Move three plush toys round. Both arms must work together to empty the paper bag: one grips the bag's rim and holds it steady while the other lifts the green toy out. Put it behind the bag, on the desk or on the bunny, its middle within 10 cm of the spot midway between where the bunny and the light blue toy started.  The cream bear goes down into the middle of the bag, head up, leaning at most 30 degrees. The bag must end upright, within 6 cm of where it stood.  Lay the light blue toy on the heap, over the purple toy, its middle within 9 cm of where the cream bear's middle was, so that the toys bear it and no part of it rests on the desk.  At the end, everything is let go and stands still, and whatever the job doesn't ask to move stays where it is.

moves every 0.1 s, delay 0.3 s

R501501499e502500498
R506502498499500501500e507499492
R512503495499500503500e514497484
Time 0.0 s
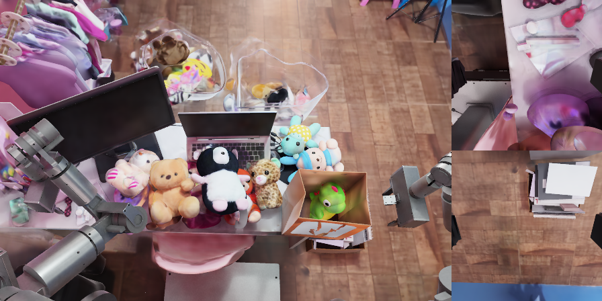C566 R636774314499600495505505600096e679753279 L367772322499600490507510599096e414755303

R518504493499500504500e520495476
R524503492498500504500e525490472
R529500492499499504500e530484469
R534497494500499503500e533478466
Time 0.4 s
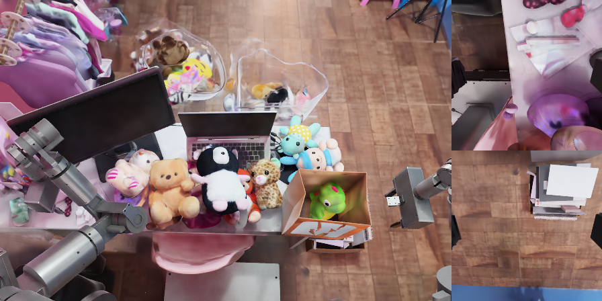C566 R639774313496600494505506600096e683751274 L367772322499600490507510599096e414755303

R538492496502499502500e535471466
R539485500503498502500e535464467
R539478506505496502500e534456472
R537472511506494500500e532450477
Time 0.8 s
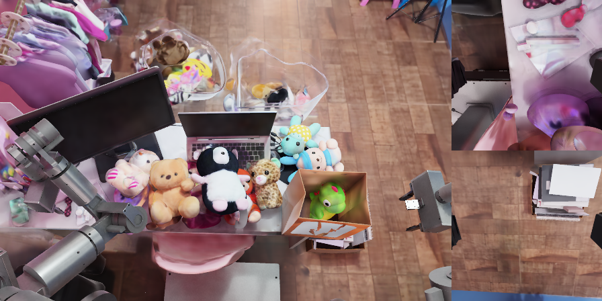C566 R650774310490599494503506600096e694746262 L367772322499600490507510599096e414755303

R532466518507493499500e528444487
R524460525509491499500e523441494
R514458531509488498500e517441503
R502458536509486498500e511443513
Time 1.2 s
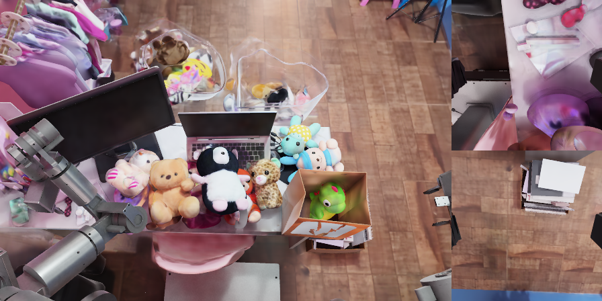C566 R668763314487599503495497600096e709724250 L367772322499600490507510599096e414755303

R492457540510485499500e506446519
R481462541509484500500e500452525
R472467541508484500500e496459529
R467471538507485501500e492466532
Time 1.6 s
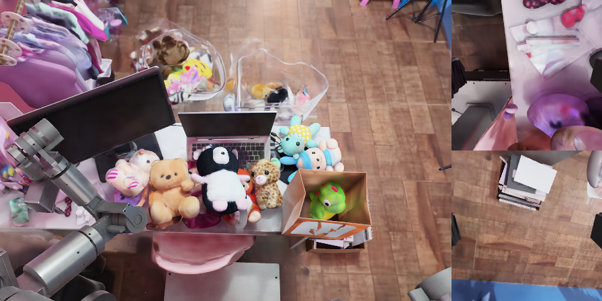C566 R672744329487598516476481595096e716699252 L367772322499600490507510599096e414755303

R463477533506486502500e491474530
R464483527505488502500e490480527
R469487521504490502500e491486522
R477491515503492501500e493491517
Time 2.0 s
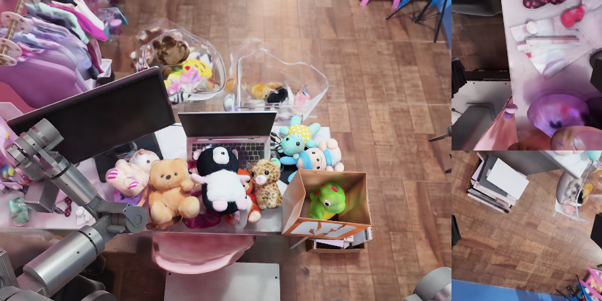C566 R662731345481595524457470585096e715683263 L367772322499600490507510599096e414755303

R486496508502495501500e496495510
R495500502e499499503
hold
hold
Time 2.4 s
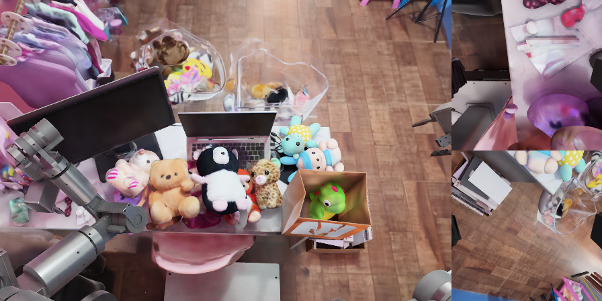C566 R648724356474593527445463575096e712677273 L367772322499600490507510599096e414755303

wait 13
R501498505500500498500e497496506
R502495520502499494500e491490517
R501491538504498489500e482484532
R496489552505496485500e471482547
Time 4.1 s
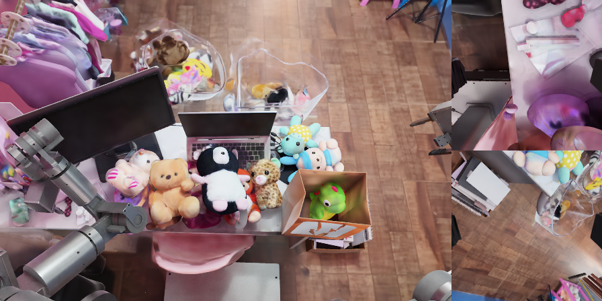C566 R647724356474593527444463574096e710676275 L367772322499600490507510599096e414755303

R484490562505494484500e459485558
R468495567504493484500e446492566
R451506567503492485500e433504570
R434523558500491487500e422519568
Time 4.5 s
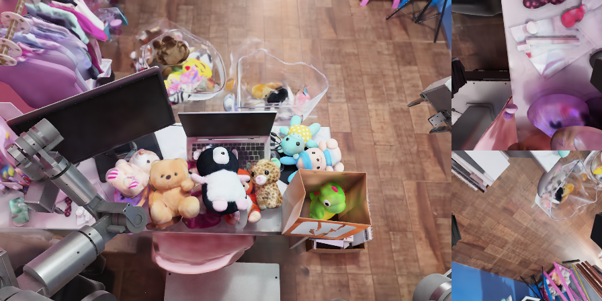C566 R648720372488594531436468570096e704670287 L367772322499600490507510599096e414755303

R422542543495491490500e414533560
R415561525491492493500e410546548
R416573505488493495500e411553533
R421582486485493496500e417557519
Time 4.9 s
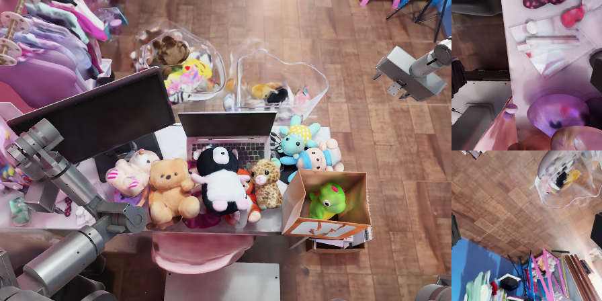C566 R627726403508594534422485561096e672675319 L367772322499600490507510599096e414755303

R431579473484494497500e427553507
R443572464485496498500e441546498
R458555466488497499500e457535494
R477531479493498499500e476520495
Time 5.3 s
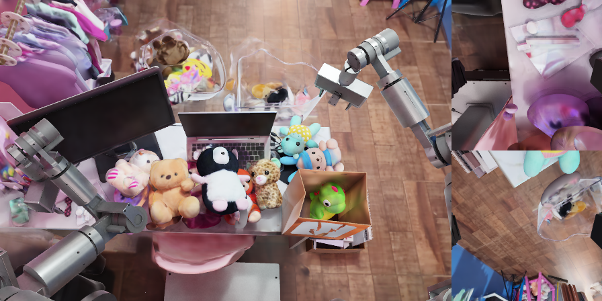C566 R594757405513598516416503554096e637696333 L367772322499600490507510599096e414755303

R491511492e491507498
R499502499
hold
hold
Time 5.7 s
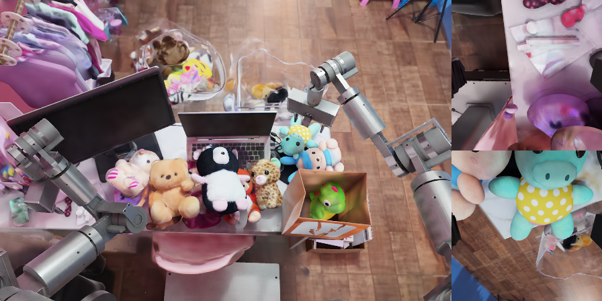C566 R579776394515599502414512550096e620709332 L367772322499600490507510599096e414755303

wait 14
R499506504500500501500e498501500
R497522514501502503500e491504498
R497541521502503503500e483508497
R500554520501502502500e479510496
R504559512500502502500e479510495
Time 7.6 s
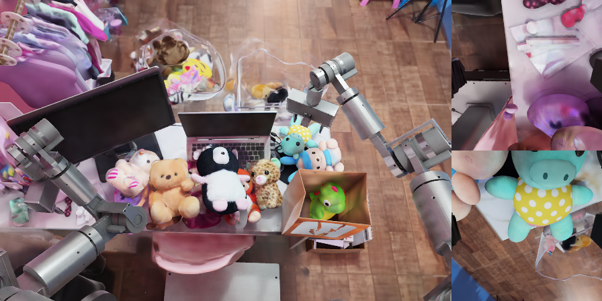C566 R579779396513599503414510550096e618710332 L367772322499600490507510599096e414755303

R503551504e485509495
R504534499e490506497
R500512498e497502499
hold
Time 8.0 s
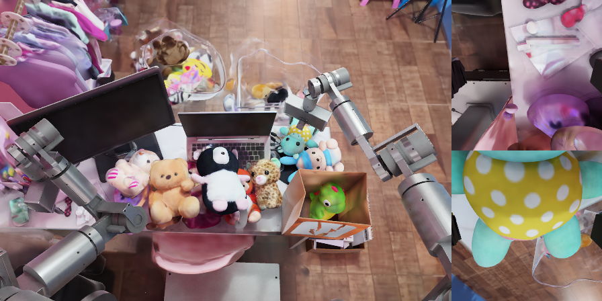C566 R580802404510599505415506553096e610713331 L367772322499600490507510599096e414755303

hold
hold
hold
hold
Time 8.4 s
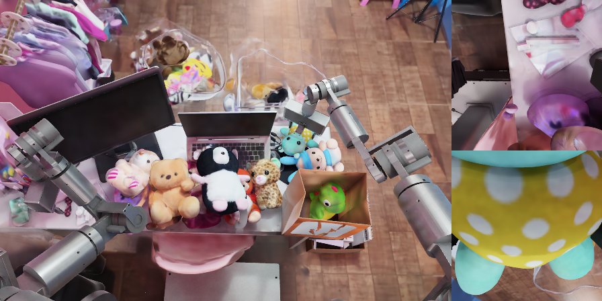C566 R580808404510599504416506553096e608715330 L367772322499600490507510599096e414755303

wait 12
R500500500501500500495
R500500500501500500495
R502502499500500499491
R500500500500500500491
R499499500500500500491
R500500500500500500491
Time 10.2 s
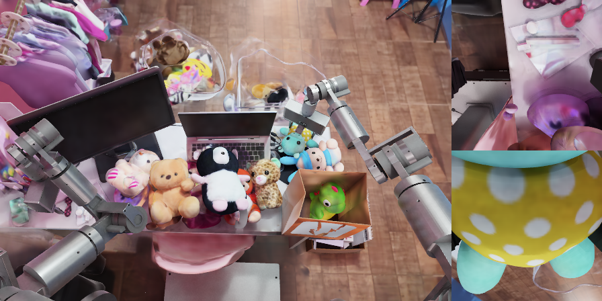C566 R580808404510599505416506553090e608715330 L367772322499600490507510599096e414755303

R500500500500500500491
R501500500500500500495
R500500500500500500495
R500501500500500500495
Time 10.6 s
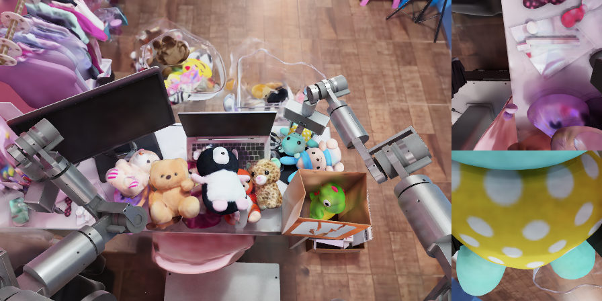C566 R580808404510599505416506553086e608715330 L367772322499600490507510599096e414755303

R499500500500500500505
hold
hold
hold
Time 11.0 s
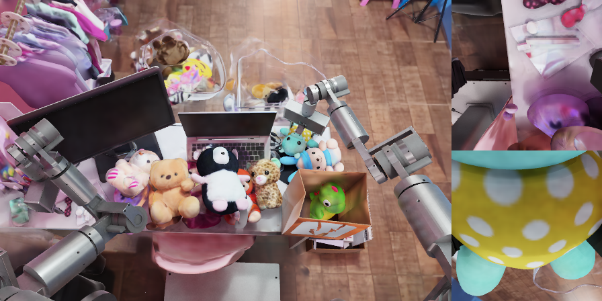C566 R580808404510599505416506553086e608715330 L367772322499600490507510599096e414755303

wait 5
R497478505
R494457510
R497451505
R501450498
R505451497
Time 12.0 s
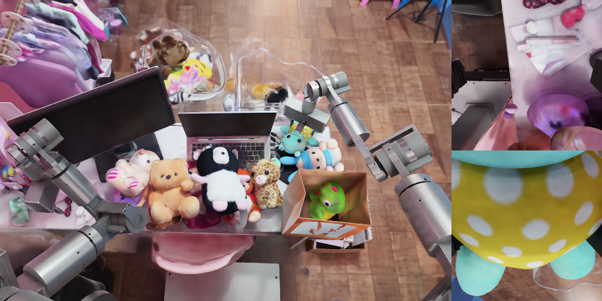C566 R579802405510599504416506553086e608712331 L367772322499600490507510599096e414755303

R505451494
R502452489501495501500
R500454484501491501500
R501455482501491501500
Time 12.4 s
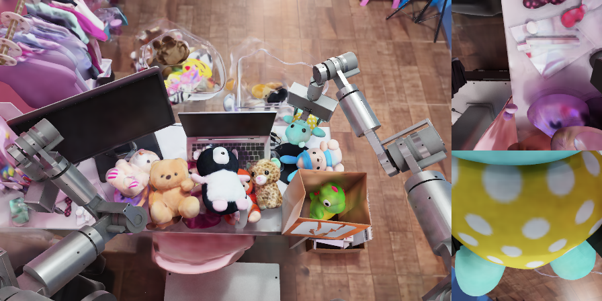C566 R579779404510599504415506553086e615708333 L367772322499600490507510599096e414755303

R499455483501490502500
R499455483501490501500
R499454483501490501500
R499454482501490502500
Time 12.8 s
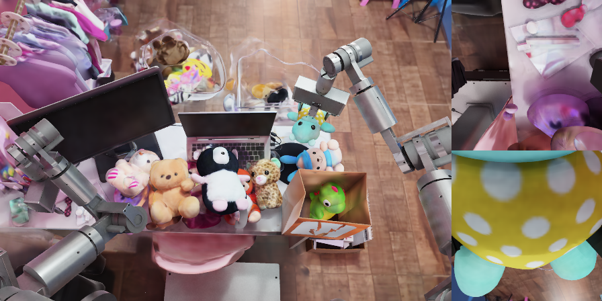C566 R579759396507600507409504542086e624704333 L367772322499600490507510599096e414755303

R499454482501491502500
R499454483501491501500
R498453483501490502500
R498453482501490502500
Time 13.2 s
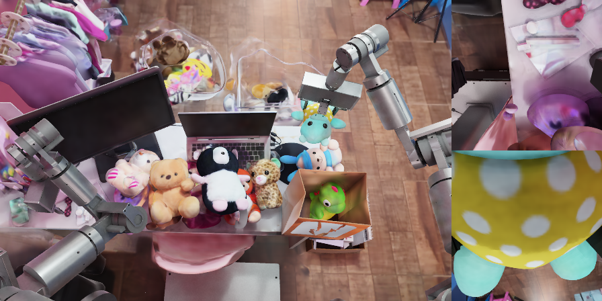C566 R578738388504600509404501527086e628698334 L367772322499600490507510599096e414755303

R498454482501491501500
R499474490500495501500
R499494499
hold
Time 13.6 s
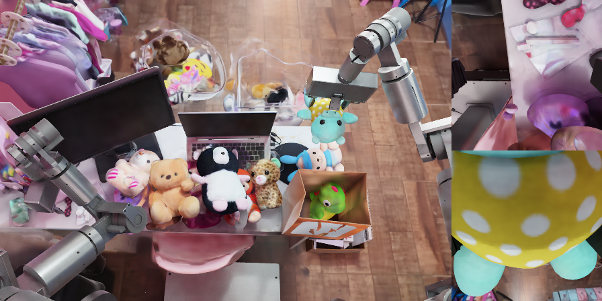C566 R577718380500600510401499513085e630689335 L367772322499600490507510599096e414755303

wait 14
R493502499e495500500
R472505495e480499501
R445509489498499501500e462497500
R423514480497498501500e445496497
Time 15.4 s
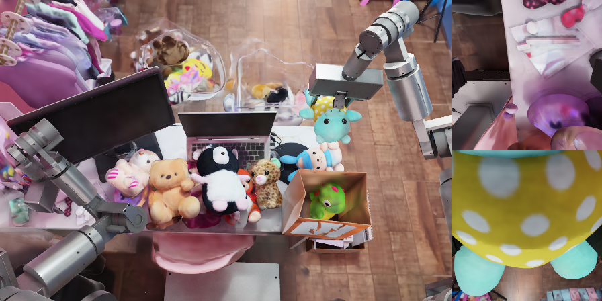C566 R576714378499600510400498510085e628686335 L367772322499600490507510599096e414755303

R409516469e434495492
R400517459499499500500e426493485
R398518449e422492477
R403518440500499499500e424491470
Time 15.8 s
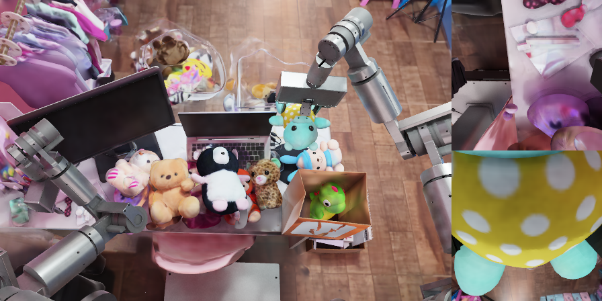C566 R555717374498600508400497509085e614685335 L367772322499600490507510599096e414755303

R412517437501499498500e429490465
R425514438e438490463
R440511444502499500500e451492466
R457508457503500500500e465494472
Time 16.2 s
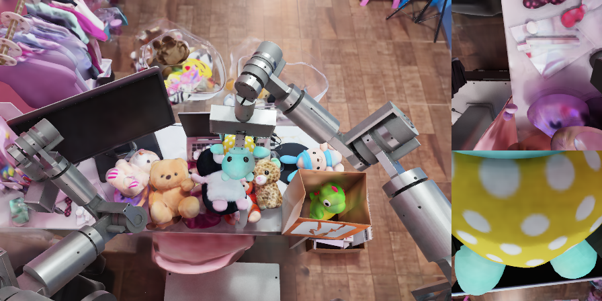C566 R506727351499600507400498509085e579682326 L367772322499600490507510599096e414755303

R477504475e480496483
R492501491e493498493
hold
hold
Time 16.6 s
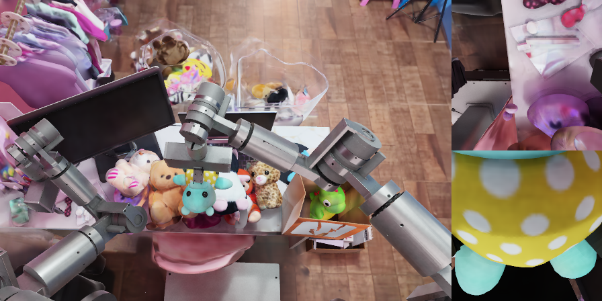C566 R483731332499599510400498509085e559678314 L367772322499600490507510599096e414755303

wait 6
R495523502e498513499
R488566503e495536496
R489573500e495539494
R497536497e497519496
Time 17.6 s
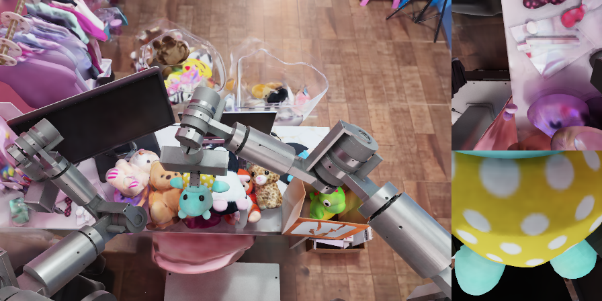C566 R481733331499599510400498509085e558680312 L367772322499600490507510599096e414755303

R501506498
hold
hold
hold
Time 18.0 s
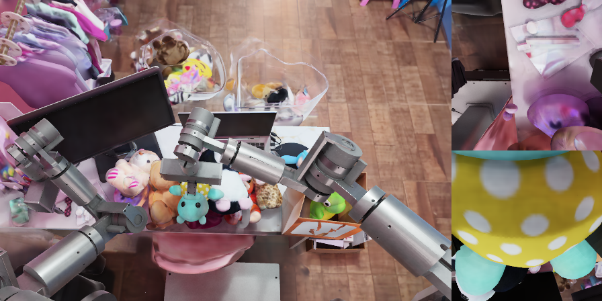C566 R477753331499599510400498509085e556690311 L367772322499600490507510599096e414755303

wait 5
R500501500
R500502500
R500502500
R500502500
R500500500
R500500500
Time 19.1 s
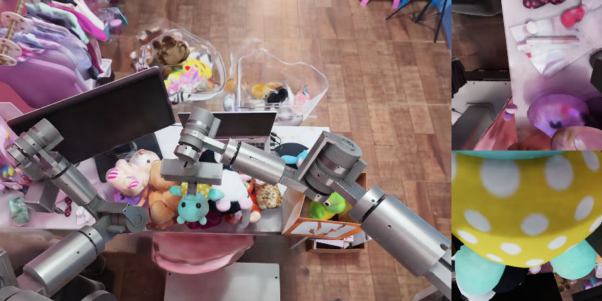C566 R478754331499599510400498509085e556690311 L367772322499600490507510599096e414755303

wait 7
R500500500500500500514
R500500500500500500511
hold
hold
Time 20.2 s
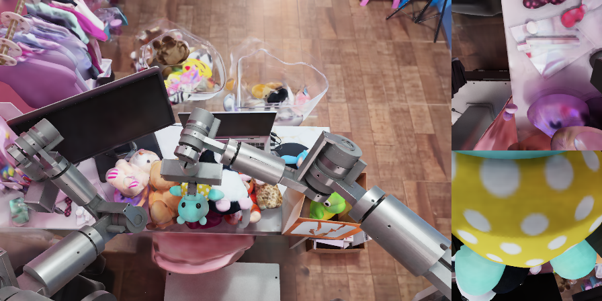C566 R478754331499599510400498509089e556691311 L367772322499600490507510599096e414755303

hold
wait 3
R500477498
R501454495
R512451498
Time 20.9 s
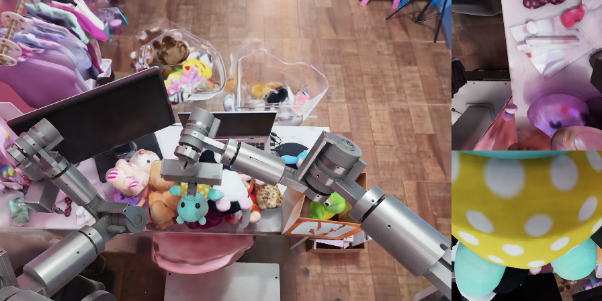C566 R478754331499599510400498509096e556690311 L367772322499600490507510599096e414755303

R523455500
R515476502
R503495502
hold
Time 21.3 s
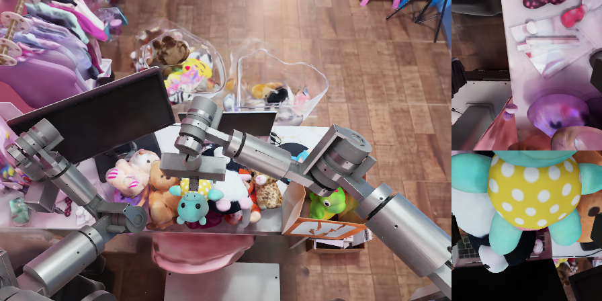C566 R482737329500600510400499509096e558683312 L367772322499600490507510599096e414755303

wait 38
R501498502e502499501
R504493506503498501500e507495506
R509488511506495502500e516491512
R516484515507493502500e524487517
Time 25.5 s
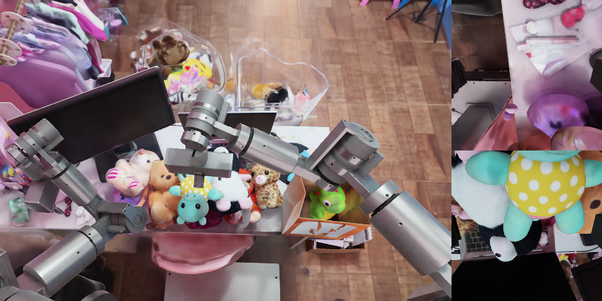C566 R484733330499599510400498509096e561680315 L367772322499600490507510599096e414755303

R523482516509491501500e531483519
R531484515510489500500e538479521
R541487511509488498500e545475521
R551491506508487495500e549473519
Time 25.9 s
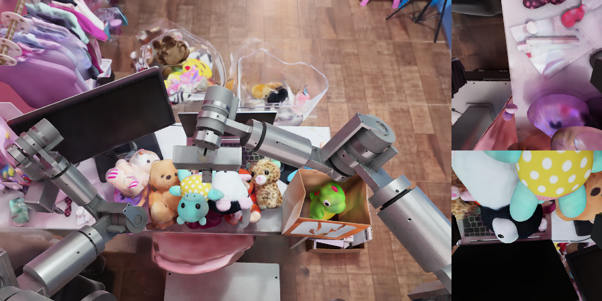C566 R488728333496598517400496502096e567677319 L367772322499600490507510599096e414755303

R561497502507487493500e554471515
R571504497505488491500e558470512
R580509490502489489500e560471507
R586513486500491488500e560472503
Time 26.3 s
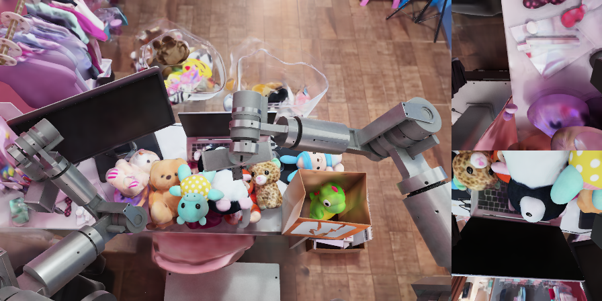C566 R509722336495595530402502480096e589665328 L367772322499600490507510599096e414755303

R588515480498492487500e558475498
R587515475495493487500e554478495
R582514473494495489500e550481492
R573512473495497490500e543485491
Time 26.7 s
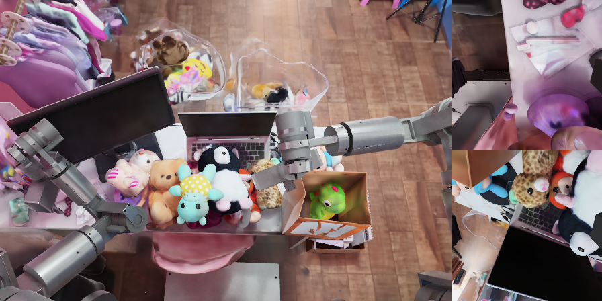C566 R544727329507595531409518464096e615653330 L367772322499600490507510599096e414755303

R560509474495498491500e533489492
R543506481495499494500e525493493
R525503489497499497500e515496496
R508501496e505499498
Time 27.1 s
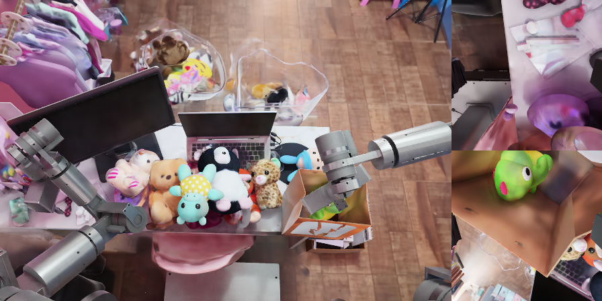C566 R578733316521595523416529455096e634645326 L367772322499600490507510599096e414755303

hold
hold
hold
hold
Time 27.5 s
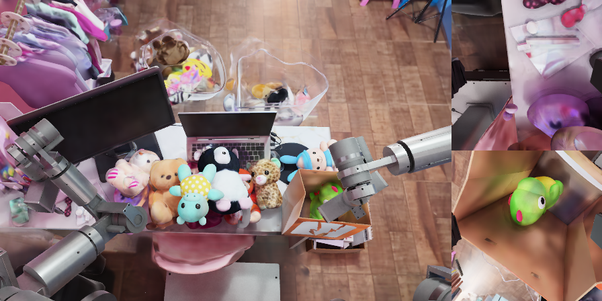C566 R587734311524595520417531453096e640643324 L367772322499600490507510599096e414755303

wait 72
L501500503501502500500e500501499
L503498511505509501500e500503497
L508496521509518502500e500505493
L515494528511526502500e499507490
L523491532513533503500e499508488
L533489533514538504500e500509486
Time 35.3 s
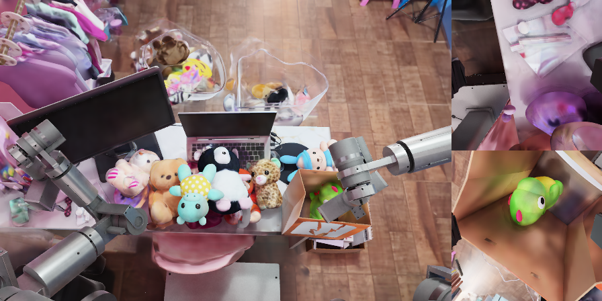C566 R587734311524595520417531453096e640643324 L369771326497600496517504598096e414756301

L544489530513540504500e500509485
L552489523512541503500e500509485
L557489515511541503500e500508486
L557491507509538503500e501507487
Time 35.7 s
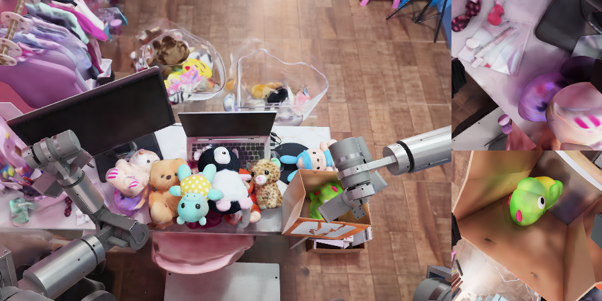C566 R587734311524595520417531453096e640643324 L382767340497598519565487575096e414759296

L551494500507532502500e501505489
L539496496505524502500e501504491
L522498496502514501500e500502495
L507500499500504500500e500501499
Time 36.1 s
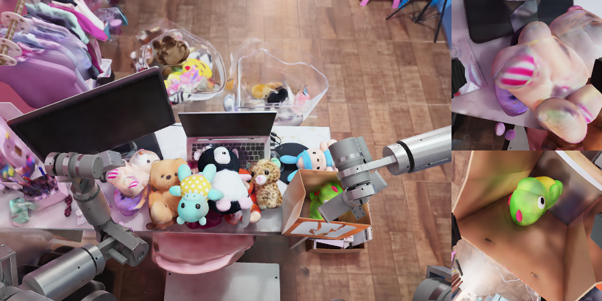C566 R587734311524595520417531453096e640643324 L404763346508594532595482527096e414763291

hold
hold
hold
hold
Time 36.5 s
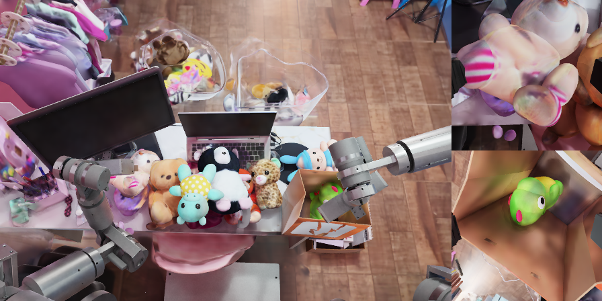C566 R587734311524595520417531453096e640643324 L415762344515593533598483503096e414764288

L504498503501502500500e500500500
L517492513504507501500e502497503
L533485524508514502500e504493507
L551479531511521501500e505490511
L568473535513526501500e507486515
L583469532514530501500e509483518
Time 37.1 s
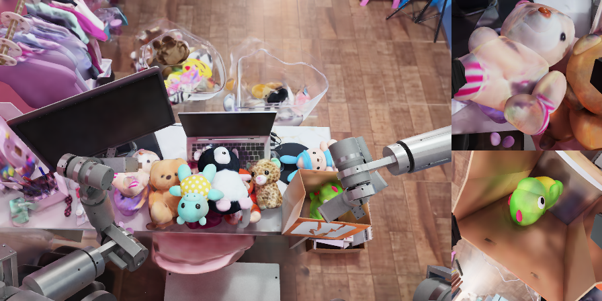C566 R587734311524595520417531453096e640643324 L420759349517592536599484495096e414762290

L598467524515534501500e510480519
L608468512515535500500e510477520
L613472498513536499500e510475520
L613477485511536498500e511472520
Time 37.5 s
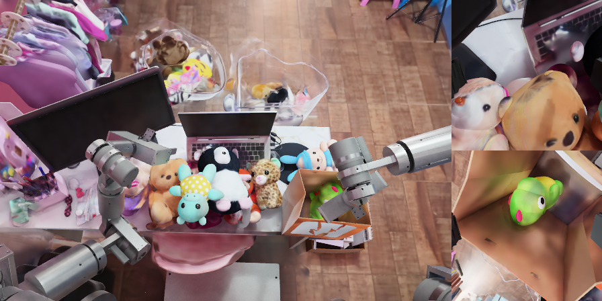C566 R587734311524595520417531453096e640643324 L449749361532584544590489457096e417757295

L608482475509533497500e512471520
L599488468507530497500e511469519
L587494465504527496500e511469517
L575499466502523496500e511470515
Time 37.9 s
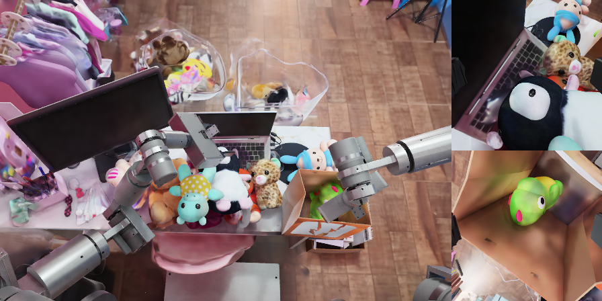C566 R587734311524595520417531453096e640643324 L506735358560573532546501411096e423745305

L563501473501518496500e510470514
L553501480500514495500e509471511
L543501488499509495500e508474509
L534500496498505495500e506477508
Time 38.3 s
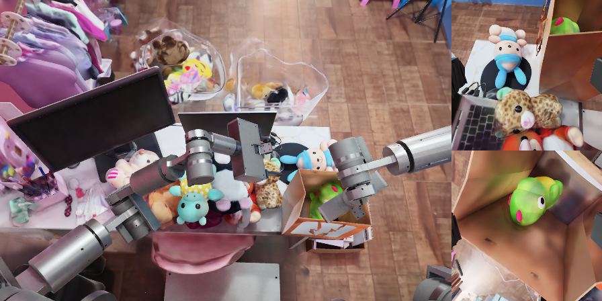C566 R587734311524595520417531453096e640643324 L543733342574567509508503400096e427732312

L526499502499503495500e505480506
L519498505500502496500e504484504
L513498505500501497500e504488503
L507498504e502493501
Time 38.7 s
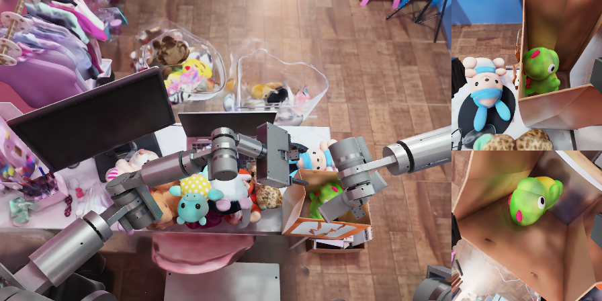C566 R587734311524595520417531453096e640643324 L562733336580560497496501400096e431721316

L502500502e501497500
hold
hold
hold
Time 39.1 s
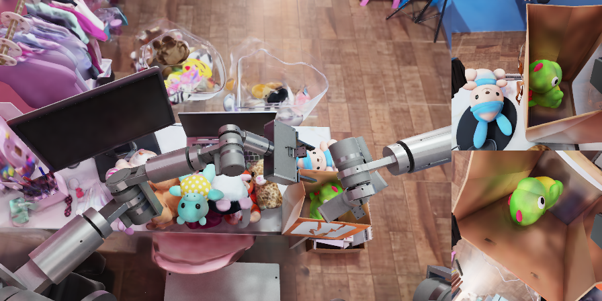C566 R587734311524595520417531453096e640643324 L567733338582557496495500400096e432716317

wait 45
R500500500500500500492 L500500500500500500460
R500500500500500500492 L500500500500500500460
L500500500500500500465
L500500500500500500477
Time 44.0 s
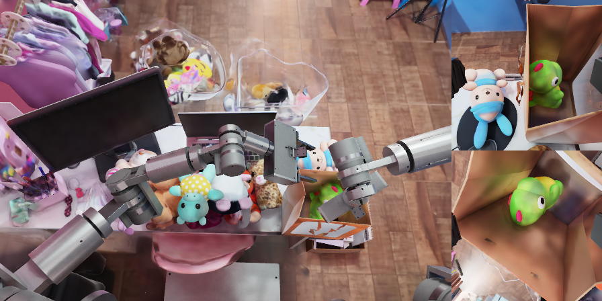C566 R587734311524595520417531453093e640643324 L567733338582557496494501400083e432716317

L500500500500500500492
hold
hold
hold
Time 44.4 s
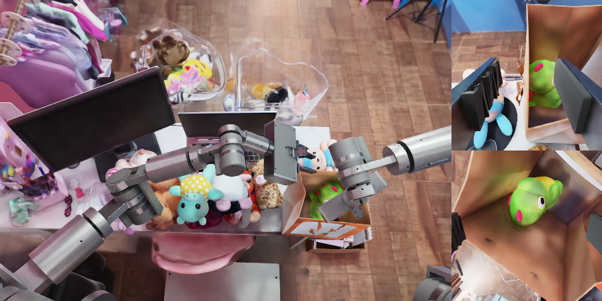C566 R587734311524595520417531453089e640643324 L567733338582557496494501400039e432716317

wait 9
L507515500e505505494
L518543499e514513483
L518548497e515513481
L508524497e507507491
L501505498
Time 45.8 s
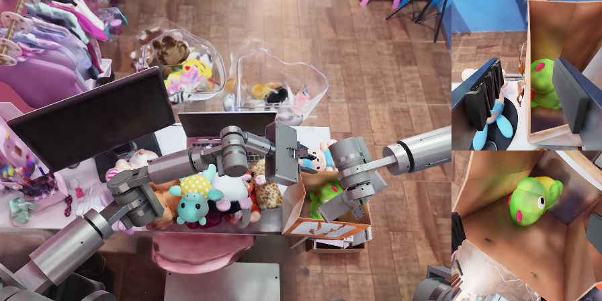C566 R587734311524595520417531453089e640643324 L569738339582557496495501400037e434717315

hold
hold
hold
hold
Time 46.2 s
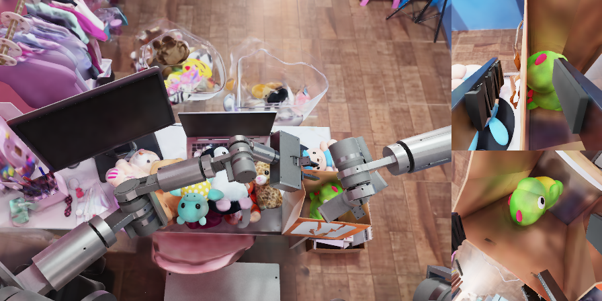C566 R587734311524595520417531453089e640643324 L573747338582557496494501400037e437720311

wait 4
L500500500499500500494
L500500500499500500494
L501499500500500500488
L500499500500500500488
L500500500500500500488
L500501501500500500488
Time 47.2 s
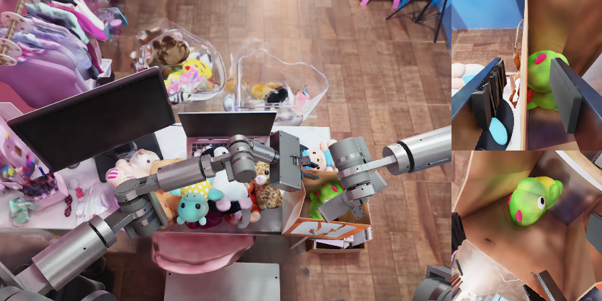C566 R587734311524595520417531453089e640643324 L573747338582557495495500400029e437720311

L500500500500500500491
L500500500500500500493
L500500500500500500495
L500500500500500500495
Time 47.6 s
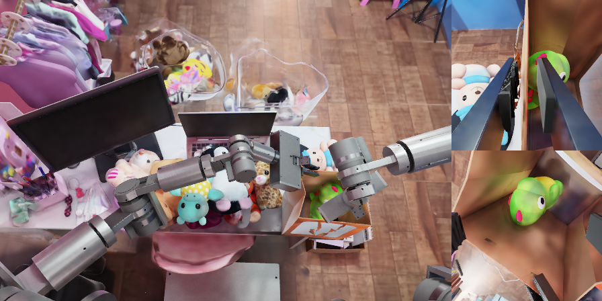C566 R587734311524595520417531453089e640643324 L573747338582557496494500400011e437720311

hold
hold
hold
hold
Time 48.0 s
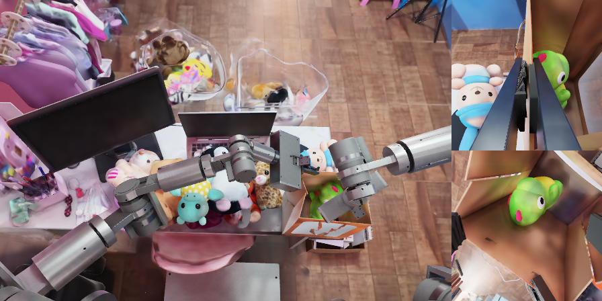C566 R587734311524595520417531453089e640644324 L573747338582557496495500400002e437720311

L500500500500500500504
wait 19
R500509505e500507503
R499534517500502500500e500526511
R501563528500503500500e500548518
R509583529500502498500e501562519
R517588522500501496500e502564515
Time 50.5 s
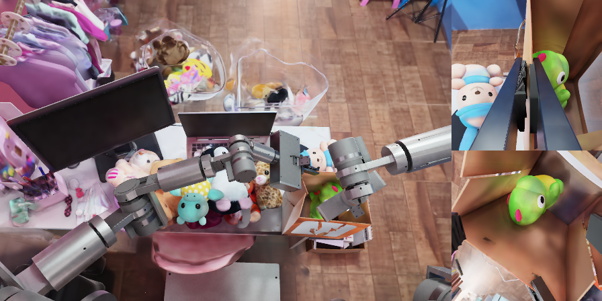C566 R586738314524595520417531454089e640648326 L573747338582557496495500400002e437720311

R520576514500500496500e503555508
R516550505500499497500e503536504
R507519501e501513501
R502503499
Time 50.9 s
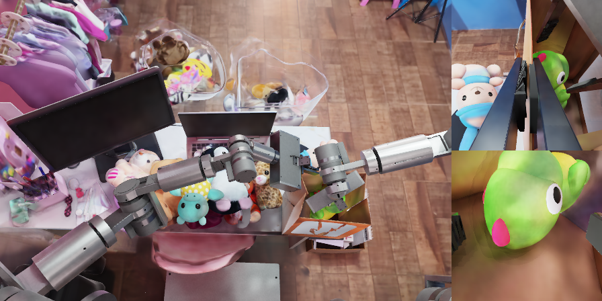C566 R591772326527594521417534456089e641670332 L573747338582557496495500400002e437720311

hold
hold
hold
hold
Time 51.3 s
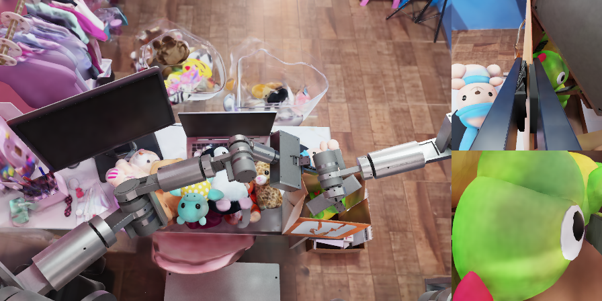C566 R594781327529593522418536455089e641678333 L573747338582557496495500400002e437720311

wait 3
R500500500500500500494
R500500500500500500494
R500500500500500500488
R500500500500500500488
R500500500500500500488
R500500500500500500488
R500500500500500500488
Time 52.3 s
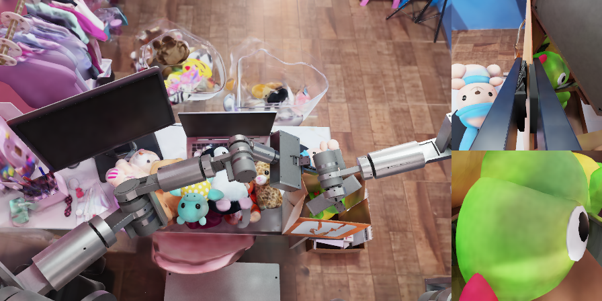C566 R594781327529593522418536455077e641678333 L573747338582557496495500400002e437720311

R500500500500500500494
R500500500500500500494
R500500500500500500494
R500500500500500500504
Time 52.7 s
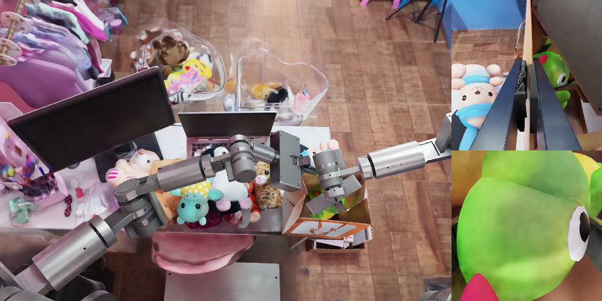C566 R594781327529593522418536455071e641678333 L573747338582557496495500400002e437720311

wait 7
R500476500
R500452500
R499446501
R499446502
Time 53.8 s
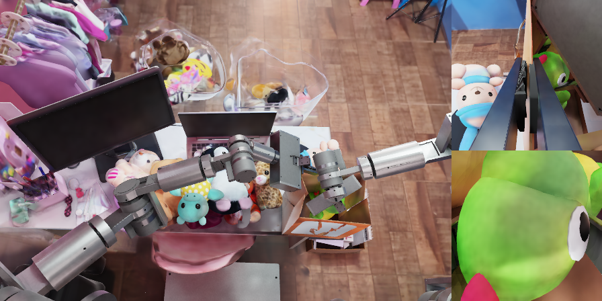C566 R594781327529593522418536455071e641678333 L573747338582557496495500400002e437720311

R499446501
R498446501e507458486
R498446502e507458484
R500445502
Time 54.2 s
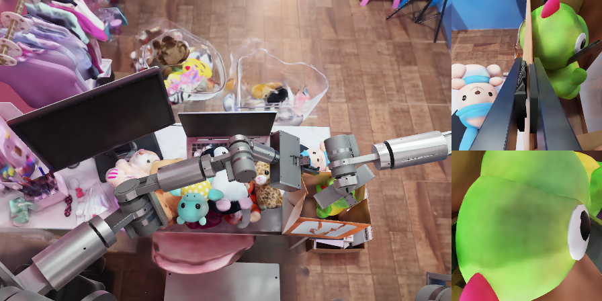C566 R594756326529593521418536455072e646661329 L573747338582557496495500400002e437720311

R499446501
R499446501
R499446501
R499446501
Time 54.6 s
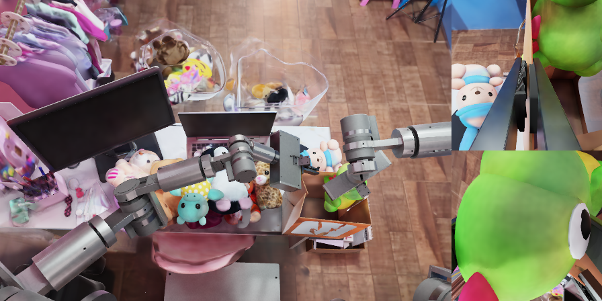C566 R594732326529593521418536455072e649646323 L573747338582557496495500400002e437720311

R499446501
R498446501e501473481
R498470500e500483488
R500494500
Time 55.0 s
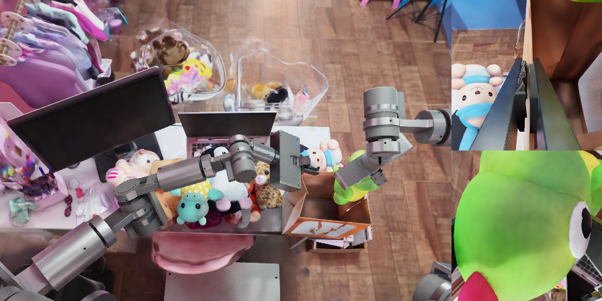C566 R594708326529593521418536455072e651635316 L573747338582557496495500400002e437720311

hold
hold
hold
hold
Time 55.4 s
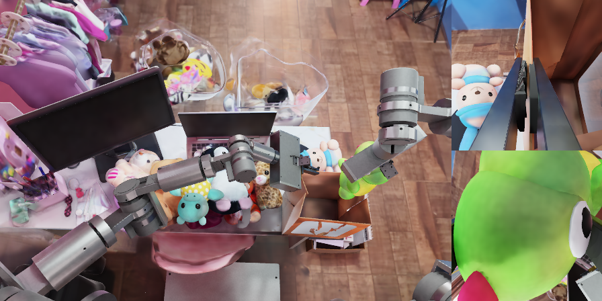C566 R594697327529593522418536455072e651629312 L573747338582557496495500400002e437720311

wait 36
R498501504e498501501
R493503515499502501500e494503505
R488506529499504501500e489506508
R487509541500505500500e483508511
R488513550500506500500e480511513
R492516556500507499500e478513514
R498518559501508497500e477514514
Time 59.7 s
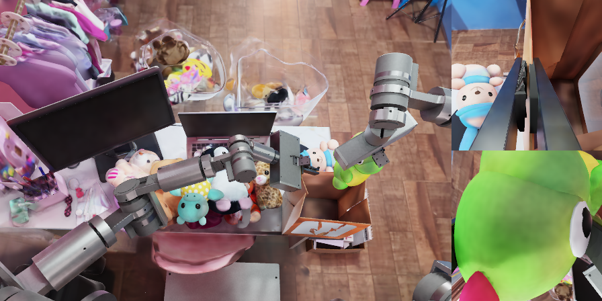C566 R590699336529594520416535459071e647631315 L573747338582557496495500400002e437720311

R503519556502508496500e477515513
R508518551502507496500e480515512
R511516542501505496500e483513509
R510512531501504496500e487510507
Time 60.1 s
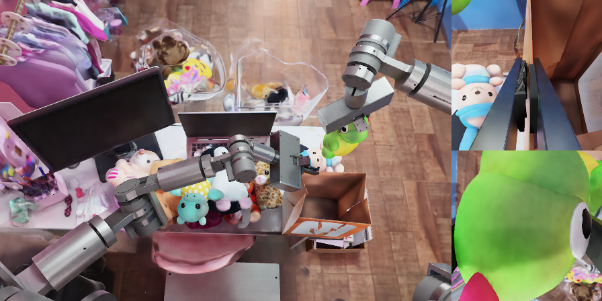C566 R589706362533593518413538469071e639636321 L573747338582557496495500400002e437720311

R506508517501503497500e492506504
R502503505e497502501
hold
hold
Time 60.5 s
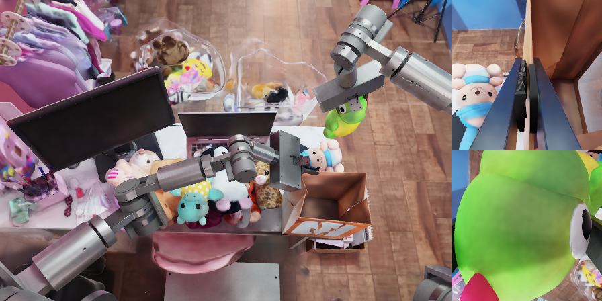C566 R593711378540590517413543476071e632641325 L573747338582557496495500400002e437720311

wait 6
R497509505500500501500e498506503
R489533517499500503500e490520510
R480562527498500504500e479537516
R477586532498501504500e471552519
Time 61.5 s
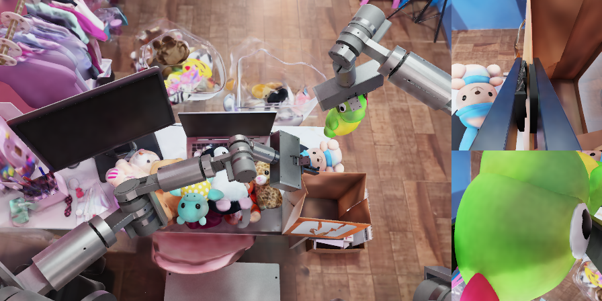C566 R594712379541590517413544477071e631642325 L573747338582557496495500400002e437720311

R480603530497501503500e468563517
R486608523498501502500e469567512
R492601515e474562506
R497582507e480551502
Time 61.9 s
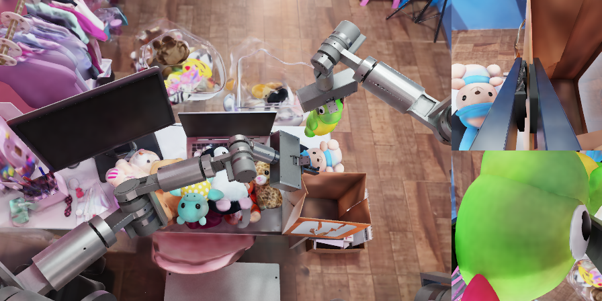C566 R585742392535592516410538477071e622660332 L573747338582557496495500400002e437720311

R500549502e489530500
R500519498e496511500
R500503499
hold
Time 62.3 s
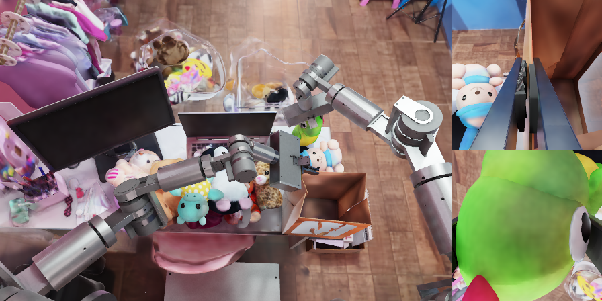C566 R583780399534593515410536478071e612683335 L573747338582557496495500400002e437720311

hold
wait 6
R500501500499500500525 L500500500500500500540
R500501500499500500525 L500500500500500500540
R500500500500500501507 L500500500500500500538
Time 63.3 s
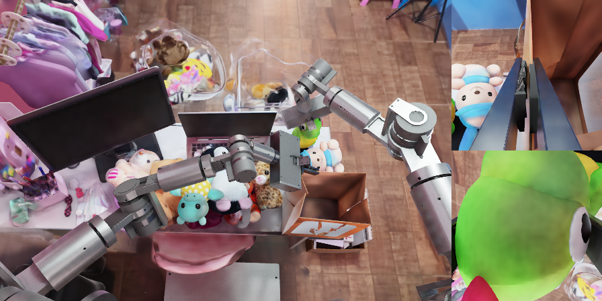C566 R583782399534593514410536478071e611685335 L573747338582557496495500400002e437720311

L500500500500500500521
hold
hold
hold
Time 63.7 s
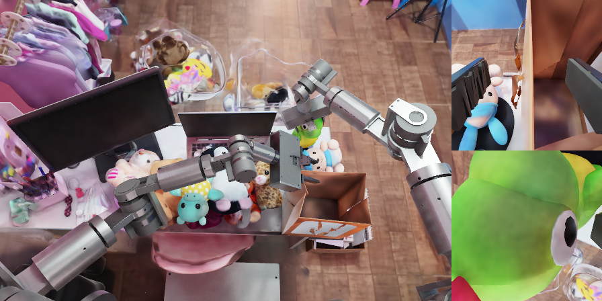C566 R583783399533593514409536477096e611685335 L573747338582557496495500400060e437720311

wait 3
R496480498 L493486500
R493460497 L487473500
R496456494 L486470502
R499457489 L485469502e483487519
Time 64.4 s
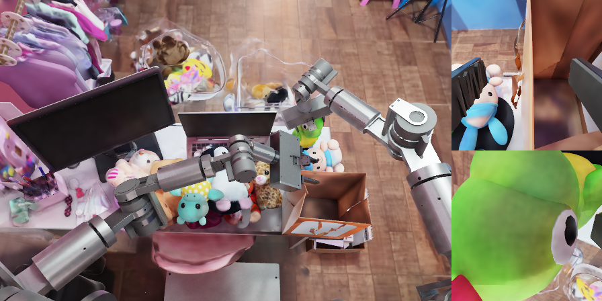C566 R582781399533593514409535477096e611684335 L572746337582557495494500400063e436720311

R501457486 L485469502e482484520
R502457485 L484470504
R503457485 L485470502
R503457485 L486469501
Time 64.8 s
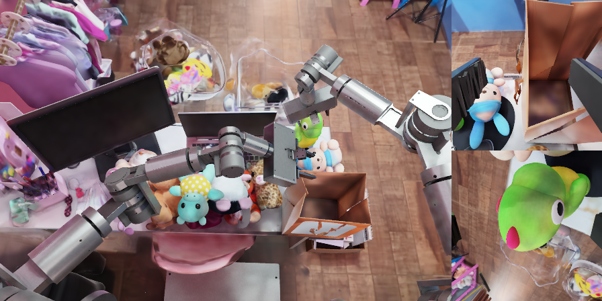C566 R581763394533593513409535477096e615673334 L566733338582557495494500400062e430716318

R503457485 L485469501
R503457485 L485469502e485480514
R502476492 L492482502e490486510
R500495500 L498496502
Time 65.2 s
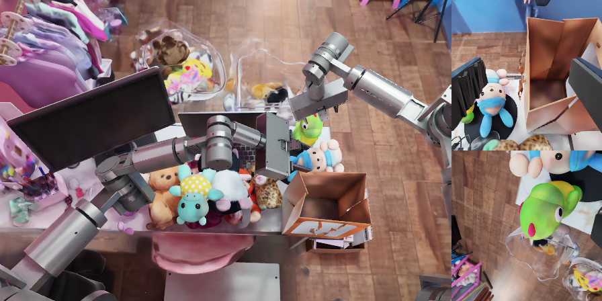C566 R582744387533593513409535477096e621661333 L559720338582557495494500400062e426710323

hold
hold
hold
hold
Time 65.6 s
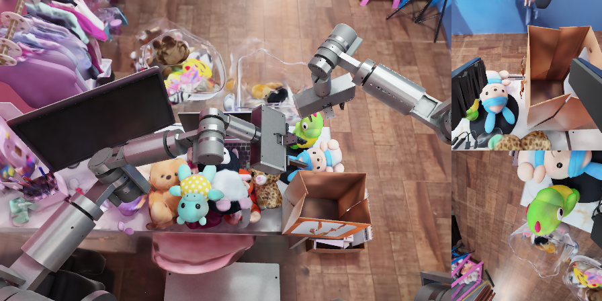C566 R582735384533593514409535477096e624655331 L556714339582557496495500400062e423706327

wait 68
L498500500e497498502
L491502500502501503500e492491506
L480506500505502508500e485481512
L469510502506503511500e477471516
L457517506506503514500e470464518
L443525511506501518500e464457518
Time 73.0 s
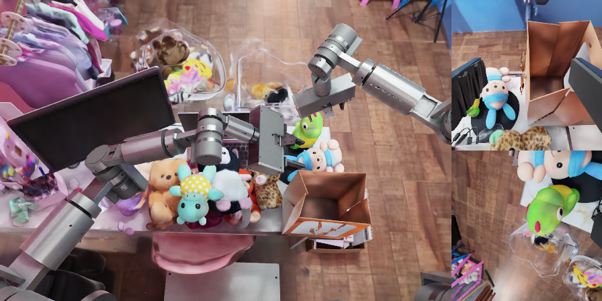C566 R582735384533593514409535477096e624655331 L553715338580560496493502400062e420702329

L428532515505499522500e459452515
L413537520503496524500e455448511
L399536521499493525500e451448507
L386535519496491526500e449449502
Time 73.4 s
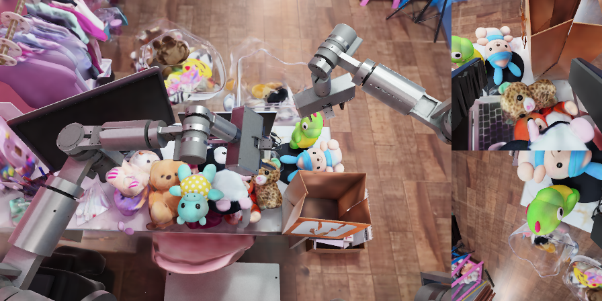C566 R582735384533593514409535477096e624655331 L532725341562578499488508401062e406686336

L382528513493488524500e448452496
L379522505491485523500e448457492
L386515495489484520500e451462489
L399510485488485516500e455469487
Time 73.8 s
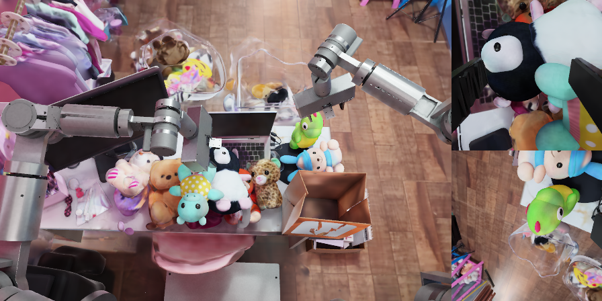C566 R582735384533593514409535477096e624655331 L486741348527596500497501400062e386664339

L416503479488486512500e461475487
L435501476489488509500e468482488
L455499481492491506500e477488491
L475498489495494504500e487494495
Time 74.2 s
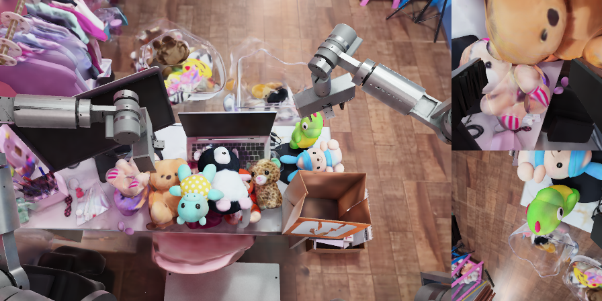C566 R582735384533593514409535477096e624655331 L438748344500599486521486403062e366649335

L492499496498498501500e496498498
hold
hold
hold
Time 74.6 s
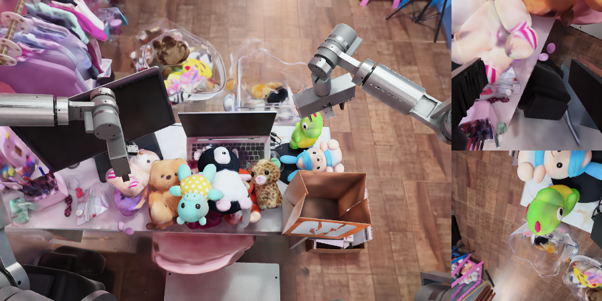C566 R582735384533593514409535477096e624655331 L421748338494597475534479408062e357644332

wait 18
L497517501502498500500e498507503
L493554498505494499500e491524508
L493575487504492497500e487537511
L496558480500495496500e489531508
L497523490e495513503
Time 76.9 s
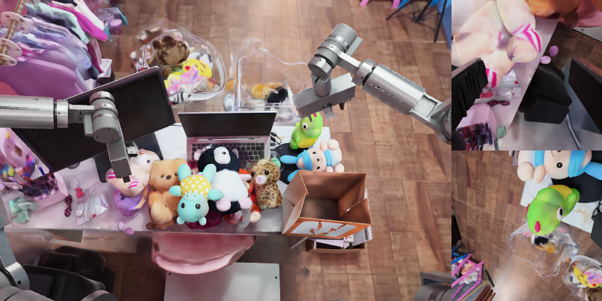C566 R582735384533593514409535477096e624655331 L421751338495597476535480408062e356645332

L498504498
L500500500
hold
hold
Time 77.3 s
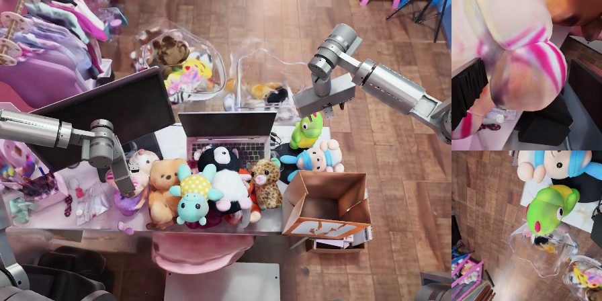C566 R582735384533593514409535477096e624655331 L419774333501598479541481411062e352656336

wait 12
L500500500500500500491
L500500500500500500491
L500500500500500500482
L500500500500500500482
L500500500500500500482
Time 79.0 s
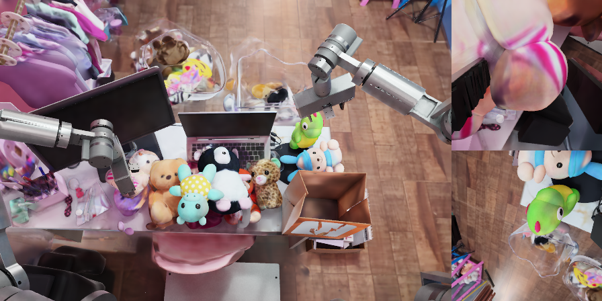C566 R582735384533593514409535477096e624655331 L419774333501598479541481411056e352656335

L500500500500500500482
L500500500500500500482
L500500500500500500491
L500500500500500500491
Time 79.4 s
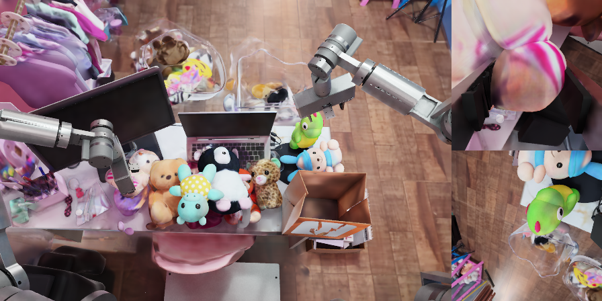C566 R582735384533593514409535477096e624655331 L419774333501598479541481411040e352656335

L500500500500500500491
hold
hold
hold
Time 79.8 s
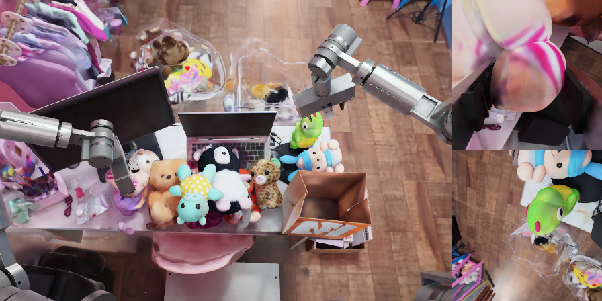C566 R582735384533593514409535477096e624655331 L419774333501598479541481411039e351656335

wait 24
L495481500
L489463500
L495458498
L502457494
L504457493
L504456493e493483489
L504456493e493485489
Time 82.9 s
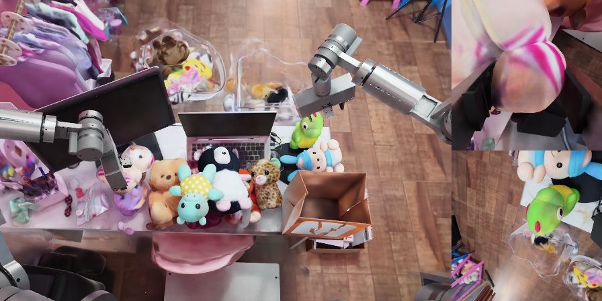C566 R582735384533593514409535477096e624655331 L416759332501598479541481411039e346649331

L505457493
L504457493
L504457493
L503476496
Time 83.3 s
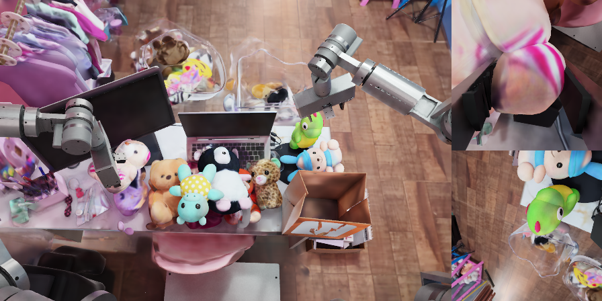C566 R582735384533593514409535477096e624655331 L418739328500598479541481411039e344640326

L501496500
L500500500
hold
L503499501501502500490e502500501
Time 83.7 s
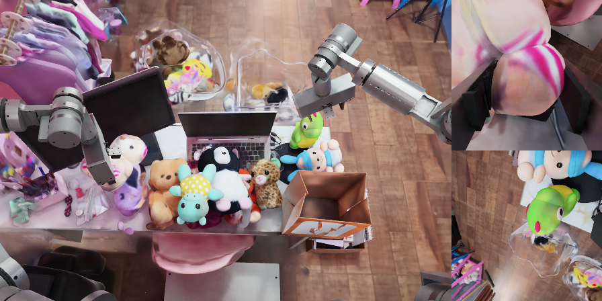C566 R582735384533593514409535477096e624655331 L419726326501598479541481411039e343633321

L510496504502506498490e505502504
L519493508503511496490e508506507
L528489510504515494490e513509510
L537484509504520491490e516512513
L544480508504523490490e519516515
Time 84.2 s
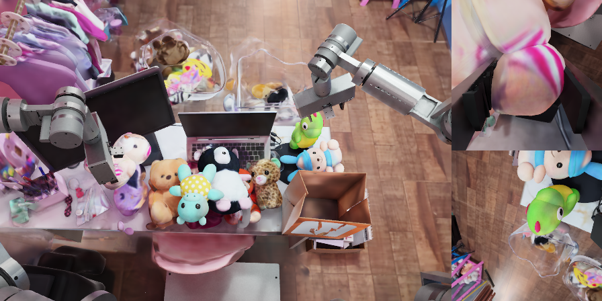C566 R582735384533593514409535477096e624655331 L422725327502598481534482408039e345634323

L549477506505525488490e522520517
L553474503505528486490e523524518
L554471499504528484490e526527518
L554467496503528482490e526531517
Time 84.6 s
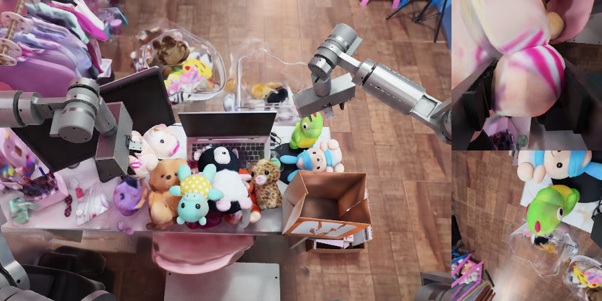C566 R582735384533593514409535477096e624655331 L439717331511598486501486401039e353640328

L549466494503527482490e527534517
L544466494502525481490e527536515
L538467494500524480490e526538513
L532469495499522480490e525539510
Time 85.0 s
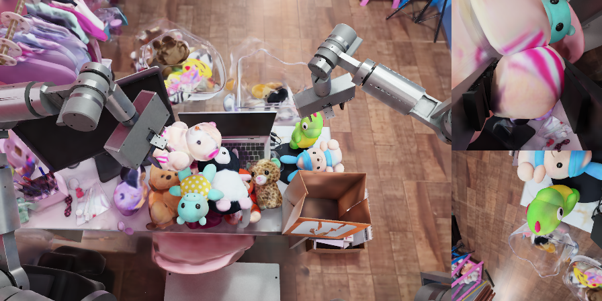C566 R582735384533593514409535477096e624655331 L463703330529594484456498410039e364652336

L526473498498519481490e524538508
L520477500497516481490e522537506
L514483502497513483490e518534503
L510488503497511486490e517529502
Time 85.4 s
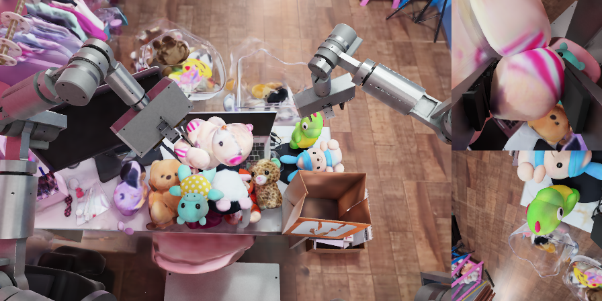C566 R582735384533593514409535477096e624655331 L478688328548582470429516431039e375668340

L507491503498509488490e514524500
L505495502498506491490e509518500
L503498501498503495490e505510500
Le502504500
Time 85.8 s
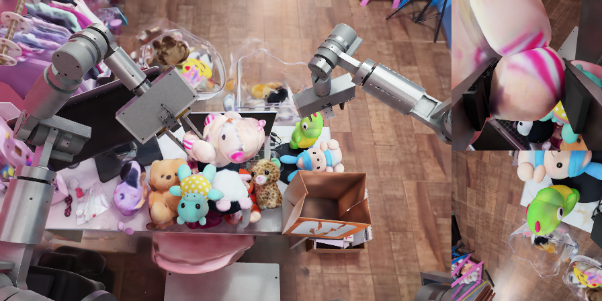C566 R582735384533593514409535477096e624655331 L484681329559567456423532445039e383682342

hold
hold
hold
hold
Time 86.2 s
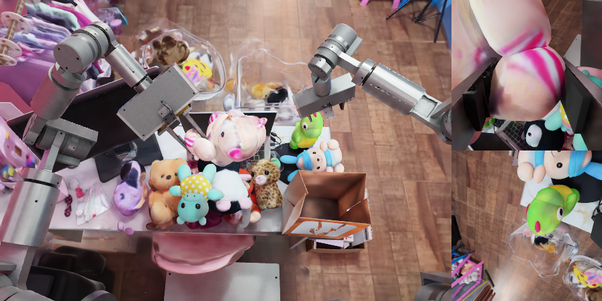C566 R582735384533593514409535477096e624655331 L485680330562562452423536447039e385686342

R496496499501501501500e501497499
R485485496502502506500e504490497
R470470492504504514500e509481493
R459455486505507520500e514473489
R451440479505509523500e515468486
R445427470504509526500e517464482
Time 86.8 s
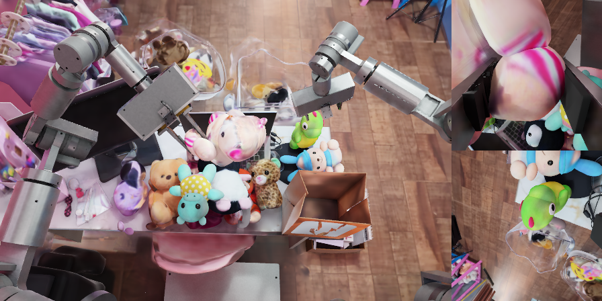C566 R577731383526595515406529480096e625652330 L485680330562562452423536447039e386686342

R444417459502508528500e520462478
R448411448500508529500e522462475
R455409440498508528500e524463472
R463413433496506525500e522467471
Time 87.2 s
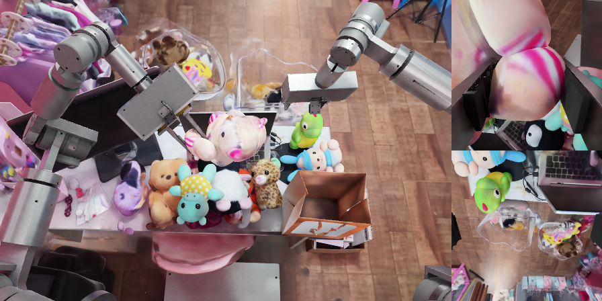C566 R553703371492597521400493494096e632638323 L485680330562562452423536447039e386686342

R471420430495504522500e520471471
R480431433494503519500e519475473
R487446441494502515500e516481477
R493462455495501510500e511487483
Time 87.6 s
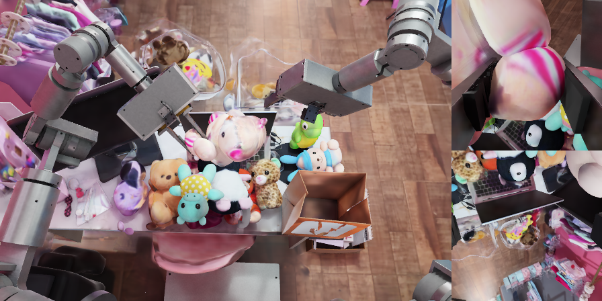C566 R533664344455587520412453506096e641623311 L485680330562562452423536447039e386686342

R497479474497501506500e506493490
R499492491e502497496
R500498498
hold
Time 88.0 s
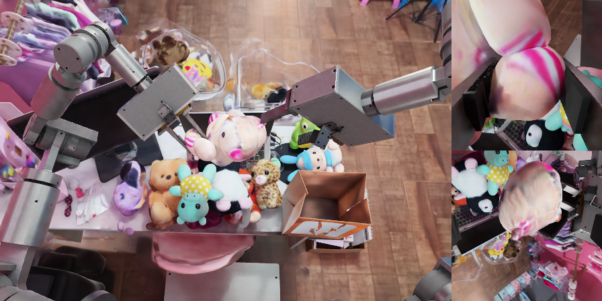C566 R527644321438577515424437513096e647616302 L485680330562562452423536447039e386686342

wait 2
R488514507e493503506
R462545519502502502500e480511518
R447568520502502504500e472518526
R461557510501500503500e477516521
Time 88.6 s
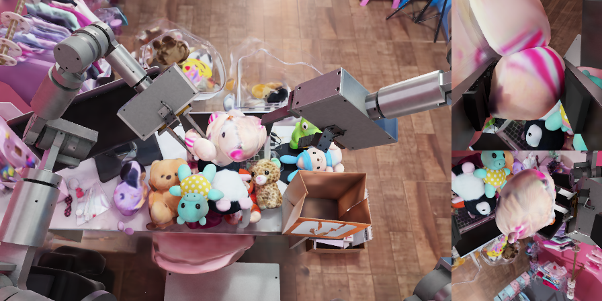C566 R526643320437576515425436514096e647616302 L485680330562562452423536447039e386686342

R486525502e490507509
R498505500
hold
hold
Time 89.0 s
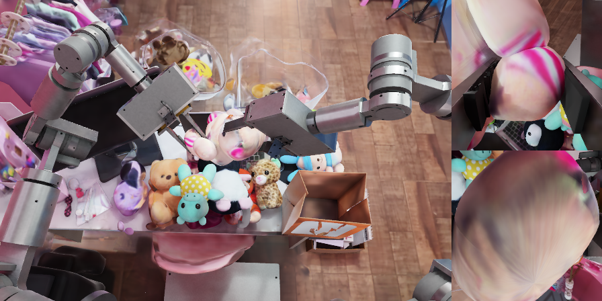C566 R509664327434573519428432513096e639621310 L485680330561563452423536447038e386686342

hold
R500500500500500500495
R500500500500500500495
R500500500500500500491
R500500500500500500491
R500500500500500500491
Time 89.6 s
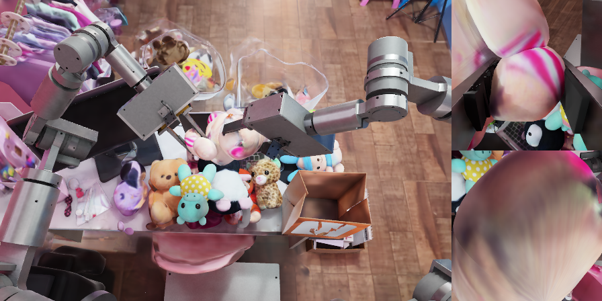C566 R509665327434573519428432513093e638621310 L485680330562563452423536447038e386686342

R500499500500500500491
R499499500500500500491
R499500500500500500495
R500500500500500500495
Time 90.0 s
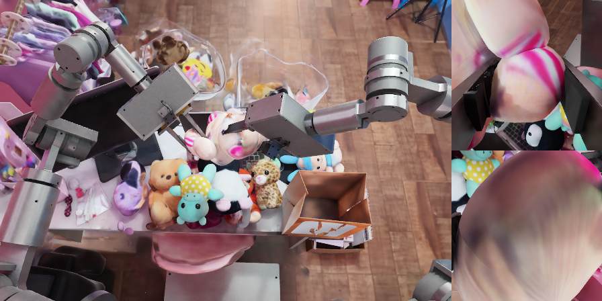C566 R509665327434573518428432513084e638621310 L485680330562563452423536447038e386686342

R500499500500500500495
R500499500500500500505
hold
hold
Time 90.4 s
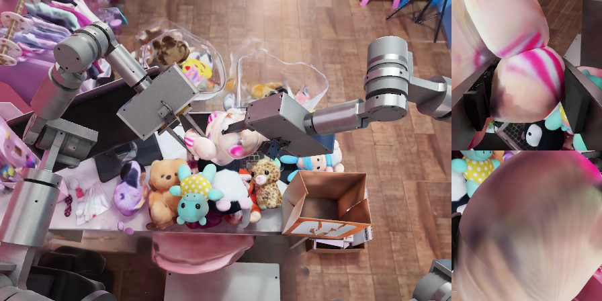C566 R509665327434573518428432513084e638621310 L485680330562563452423536447038e386686342

L500500500500500500517
L500500501500500500517
L500500501500500500505
hold
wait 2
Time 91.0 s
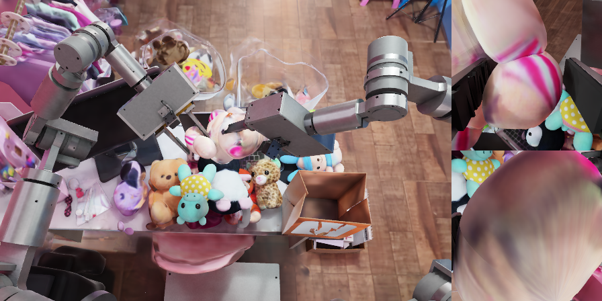C566 R509665327434573518428432513084e638621310 L485680330562562452423536447054e386686342

L485485511
L470470522
L482480514
L496496503
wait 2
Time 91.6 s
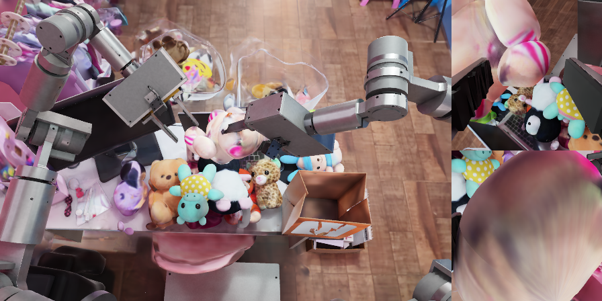C566 R509665327434573518428432513084e638621310 L478673335561563452423536448054e383681342

hold
R505505499499500499500e501502501
R519516497495502494500e506505503
R537528495491506489500e511510505
R552537492489508485500e517514507
R565541490487510482500e520517507
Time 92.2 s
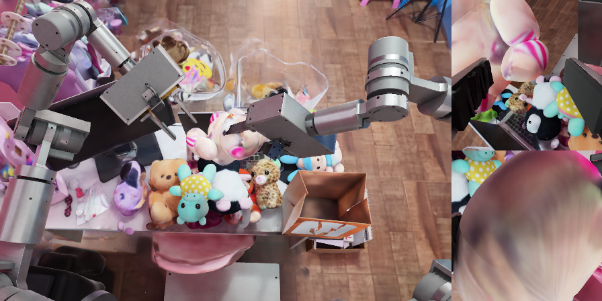C566 R511667327436575517426434515084e640622311 L477672336562562452423536447054e383680342

R575541488487511480500e523519507
R580538486488511479500e524520506
R580532485490511479500e523520505
R575524486492511480500e521518504
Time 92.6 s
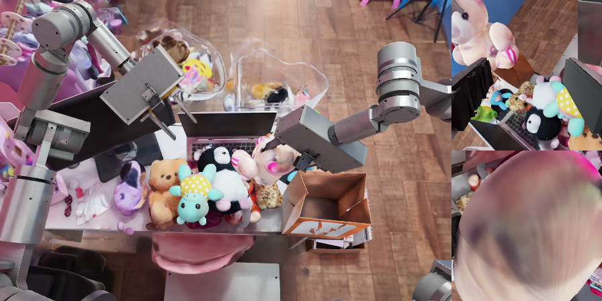C566 R533681323455589510417455533084e645627313 L477672336562562452423536447054e383680342

R565517488494509483500e517516502
R549511491496506487500e513512502
R528506495497504492500e507507501
R509502499499502498500e502502500
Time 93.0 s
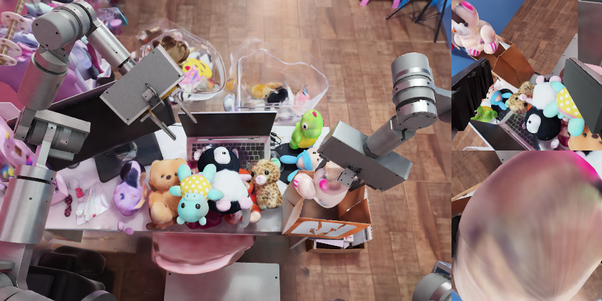C566 R571697314490600499416493554084e656636315 L477672336562562452423536447054e383680342

hold
hold
hold
hold
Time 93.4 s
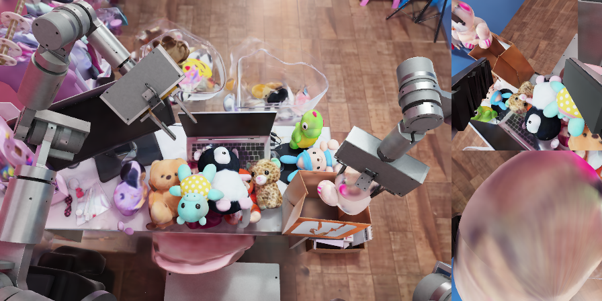C566 R582699312500600495419503558084e660639315 L477672336562562452423536447054e383680342

R501513503e502507503
R503545510502501501500e509525509
R507576513503502502500e517544513
R511587506502500502500e521553511
R511578495501498503500e520548506
R508550492e515531501
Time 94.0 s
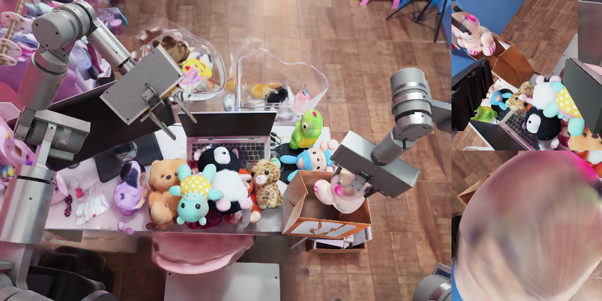C566 R582713316498600498419499559084e662646317 L477672336562562452423536447054e383680342

R505518496e506512500
R501503499
hold
hold
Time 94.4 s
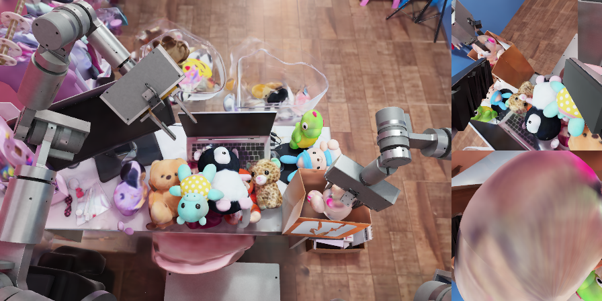C566 R586739315495600500419496558084e669663320 L477672336562562452423536447054e383680342

hold
R497512502e497504502
R492543506499503499500e488513509
R491575507498504497500e478522516
R496591504498502495500e473528518
R503585499499501495500e474528515
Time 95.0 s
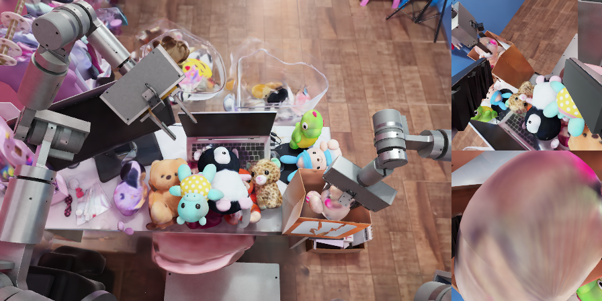C566 R585742315495600500419495558083e669664320 L477672336562562452423536447054e383680342

R505557494499499497500e484519509
R504521496e494507503
R501503499
hold
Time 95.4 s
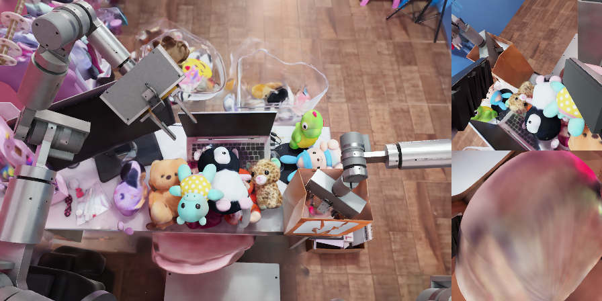C566 R583779318500600499421501562083e658675327 L477672336562562452423536447054e383680342

hold
hold
R500500500500500500514 L500500500500500500540
R500500500500500500513 L500500500500500500540
L500500500500500500516
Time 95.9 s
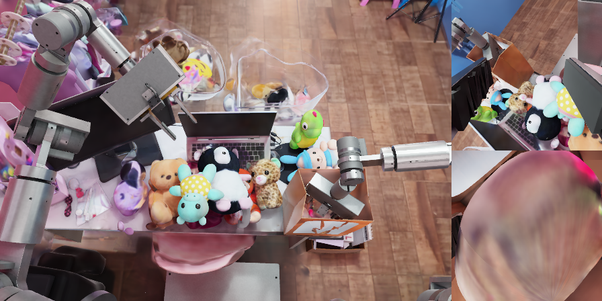C566 R583783317501600498421502561083e657677328 L477672336562562452423536447054e383680342

hold
hold
hold
hold
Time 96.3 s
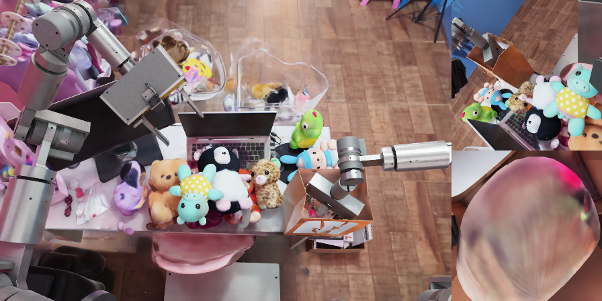C566 R583783317501600498421502561096e657677328 L477672336562562452423536447095e383680342

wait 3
R500479500
R500458500
R499452502
R499452502
R499453501
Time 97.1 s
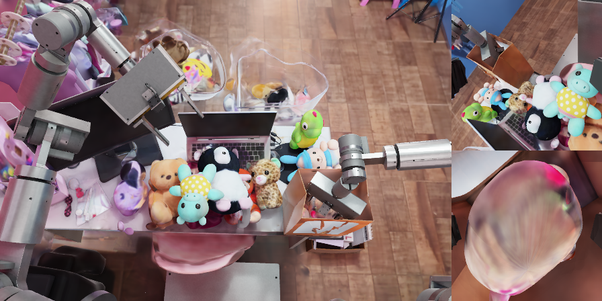C566 R584776317501600498421502561096e658673327 L477672336562562452423536447095e383680342

R499453501e505467489
R499453502e504467488
R500452502
R499452501
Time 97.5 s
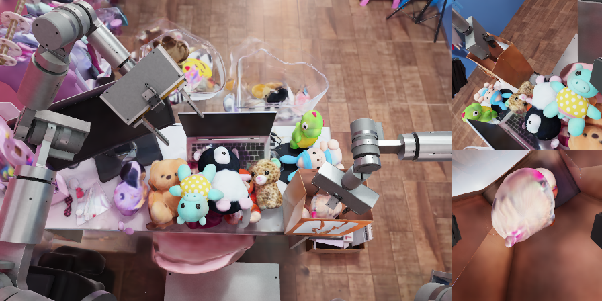C566 R584755317501600498421502561096e661661324 L477672336562562452423536447095e383680342

R499453501
R499474501
R499494501
hold
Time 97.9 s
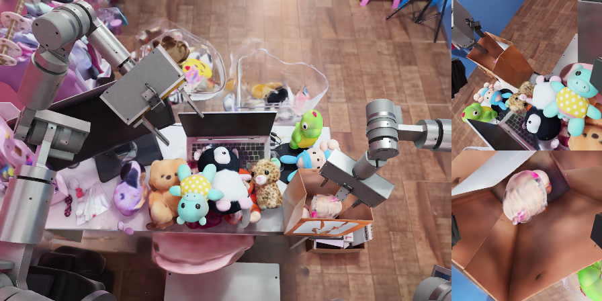C566 R584734317501600498421502561096e662650319 L477672336562562452423536447095e383680342

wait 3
L502501499501500501500e501497500
L506504495504501502500e502493499
L511508491507504503500e503488499
L514513488510506504500e505482498
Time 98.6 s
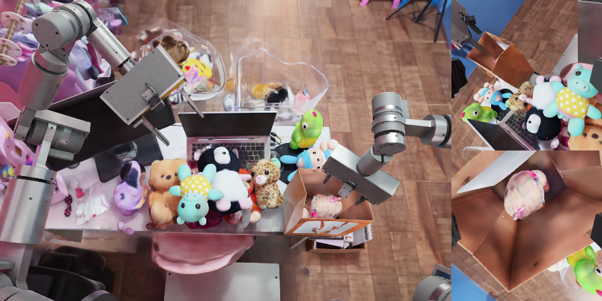C566 R584730317501600498421502561096e662647318 L478672336561563452423536447095e383680342

L516519486513506506500e505478497
L517525486515508507500e507474496
L515530486515509508500e508472494
L511536488515510510500e509470493
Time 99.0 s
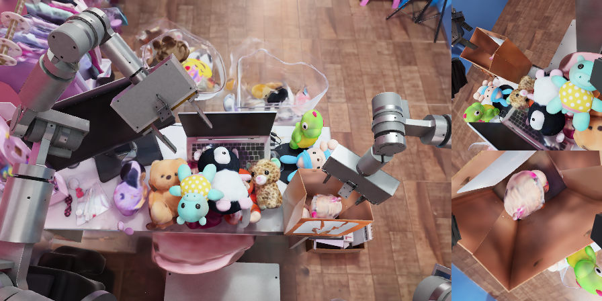C566 R583730317501600498421502561096e662647318 L483677331555572457418538457095e385674341

L506541491515511511500e510469492
L501545495514510512500e509470491
L495546499512509512500e509471490
L489544503511508512500e508473489
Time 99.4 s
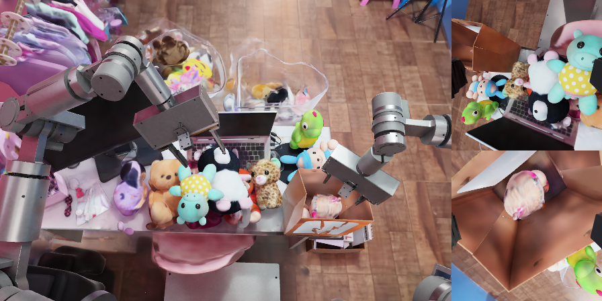C566 R584730317501600498421502561096e662647318 L488692325539586469408534479095e388661338

L483541506510508512500e508475489
L480538508508507511500e507478490
L480532509506505510500e506481491
L481524509504503508500e505485492
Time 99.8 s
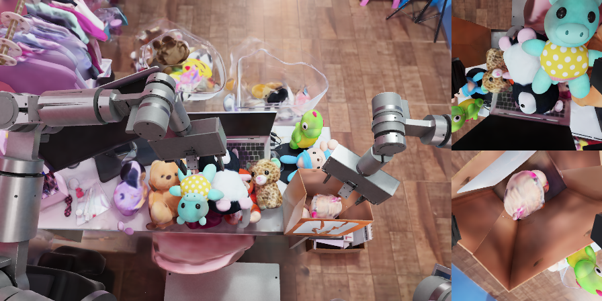C566 R584730317501600498421502561096e662647318 L486712325520596482402520498095e392649334

L485517507503502505500e503489494
L491510504502502503500e502494497
L497503501e502498499
hold
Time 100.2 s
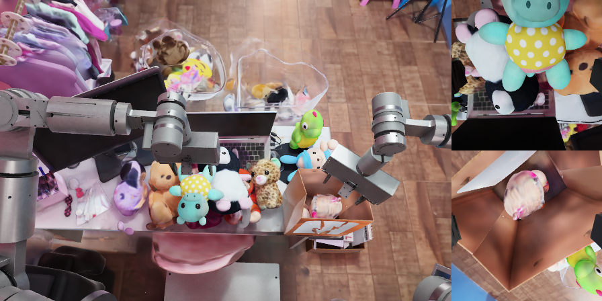C566 R584730317501600498421502561096e662647318 L478725329506599489400507506095e394642330

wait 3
L502529503501498501500e505513505
L504582502501497501500e513538514
L501589494e513543515
L498543493e506522507
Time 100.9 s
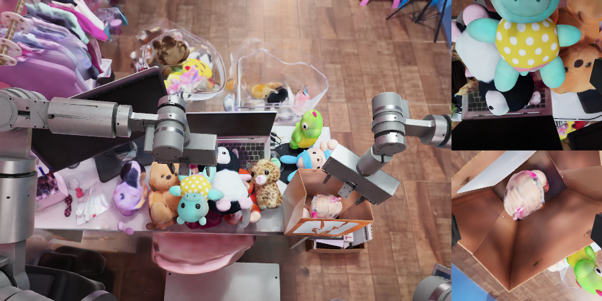C566 R583730317501600498421502561096e662647318 L476729330504599491400505507095e395642330

L499508498
hold
hold
hold
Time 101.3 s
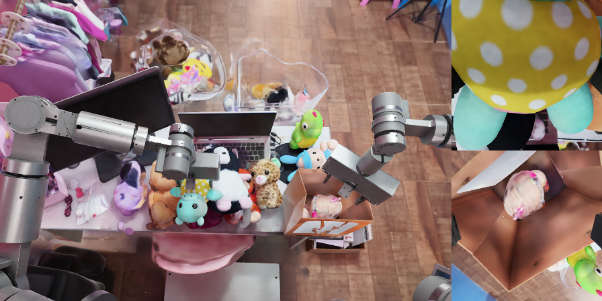C566 R583730317501600498421502561096e662647318 L477754329503600491400504505095e399653334

L500500500500499500495
L500500500500499500495
L500500500500500500491
L500500500500500500491
L500500500500500500491
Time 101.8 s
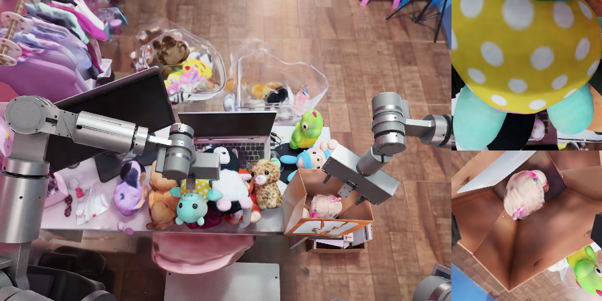C566 R583730317501600498421502561096e662647318 L477754329503600491400504505093e399653334

L500500500500500500491
L500500500500500500495
L500500500500500500495
L500500500500500500495
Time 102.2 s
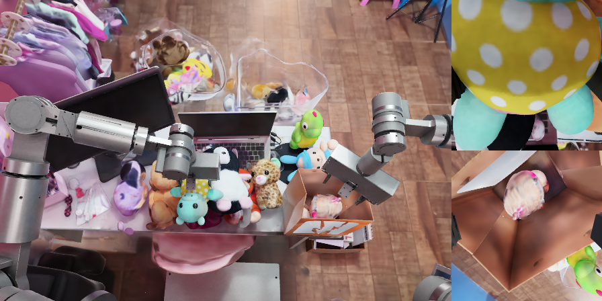C566 R583730317501600498421502561096e662647318 L477754329503600491400504505087e399653334

L500500500500500500505
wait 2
L495482500
L490465500
L490460501
L489460501
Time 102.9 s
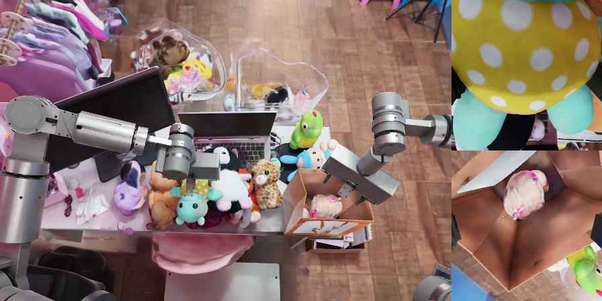C566 R583730317501600498421502561096e662647318 L477752329503600491400504505087e398652334

L494477501
L500495501
hold
hold
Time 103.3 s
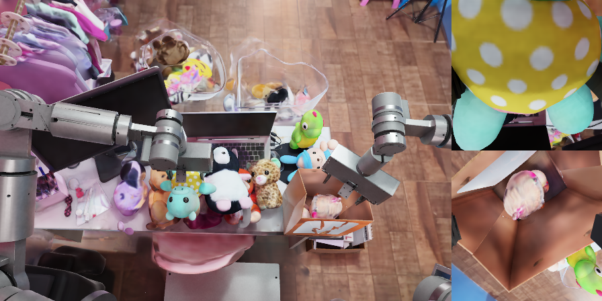C566 R583730317501600498421502561096e662647318 L472737329503600491400504505087e392645332

hold
L493502504e494502502
L474507514e476508506
L452514523501499501500e454516510
L434520527e438523510
L423525524e425529506
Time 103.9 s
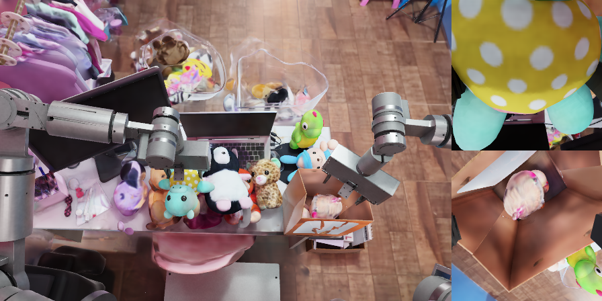C566 R583730317501600498421502561096e662647318 L469737331503600491400504505086e387645333

L420529516500499500500e422534499
L424530507e426536492
L435527500e436533487
L451522496e451526486
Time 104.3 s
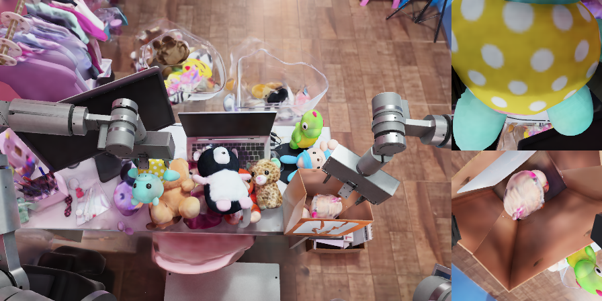C566 R583730317501600498421502561096e662647318 L440747342502600493400503505086e361655336

L471513496e470516490
L489504498e489506496
L498501500
hold
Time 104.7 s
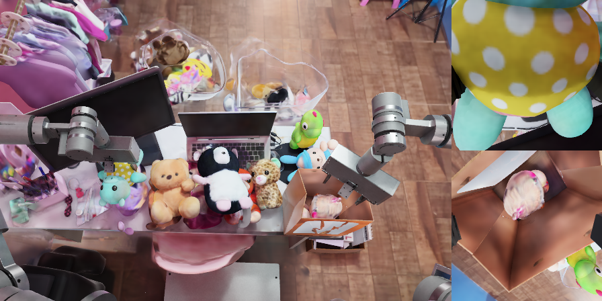C566 R583730317501600498421502561096e662647318 L415757343502600493400503504087e337668332

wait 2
L501517505e501510502
L502556515500498499500e504531506
L497584515e505545507
L492570506e503538504
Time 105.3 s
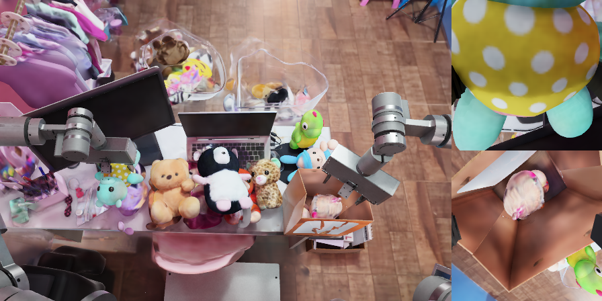C566 R583730317501600498421502561096e662647318 L413759343503600493400503504087e334671332

L495531500e501517501
L499506499
hold
hold
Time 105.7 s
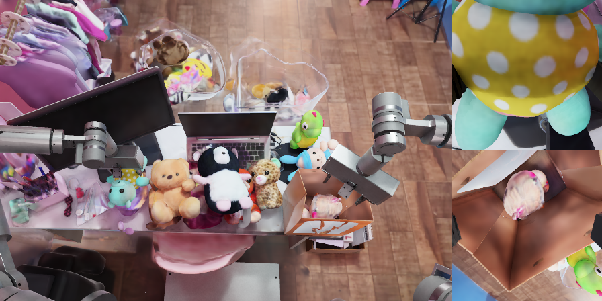C566 R583730317501600498421502561096e662647318 L413786348504600493400504502086e336684334

hold
L500500500500500500514
L500500500500500500511
hold
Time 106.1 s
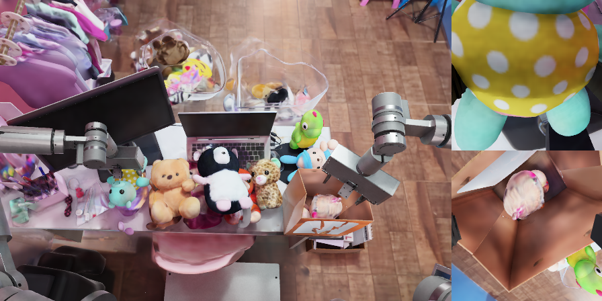C566 R583730317501600498421502561096e662647318 L412786348504600493400504502086e336685334

hold
hold
hold
hold
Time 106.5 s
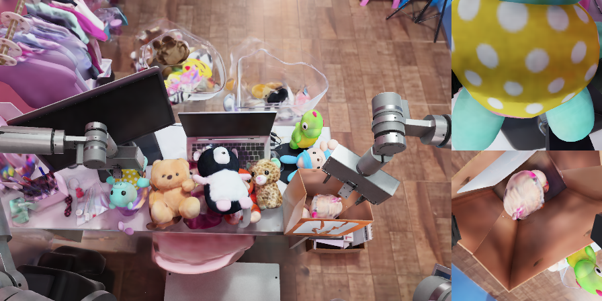C566 R583730317501600498421502561096e662647318 L412786348504600493400504502096e336685334

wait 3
L502481498e498490499
L505441491e495468496
L504416485500501500500e493454493
L501434487501502500500e494463493
L501472496e497484496
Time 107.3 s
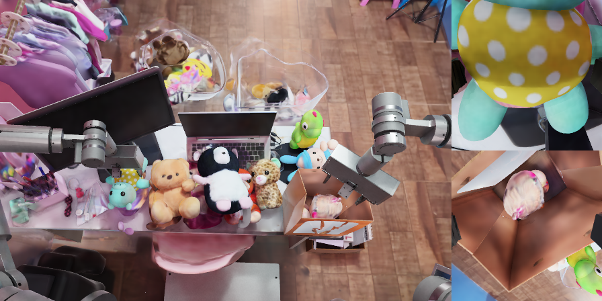C566 R583730317501600498421502561096e662647318 L413779347503600492400503502096e336681334

L500495500
L500500500
hold
hold
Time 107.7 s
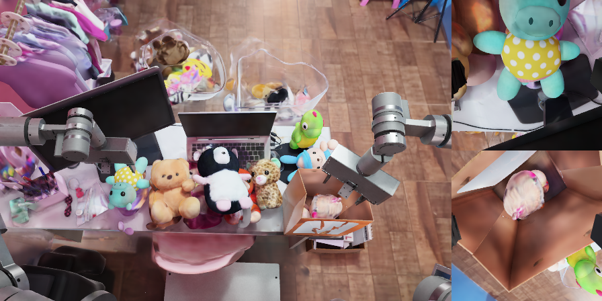C566 R583730317501600498421502561096e662647318 L413758343503600492400503504096e334669332

hold
hold
hold
hold
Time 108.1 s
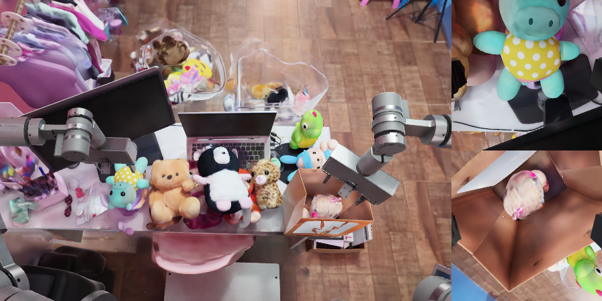C566 R583730317501600498421502561096e662647318 L413758343503600492400503504096e334669332

hold
hold
hold
hold
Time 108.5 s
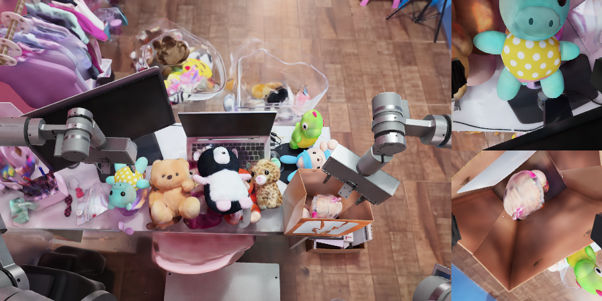C566 R583730317501600498421502561096e662647318 L413758343503600492400503504096e334669332

hold
hold
hold
hold
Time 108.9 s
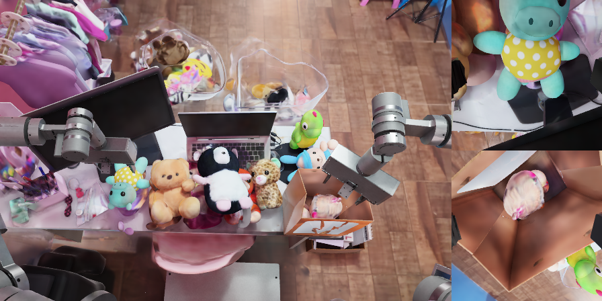C566 R583730317501600498421502561096e662647318 L413758343503600492400503504096e334669332

done
